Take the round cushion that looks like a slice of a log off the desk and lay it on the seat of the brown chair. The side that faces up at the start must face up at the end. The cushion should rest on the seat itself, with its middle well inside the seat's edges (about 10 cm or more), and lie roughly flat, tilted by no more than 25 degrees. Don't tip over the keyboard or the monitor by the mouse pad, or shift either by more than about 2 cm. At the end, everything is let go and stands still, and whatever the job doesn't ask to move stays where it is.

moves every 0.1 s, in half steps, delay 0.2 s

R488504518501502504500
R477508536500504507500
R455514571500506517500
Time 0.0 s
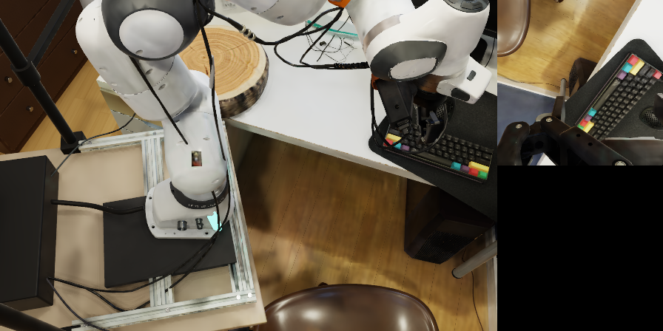C560 R588688385513599504486498599088e469581365

R439518600499508523500
R424522625501512529500
R419522638500514532500
R417522642502514533500
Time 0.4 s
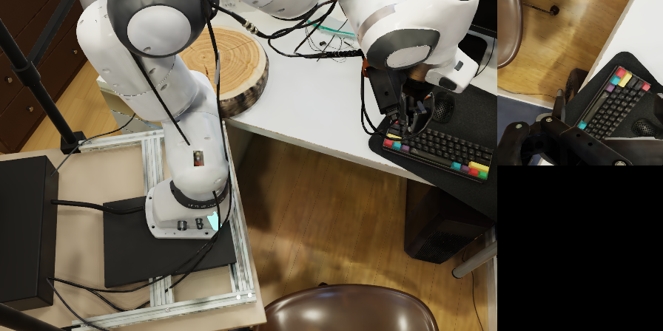C560 R580692397505600503489498599088e470581366

R420522643500516534500
R420522643501516536500
R421522644499516537500
R422522646499516537500
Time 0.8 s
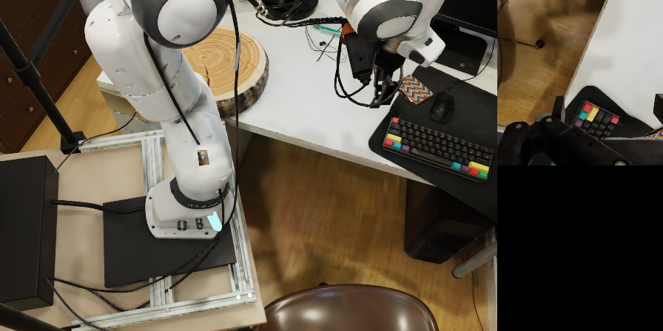C560 R566696418490599503495496600088e474581370

R423522648499516537500
R422522649501516539500
R420522650501516539500
R420522650501516539500
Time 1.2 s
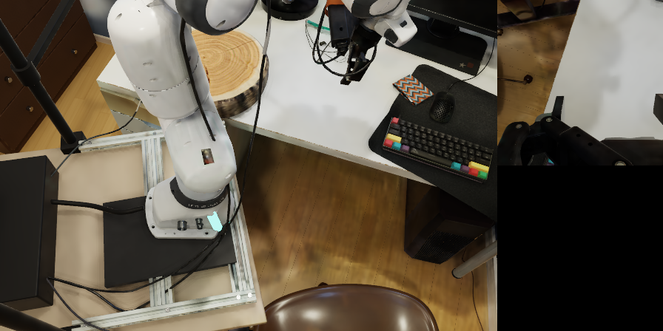C560 R553700440474596504502496600088e483582375

R421522652498514538500
R423520648498514538500
R425518644499514537500
R437516628500514534500
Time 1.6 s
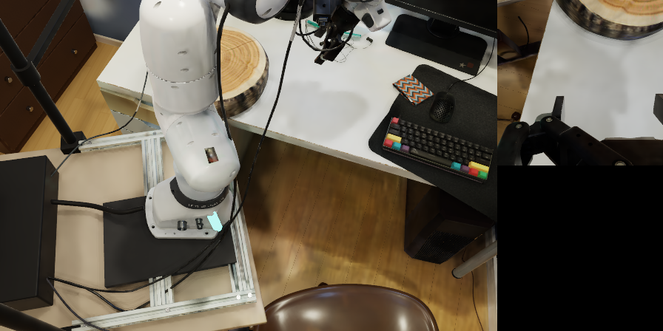C560 R540704461459591506509497600088e493585382

R445512613499512530500
R458506589499510526500
R468502572498508521500
R479494547499506516500
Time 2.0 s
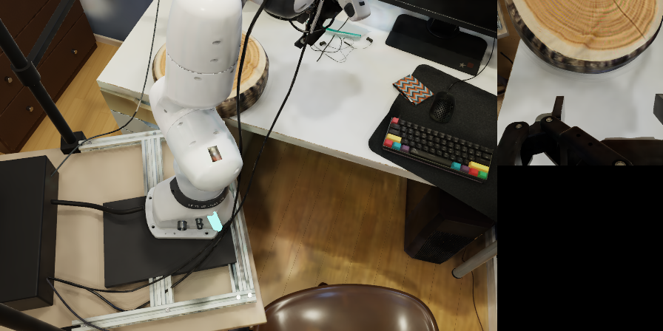C560 R530708478448585509514498599088e501589389

R491490529498506511500
R494488516499504508500
R495486511499504508500
R496486508500504507500
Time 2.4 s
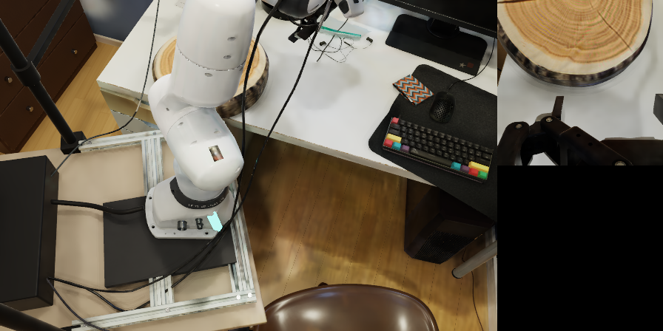C560 R528709483444583510516499599088e505592392

R496486508500504507500
R496490505
R500494503
hold
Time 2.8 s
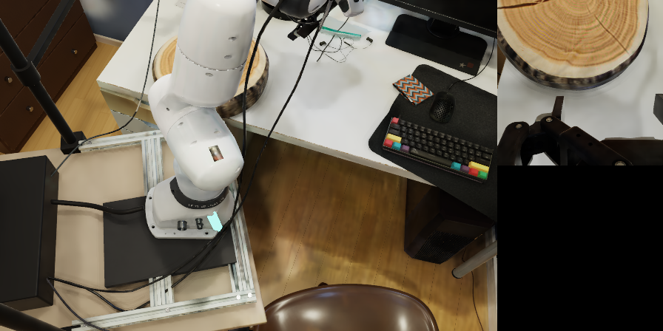C560 R528708484443581510517499599088e505592393

hold
hold
hold
hold
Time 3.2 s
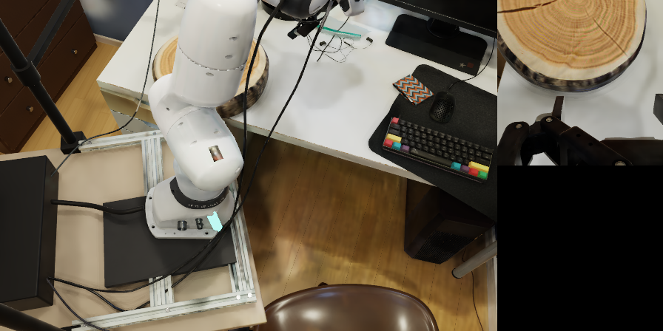C560 R528707484442581511518500598088e506592393

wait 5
R493522483496504491500
R486544466494508482500
R480564451491512474500
R473574438492514469500
R470574430490514465500
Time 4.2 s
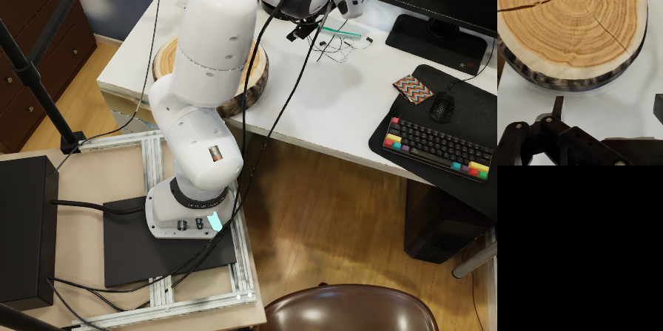C560 R527712482444582511521501598088e504592392

R471570428491514463500
R472568426489514461500
R476566424489514461500
R479568429491512463500
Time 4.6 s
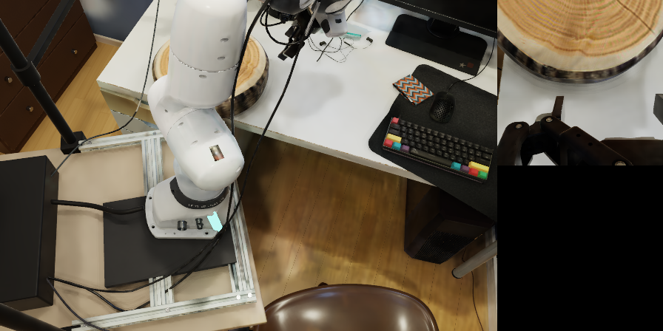C560 R522724475456589511529502596088e500589391

R483570434491510463500
R489574446492506464500
R491578460491504467500
R485574479495500472500
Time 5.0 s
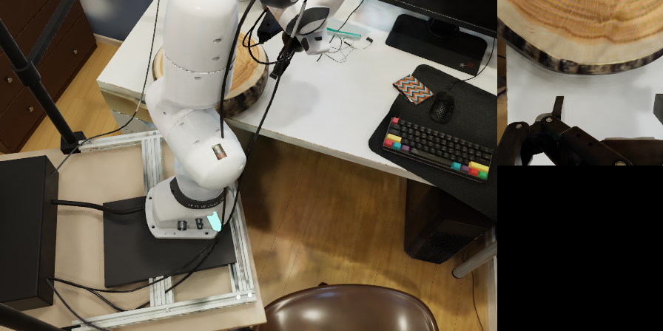C560 R519735467470595509536502593088e496588391

R480572492495498476500
R471552504497498482500
R464532511499498488500
R455516520501496492500
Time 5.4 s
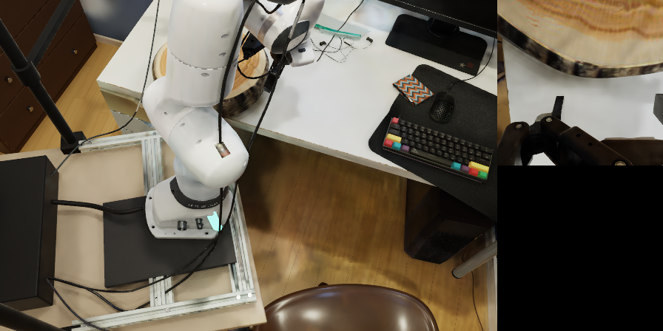C560 R515745465480598506537502593088e497590395

R449506524501494492500
R436502528501492492500
R426502530501492492500
R419502535503490493500
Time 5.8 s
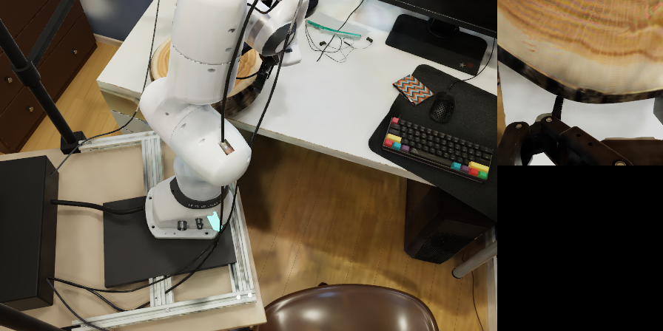C560 R507746469481598506537502593088e496591399

R418504536503490493500
R418504536503490493500
R419504538504490495500
R418504541502492496500
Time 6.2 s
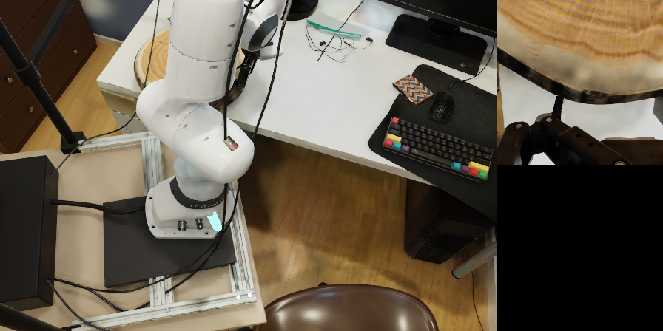C560 R494746473482598505534502594088e493591401

R417506542502492496500
R417506542504492495500
R416506540504490495500
R417508539504490495500
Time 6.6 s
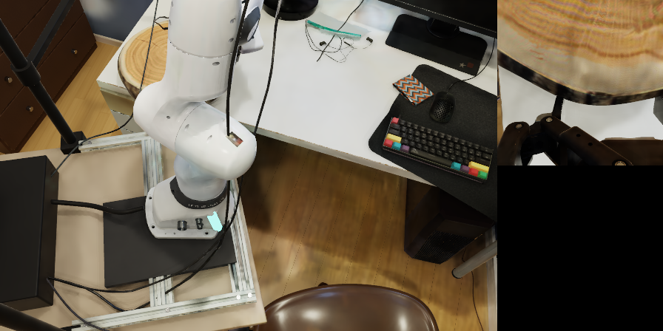C560 R481746479482598504532502595088e489592404

R418508541504490495500
R420508540505492497500
R420508540503492498500
R419510538503492498500
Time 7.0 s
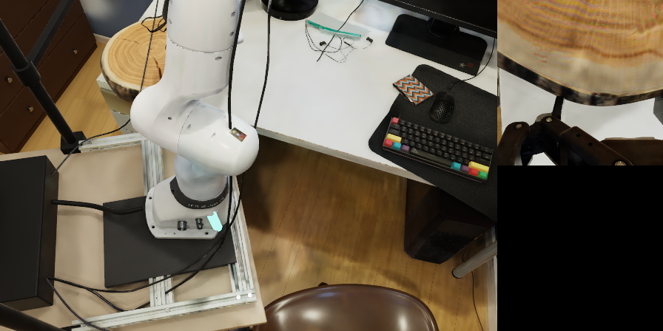C560 R468746484482598503529502596088e486594408

R417510539502490496500
R422510536502490496500
R430512530502492496500
R440512523502492496500
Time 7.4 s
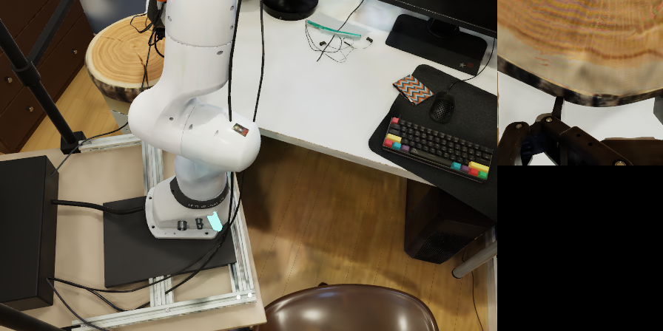C560 R455745489481598504526501596088e482595411

R463514514499494496500
R471514511499494496500
R475514510499494496500
R474512509499494496500
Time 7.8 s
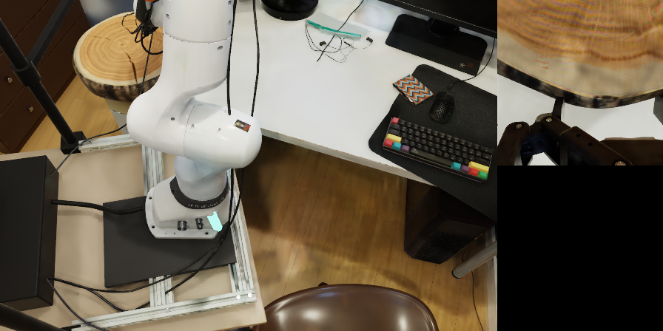C560 R448745492481598504525501597088e479596414

R473512507499494496500
R475512506499494496500
R476512505499494496500
R479514505499492496500
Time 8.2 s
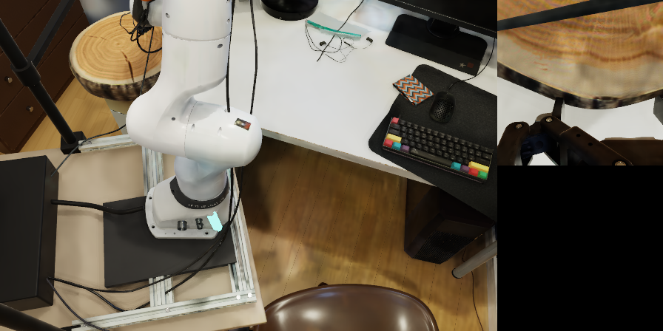C560 R444745493482598504525500597088e478597415

R481514504499492496500
R484514502499494496500
R490514500499494496500
R493514497499494496500
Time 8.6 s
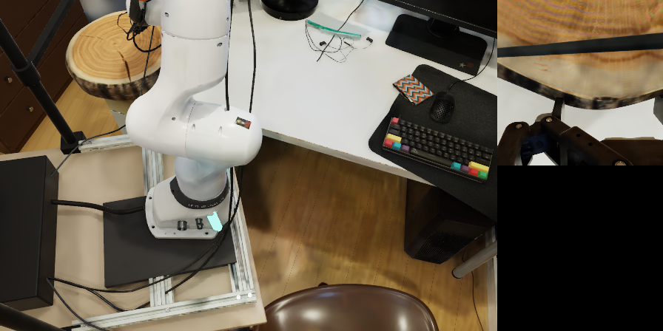C560 R442745494482598504524500597088e477598416

R496514498499494496500
R496514498499494496500
R496512498499494496500
R495512496
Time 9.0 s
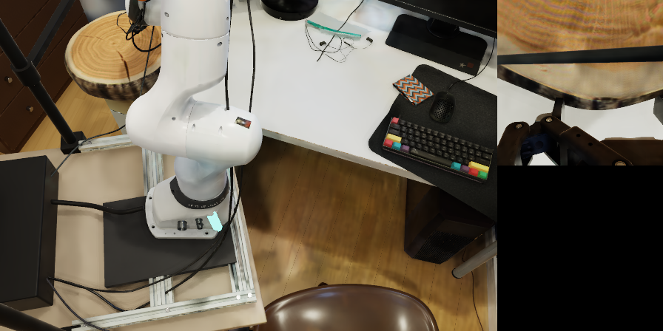C560 R441745495482598504524500597088e476598416

R495510496
R497510495
R497510495
R497510495
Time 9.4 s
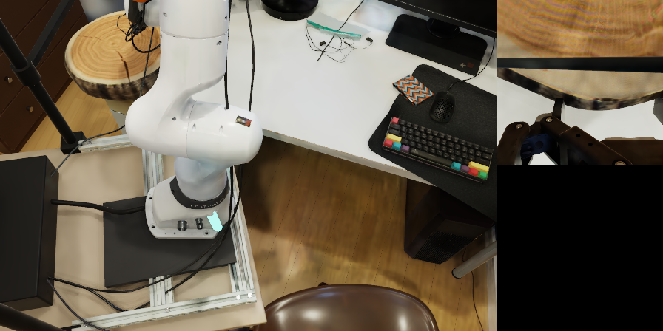C560 R441746495483599504522500598088e476598416

R497510495
R497510495
R497510495
R497508495
R497508495
R497508495
R505500494
R511490492
R520468491500496497500
R529446489502490496500
R531420488506476488500
R530398486511462480500
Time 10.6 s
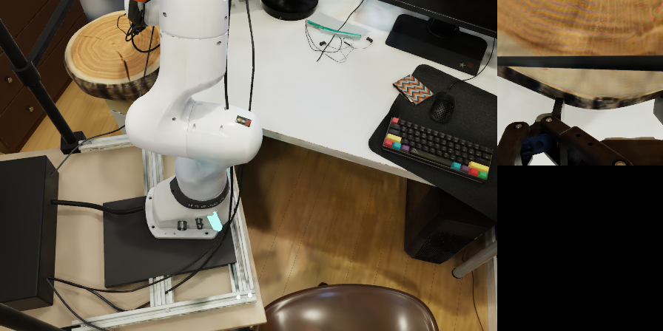C560 R442745495484599503521500598088e475597415

R518396473514448478500
R505402459517438476500
R491424443517430478500
R483442431518426480500
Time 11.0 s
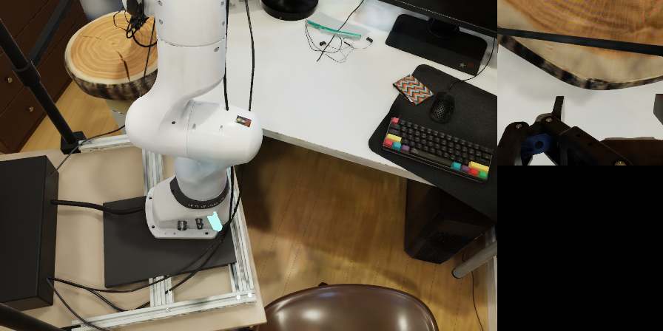C560 R443734495492599506500494600088e474592408

R480456426516424481500
R479462429517424483500
R478464435521424485500
R478466437521424485500
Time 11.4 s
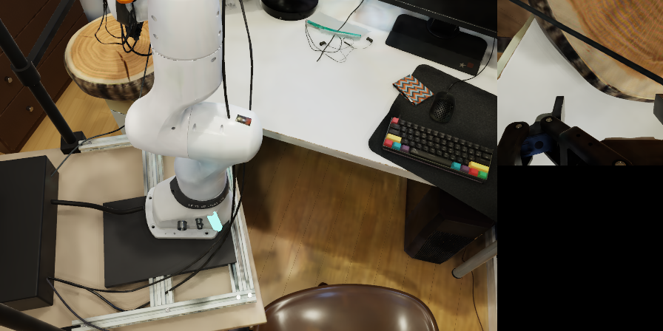C560 R438729486498600509463490593088e471587398

R479468439520424483500
R478470442522424482500
R480472448521424481500
R480474451521424478500
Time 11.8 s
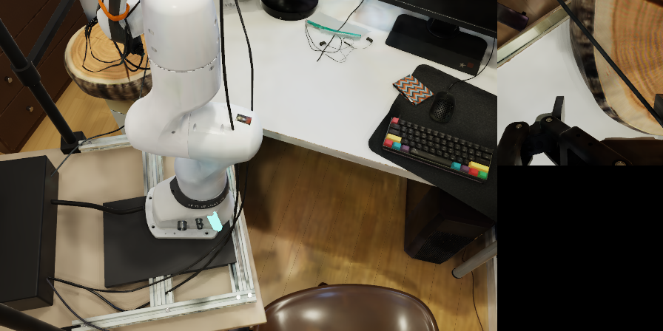C560 R432727479500599516431488572088e468585391

R480478455520426476500
R479480461519426474500
R477484465519428472500
R475486469519428472500
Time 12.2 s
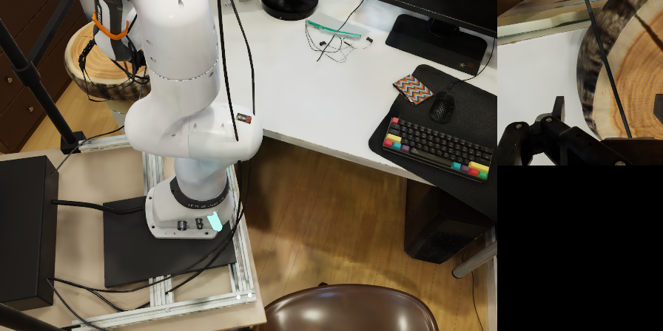C560 R427726472504597524409494541088e467584386

R475490471518430470500
R476494473518432470500
R478496476517436468500
R478500479516436464500
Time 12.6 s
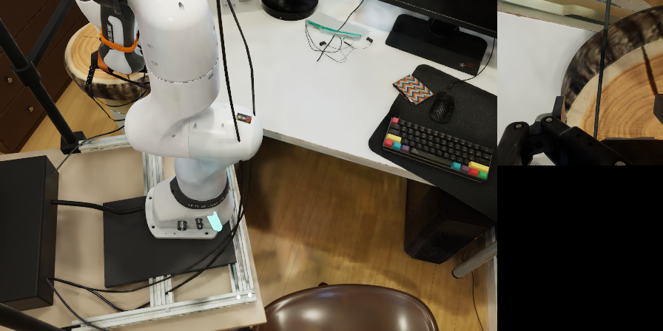C560 R421726469508594534400507505088e466583385

R476504483515438462500
R472508488517438461500
R467510492517438461500
R465512493515438462500
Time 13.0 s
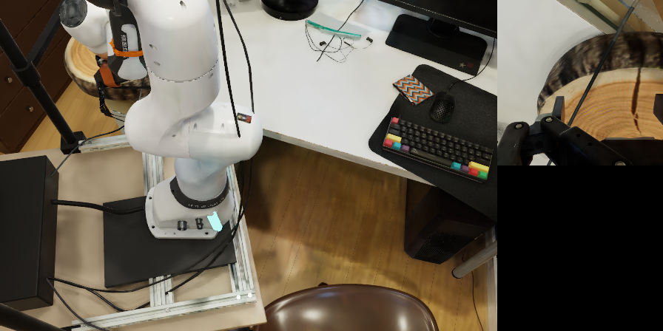C560 R418727466512588545407526474088e464584386

R463514492515438462500
R463514492514438461500
R463514489514436461500
R463516489513436459500
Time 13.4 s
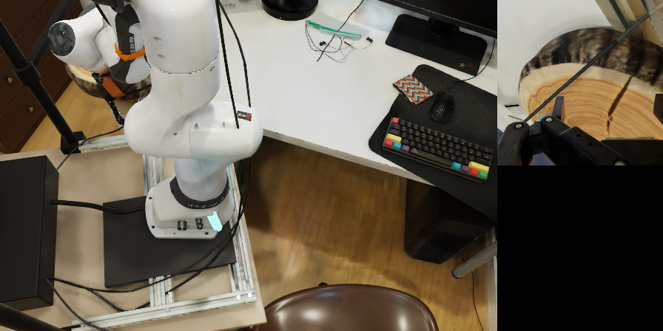C560 R413729465513581557426546451088e462585390

R465516488513434456500
R466516487513434456500
R468516486512436457500
R470516485512438457500
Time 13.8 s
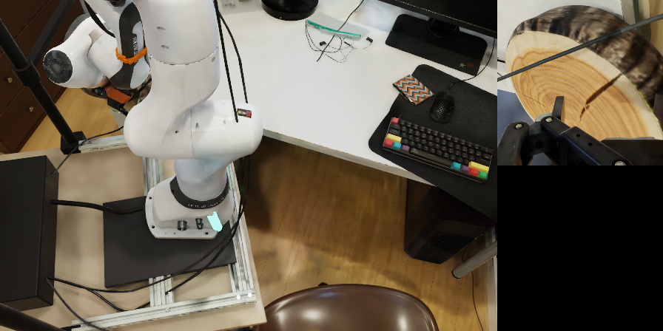C560 R407731465509573568455564437088e460587394

R475516486509446461500
R480514485507452465500
R487512485506462471500
R492508486504468475500
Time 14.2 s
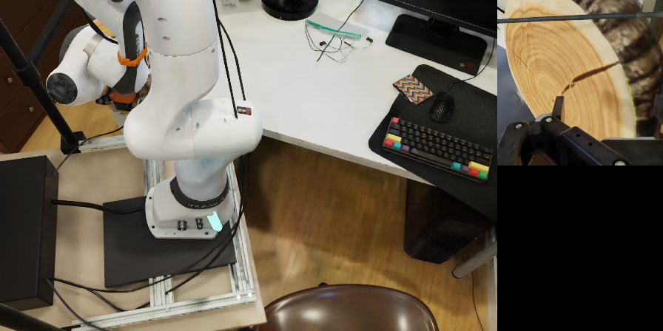C560 R402733464502567574484573434088e458589398

R498504487502478482500
R504502488501486487500
R507500490499492491500
R509500489499494491500
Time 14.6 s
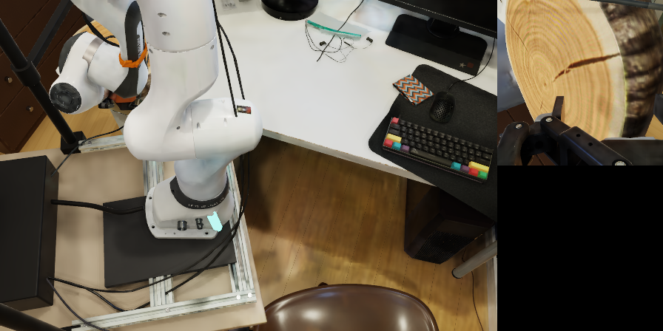C560 R400735464499565576497576435088e457590400

R509500489497494492500
R509500489498494494500
R509500489498496494500
R507498490
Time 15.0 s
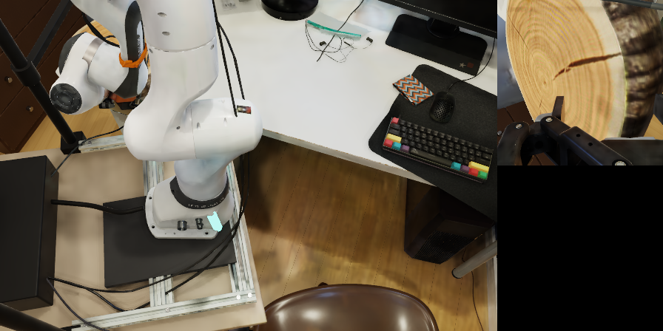C560 R400735463499565576499576435088e457590401

R508498494
R508496497
R507494500
R506494501
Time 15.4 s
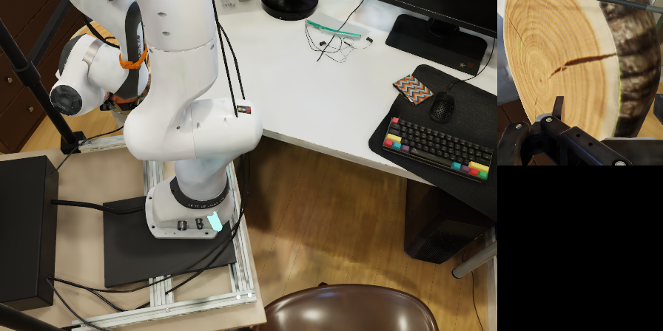C560 R401735462498566575502575434088e457590400

R503494500
R502496499
hold
hold
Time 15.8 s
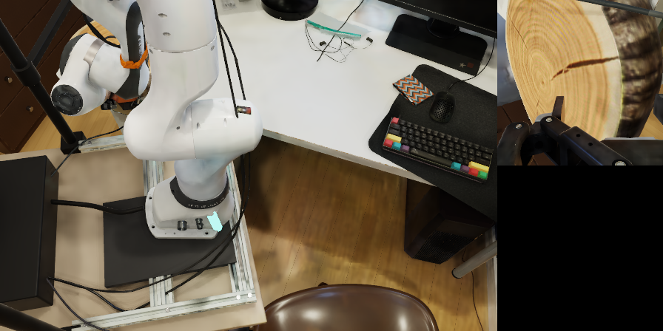C560 R401734463499565576502576435088e457590400

hold
hold
hold
hold
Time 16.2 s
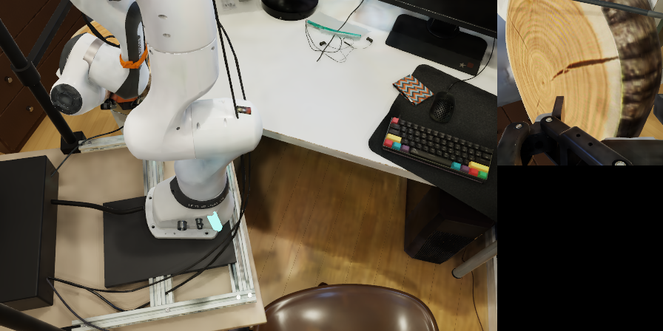C560 R401734462499566575501575434088e458589399

R510520503500492500500
R519538506500484500500
R524554510500478500500
R528566512498476504500
R516568516499484506500
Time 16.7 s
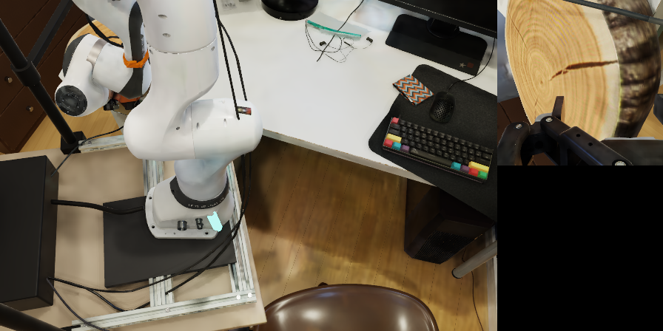C560 R404736463495565576507576435088e458590401

R504564517502490506500
R493556517509494509500
R482550520514496510500
R479544519520498511500
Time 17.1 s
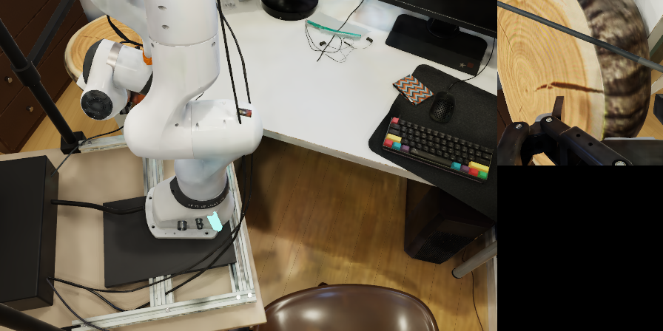C560 R408743464491565575512576436088e460594408

R477540519524498510500
R474532516528498512500
R475528513528498512500
R475524510529498514500
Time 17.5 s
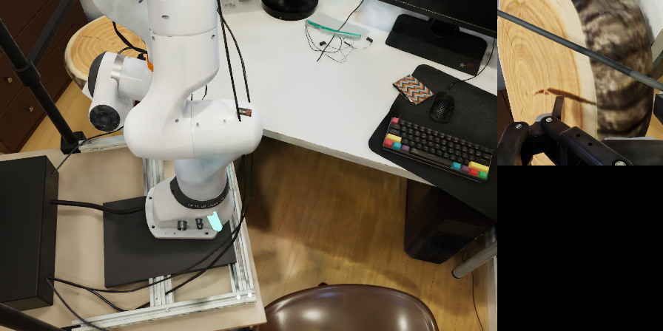C560 R408747467490556582512583445088e458599416

R478522511529498514500
R480520509531496512500
R480520509531496512500
R481520504523496511500
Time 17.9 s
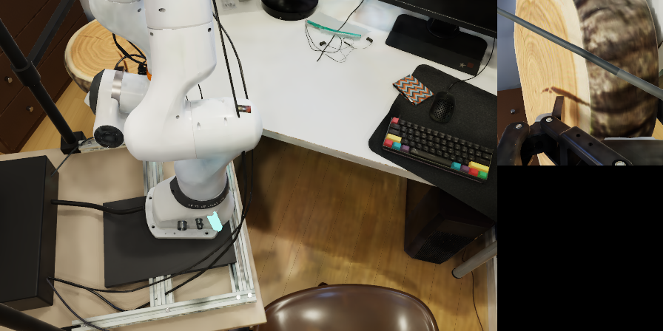C560 R408748469489544589510590457088e454606422

R480520502513496511500e463542524
R480506502507496510500e475518506
R479490505507496510500
R481488504507496510500
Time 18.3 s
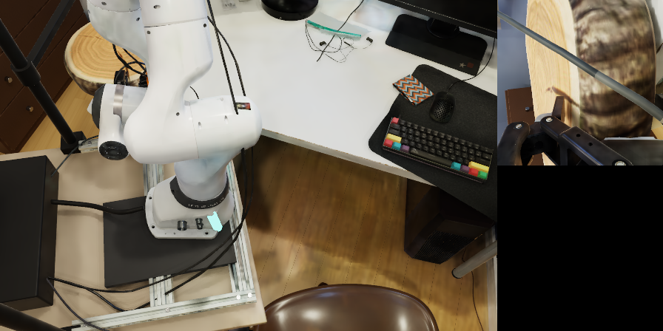C560 R407749469489537592509593464088e451610425

R484490502504496509500
R483492507507496510500
R482496513509496509500
R481498518509496509500
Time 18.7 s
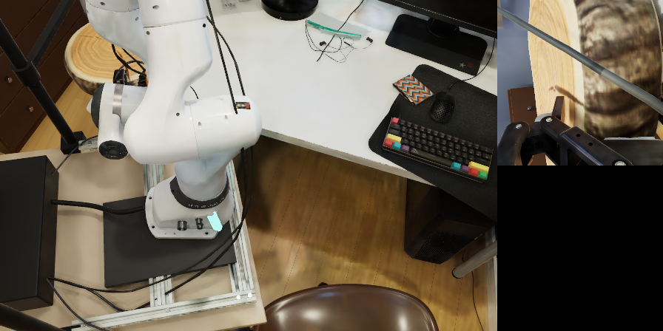C560 R407748470488536592508593465088e451610425

R481498521510494510500
R479500519510494510500e471514501
R478502521511494509500e468516500
R475502520511494509500
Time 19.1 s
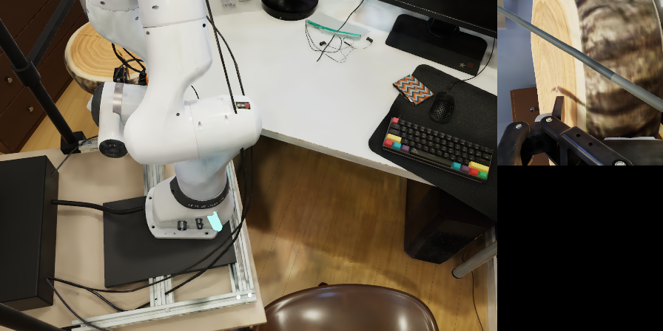C560 R407747472488535593508594466088e450610424

R474500519511494509500
R478502513509494509500
R480504509507494510500
R482506506506494508500
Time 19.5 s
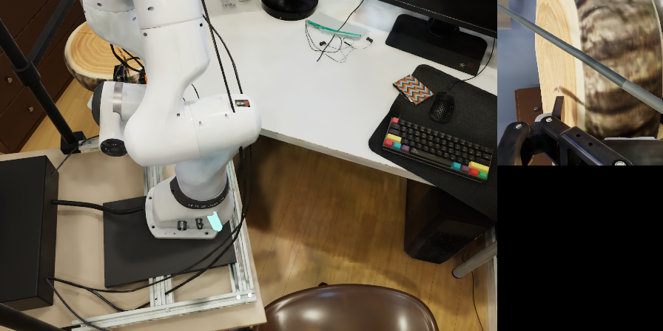C560 R407747475488532594508595468088e449610424

R481506504506494508500
R480506502506494508500
R480506502506494508500
R484508502505496507500
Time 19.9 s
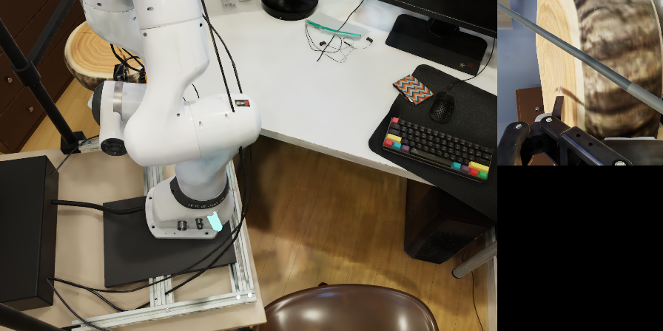C560 R406747475487532594507595469088e448611424

R488508501
R493506500
hold
hold
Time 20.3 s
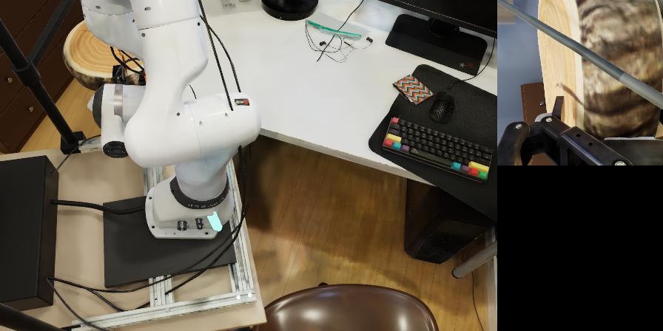C560 R404747475485529594505596471088e447612425

R504500499
R504500499
R503500498
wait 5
R499502498500502500500
R494504499503504500500
R490504503503510500500
R485504506503514500500
R481504508503518500500
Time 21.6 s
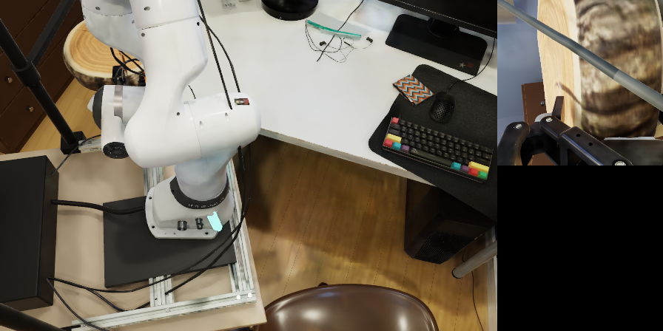C560 R404748475485529595505596472088e446613425

R480504509502520499500
R481504511502520499500
R481504511500520497500
R489504508502516496500
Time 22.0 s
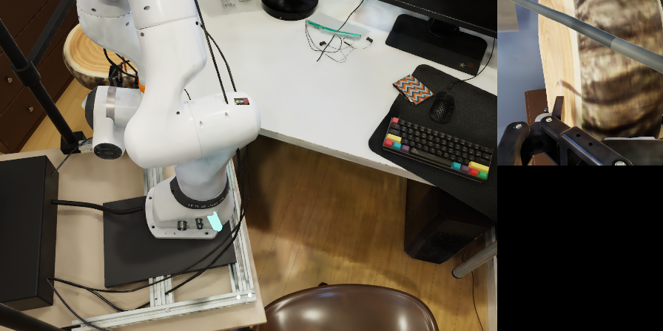C560 R401748476491528596501596472088e444615426

R492504506501512494500
R498504504501508494500
R500502503501506494500
R501502502501506494500
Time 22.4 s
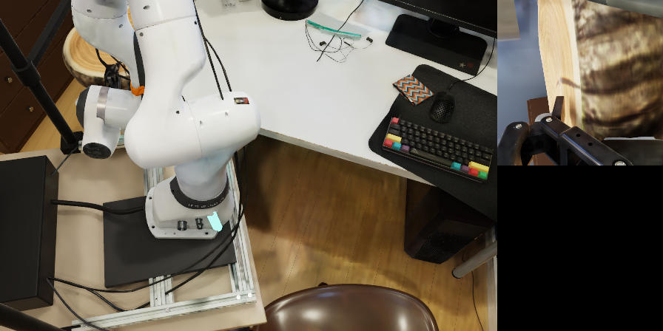C560 R400748477495528596499596472088e443617427

R501500502501506494500
R498502501501504494500
hold
hold
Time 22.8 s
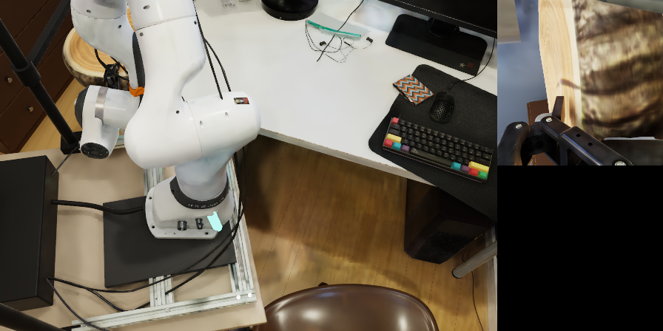C560 R400748477497528596500596472088e443617427

hold
hold
hold
hold
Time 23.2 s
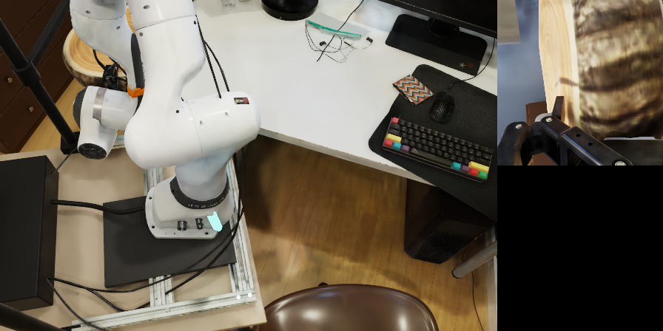C560 R400749478498528596501596472088e442618427

R500498500500500500474
R500498500500500500474
R500498500500500500477
R501496502500500500486
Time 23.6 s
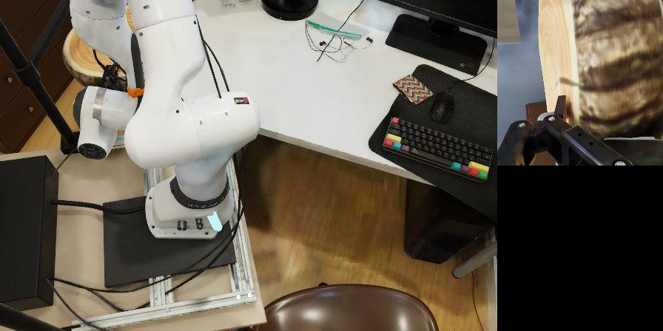C560 R400749477498528596501596472076e442618427

R501494504500500500489
R501494504500500500489
R501494504500500500489
R502494503
R502494503
R502494503
R502494503
R502496503
R502496503
R502496503
R502496503
R502496503
R504498502
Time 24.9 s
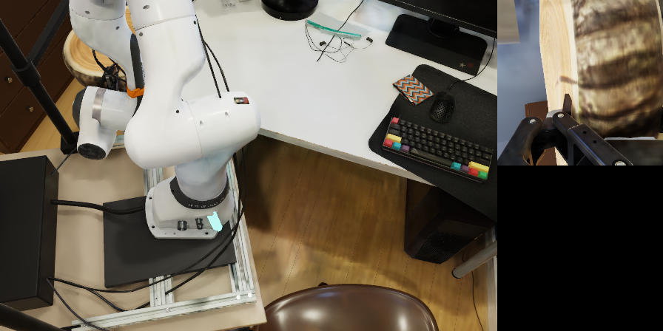C560 R399749477498528596501596472073e442618427

R504498502
R504500502
R504500502
R506482501503500500490
R507462503
R508442501507500500490
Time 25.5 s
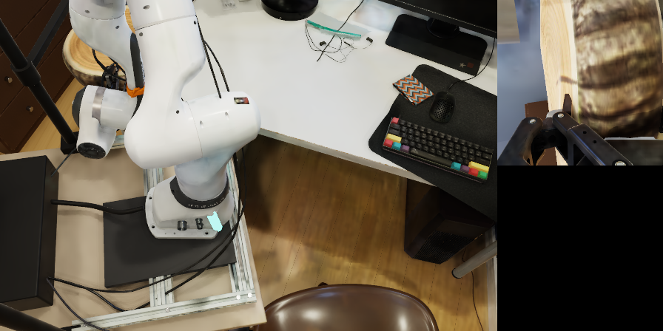C560 R399748477498528596501596472073e443616426

R508430497507500500490
R505426487506500501460
R505422479506498501460
R508420477506498501460
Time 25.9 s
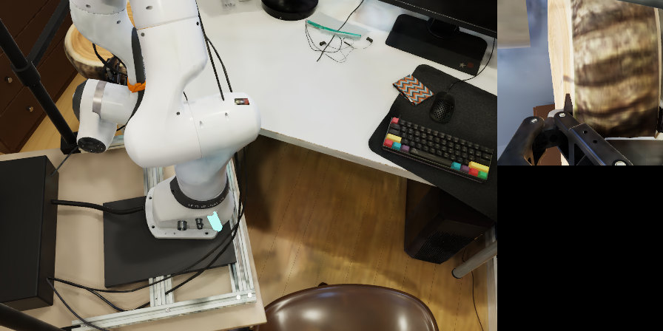C560 R402740480500524597501597476071e445611423

R514418478506500501490
R517418478
R517416478506500501490
R508438480
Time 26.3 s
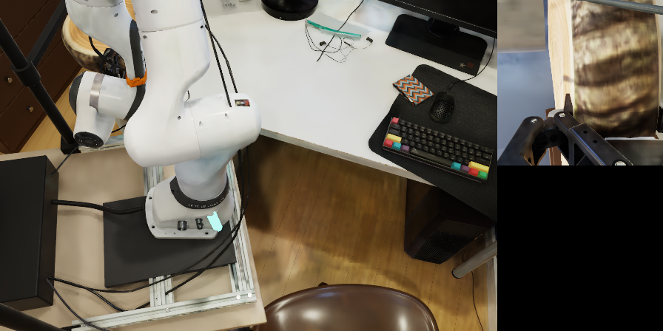C560 R405728479502521598500598479071e448603416

R500462483
R493484483
R488498486
R486502488
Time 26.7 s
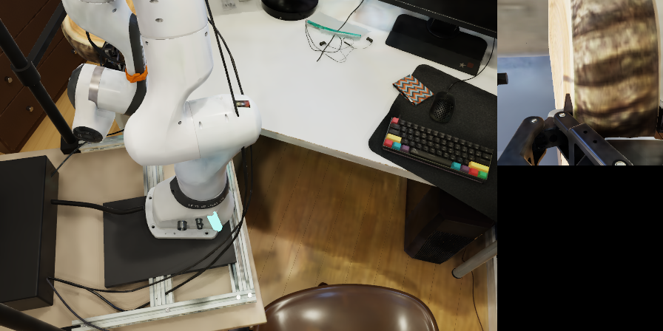C560 R408720479503518598501598482071e451597409

R485502489
R486502490
R490502493
R495502496
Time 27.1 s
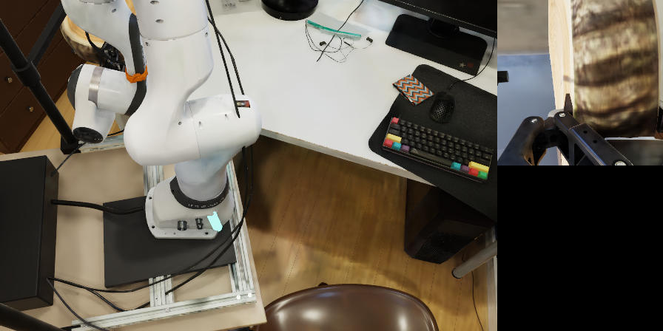C560 R407720477502519598500598481071e451596409

hold
hold
hold
hold
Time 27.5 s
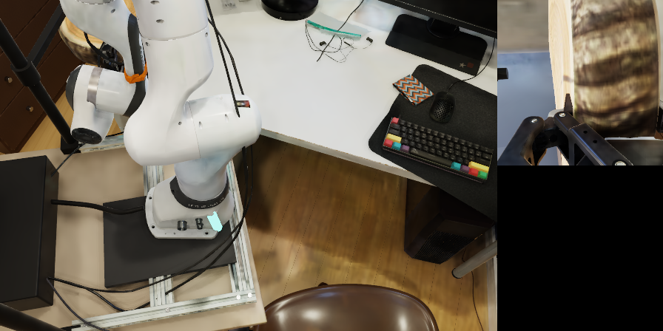C560 R406720477501519598500598481071e451596409

hold
hold
hold
hold
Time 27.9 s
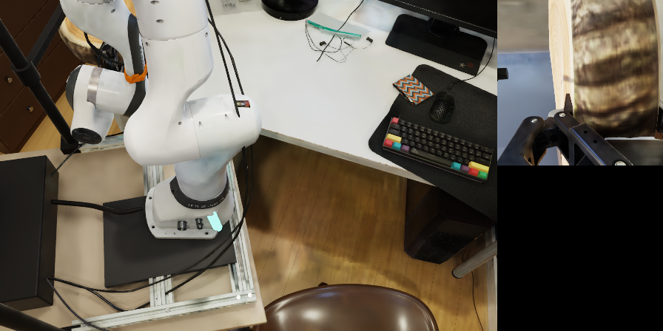C560 R406720477501519598500598481071e451596409

R517500496498508501490
R536500492498514501490
R564496484498526501490
R585490479500534500490
R610484476501542502490
R625476475503546500490
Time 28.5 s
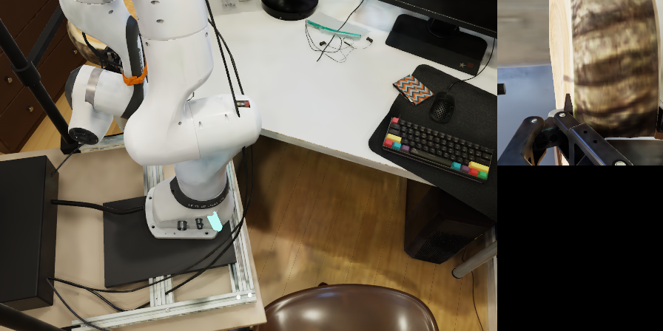C560 R414722475513522597498598478071e451596408

R637472476504550499490
R641470478506550498490
R645470480506552498490
R647472482506552498490
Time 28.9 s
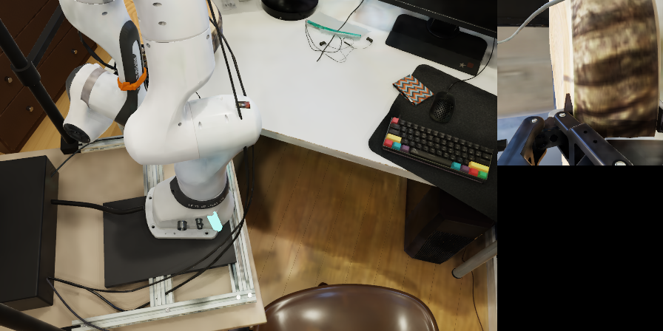C560 R433722471538524589491597478071e453594406

R650474484505552497490
R654476489505552497490
R662478493505552497490
R666480495503552498490
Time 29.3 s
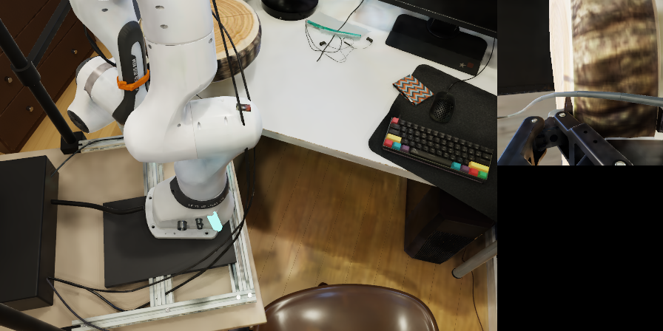C560 R455721467561524575485597481071e456593405

R669484496502552496490
R669486496500554497490
R670490490502554499490
R669492486500554500490
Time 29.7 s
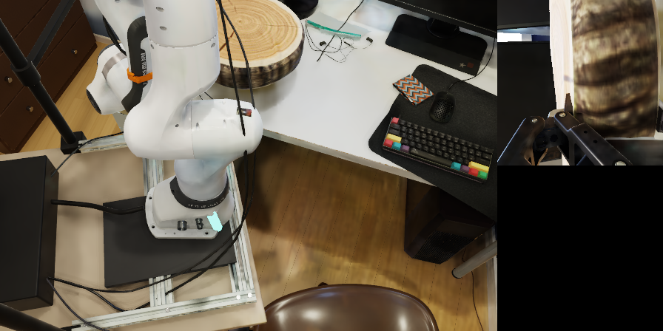C560 R480719466580522556482598487071e463592406

R669494476500554500490
R668494464500554500490
R665494452498552501490
R662494441497550500490
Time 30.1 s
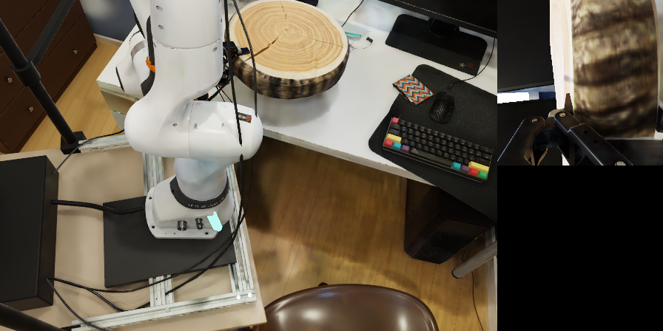C560 R506719462592522532479598494070e470592407

R658492429497548500490
R654492420497548500490
R647492410497546500490
R641492402497546500490
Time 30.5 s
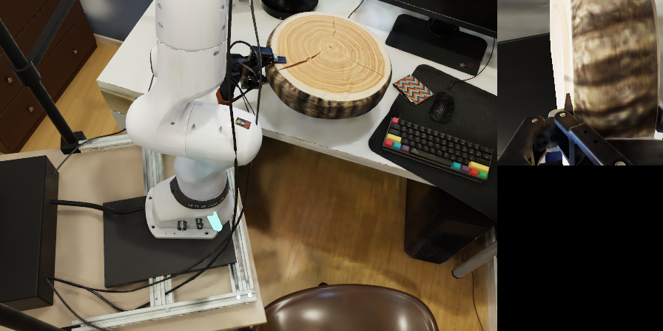C560 R530719452597522507478598500070e478592407

R634492392497546500490
R629492384496546501490
R620492376496546501490
R612492367496546501490
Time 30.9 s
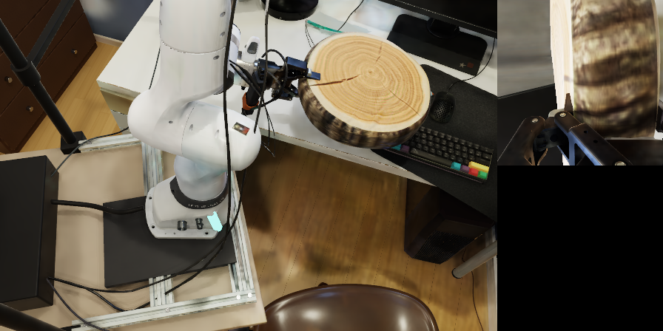C560 R550719435596522483479598505070e486592405

R600490358496546501490
R591492352497546502490
R578492344497546502490
R569492338497546502490
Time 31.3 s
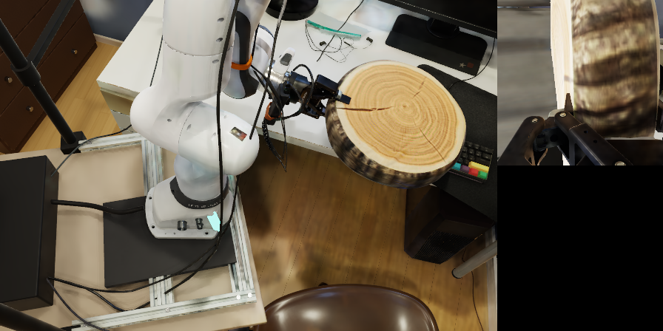C560 R566719414589522460481598511070e493592402

R554492331497544502490
R542494328497544502490
R527494324497542502490
R516494322497542502490
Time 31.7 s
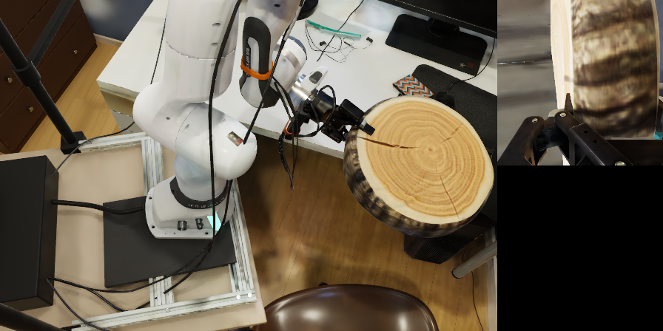C560 R575720390577523440483597515070e499591397

R503496321500540503490
R496498321500538503490e530492442
R488510324501536502490
R486520328501532502490
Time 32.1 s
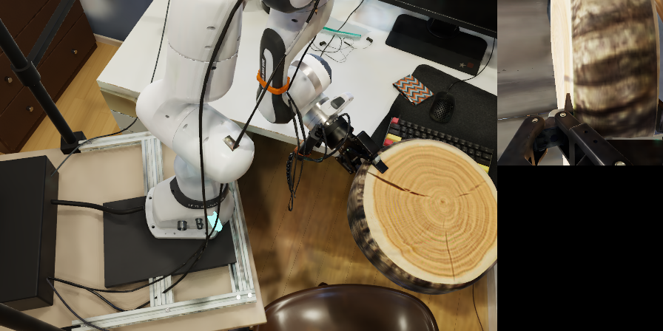C560 R576721363561524424486597519070e504591392

R481542339501528502490
R478560349498526501490
R474586364497522502490
R475604375496520501490
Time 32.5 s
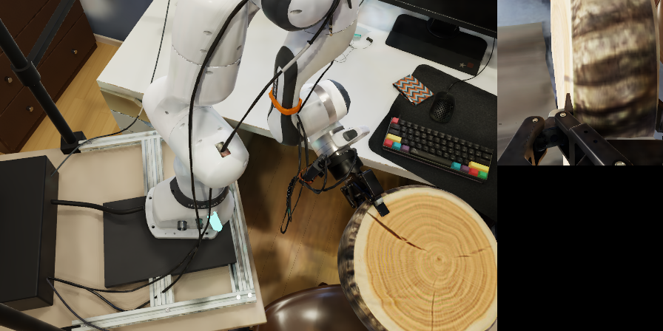C560 R572725339545527415489596524070e511593387

R480622392494516502490
R485634403494514502490
R486644412494510502490
R486648414494508502490
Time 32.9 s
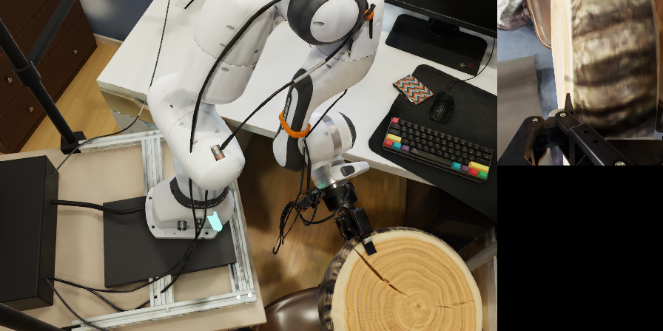C560 R565740324534528410492596527070e524604388

R486650422494506502490
R488650428494506502490
R494648440494504502490
R497646451
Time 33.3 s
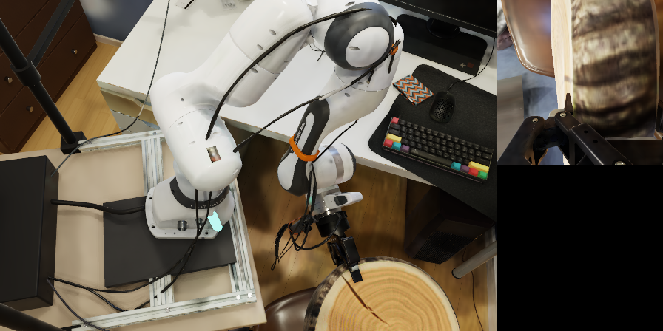C560 R561760315528529408493596528070e539622391

R502642462
R502638469495498503490
R503636473495498503490
R504632475
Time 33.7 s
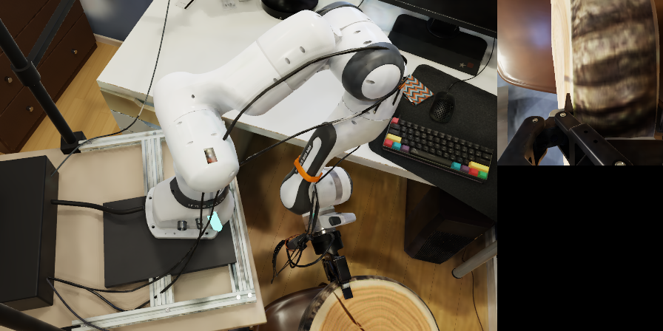C560 R560779311526529408493596528070e547642392

R501622474494498502490
R499612474493498500490
R497594475493500500490
R496578473493500500490
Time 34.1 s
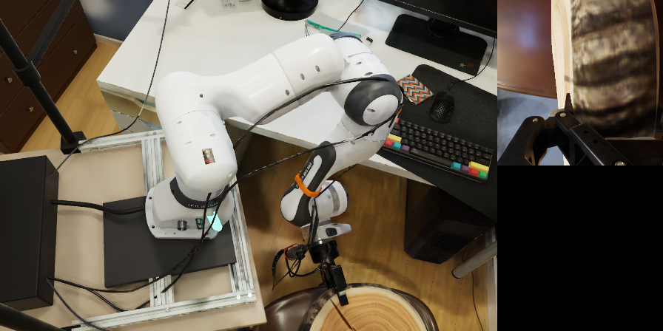C560 R561797311527530408493595529070e550658391

R497562475491500501490
R496550473491500501490
R494536475491500501490
R493526476491500501490
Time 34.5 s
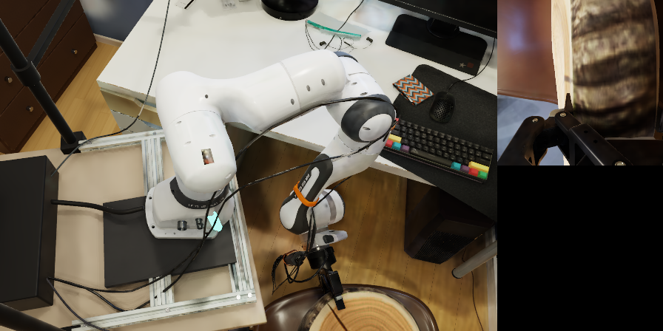C560 R561808311527530409493595530070e551669390

R491516474491500501490
R491512477492500503490
R489510478492500503490
R489508478493500505490
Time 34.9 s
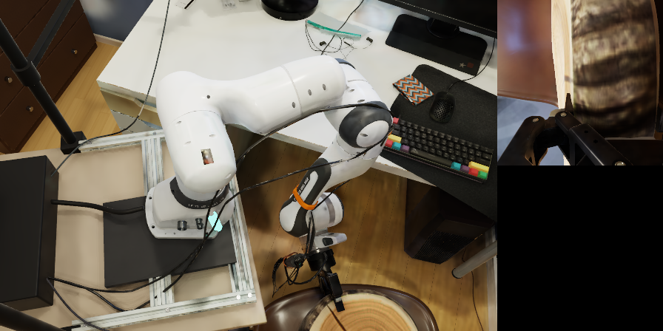C560 R561810311527529408494596529069e550673390

R489508478493500505490
R489508478493500505490
R489506481493500505490
R491504484495500503490
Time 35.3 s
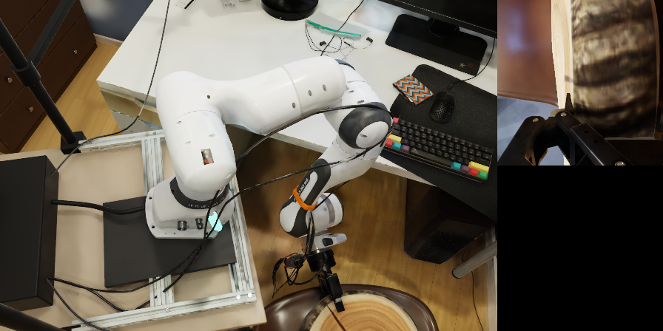C560 R561810310527528408494596528069e550674389

R496500491
R503496498
R505494504
R505494504
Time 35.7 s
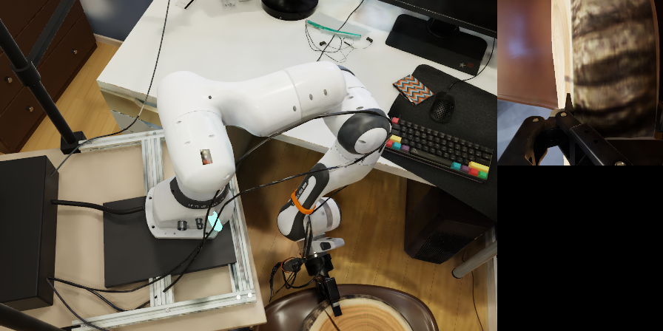C560 R559812308526527407493596526069e550676388

R505494504
R505494504
R505494504
R502494503
R502494503
R501494502
R501494502
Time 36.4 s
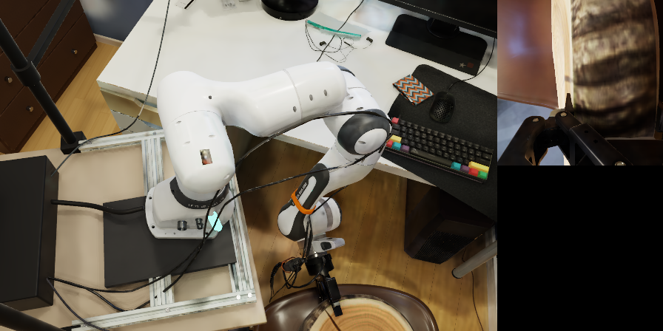C560 R560812308526527407493596526069e550676388

R500496500
R499496498
R497496500
R497496500
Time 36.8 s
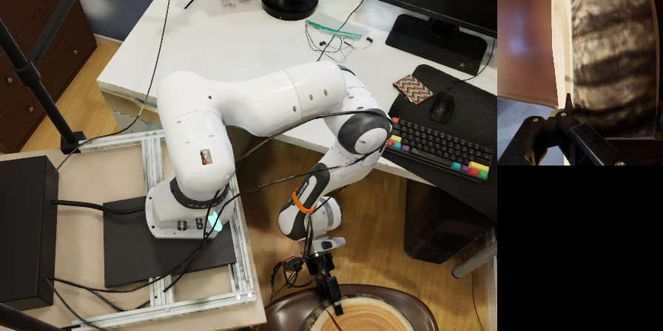C560 R560811308527527407493596526069e551675388

hold
hold
hold
hold
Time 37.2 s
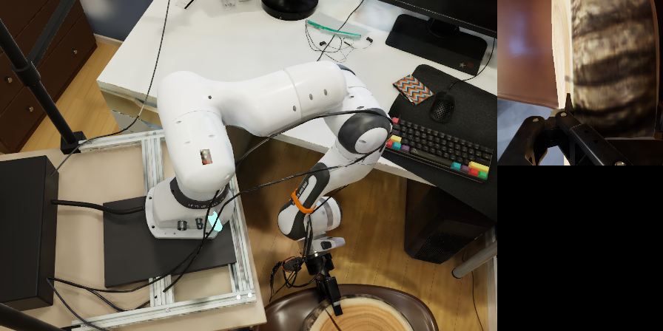C560 R560811308526527407492596526069e551675388

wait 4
R502500499500500500519
R500500497500500500519
R500500497500500500519
R498504501502500499512
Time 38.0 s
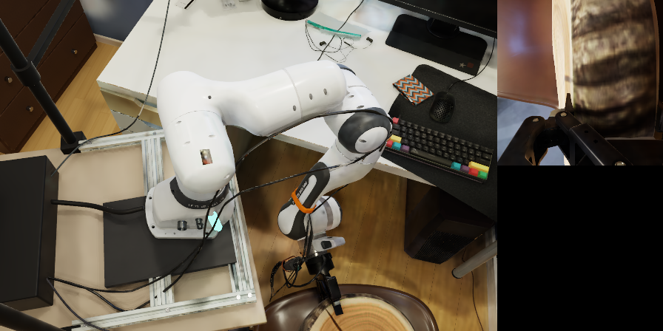C560 R560810308527526407492597525076e551675388

R497506502
R497506502
R498506501
R498506501
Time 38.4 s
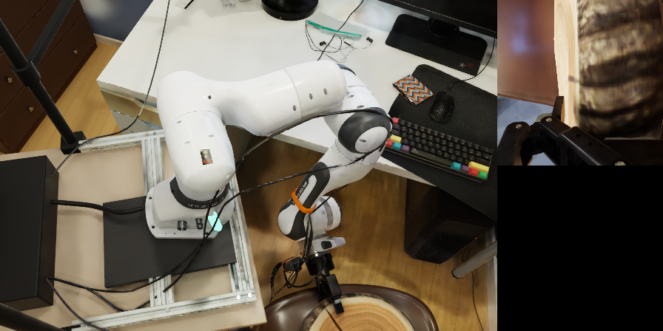C560 R560810308527526407492597525088e551675388

R498506501
R498506501
R498506501
R498506501
R494504519504502502500
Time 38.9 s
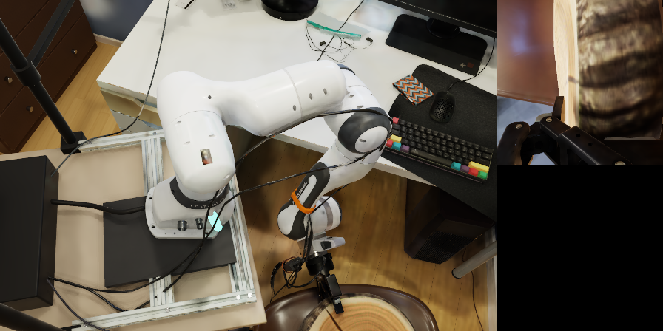C560 R560810308527526407493597525088e550675388

R490502534
R484498550507500503500
R481496560507502503500
R481484563508502504500
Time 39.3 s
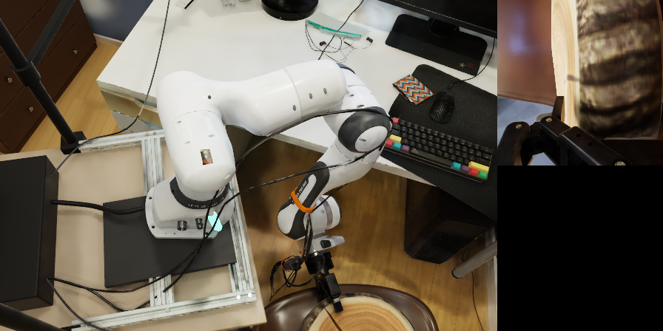C560 R559811311528528408492596527088e550674390

R480474558510504503500
R479448547513506505500
R481426536520506508500
R484406526523506508500
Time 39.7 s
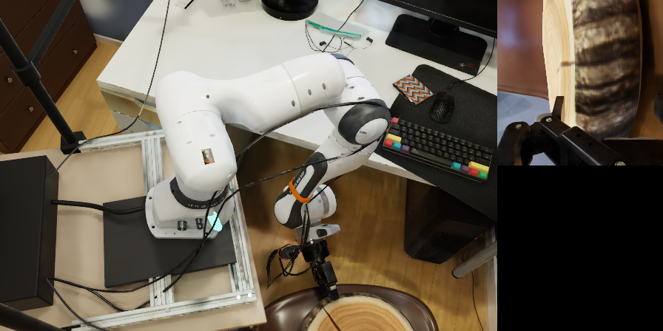C560 R558810320529533410490594532088e550668392

R489394520526506509500
R490388510526504509500
R490388503525504507500
R489388495522506507500
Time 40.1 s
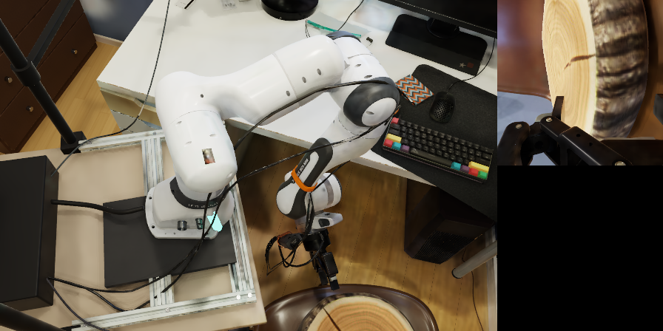C560 R557799324527544414487590542088e549652391

R491390494520506508500
R495392493520504508500
R498392494519502509500
R498418494513502508500
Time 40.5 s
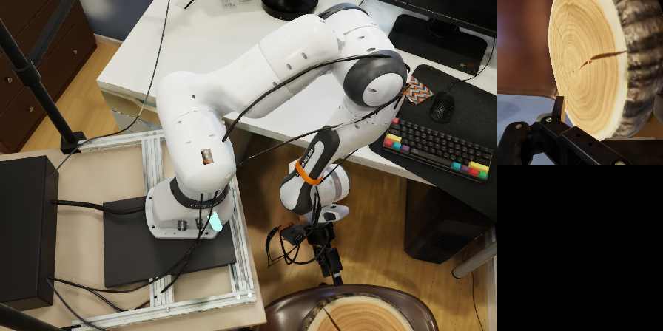C560 R556784324525553419486585551088e546633387

R499444496507502507500
R500470497503500505500
R503488498
R505496497
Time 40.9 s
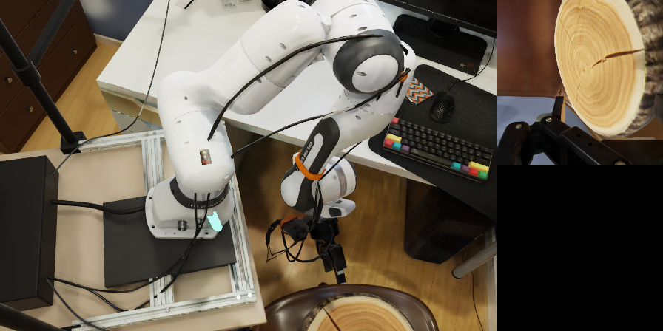C560 R555775324523557421486582556088e541621383

R507498495
R508498494
R508498497
R508498497
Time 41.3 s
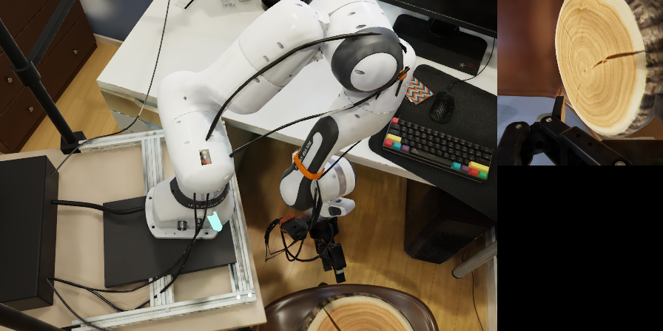C560 R555774324523558421484582555088e540619382

R507500500
R504500502
hold
hold
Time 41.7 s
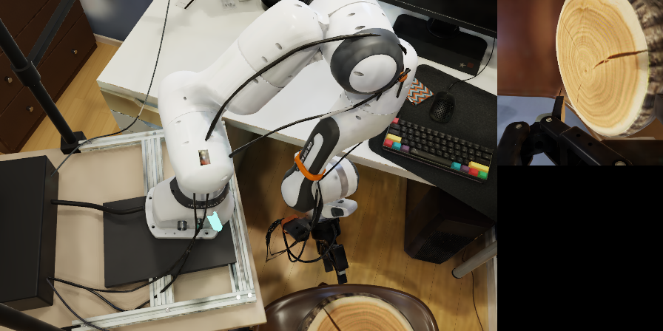C560 R556774323522558422484581556088e540619381

hold
hold
hold
hold
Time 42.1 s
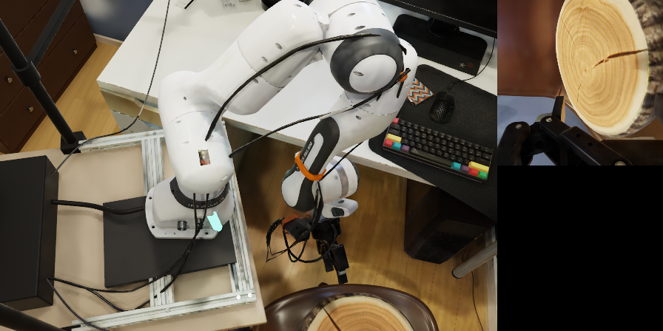C560 R556774323522558422484581556088e540618381

hold
hold
hold
hold
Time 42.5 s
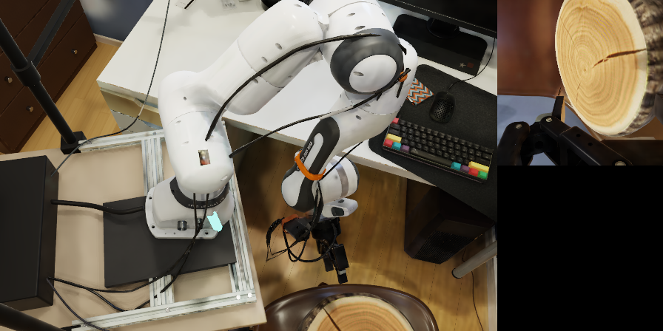C560 R556774324522558422484581556088e540618381

hold
hold
hold
hold
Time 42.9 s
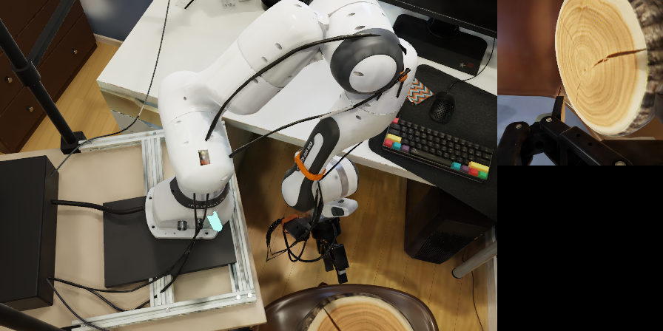C560 R556774324522558422484581556088e540618381

done
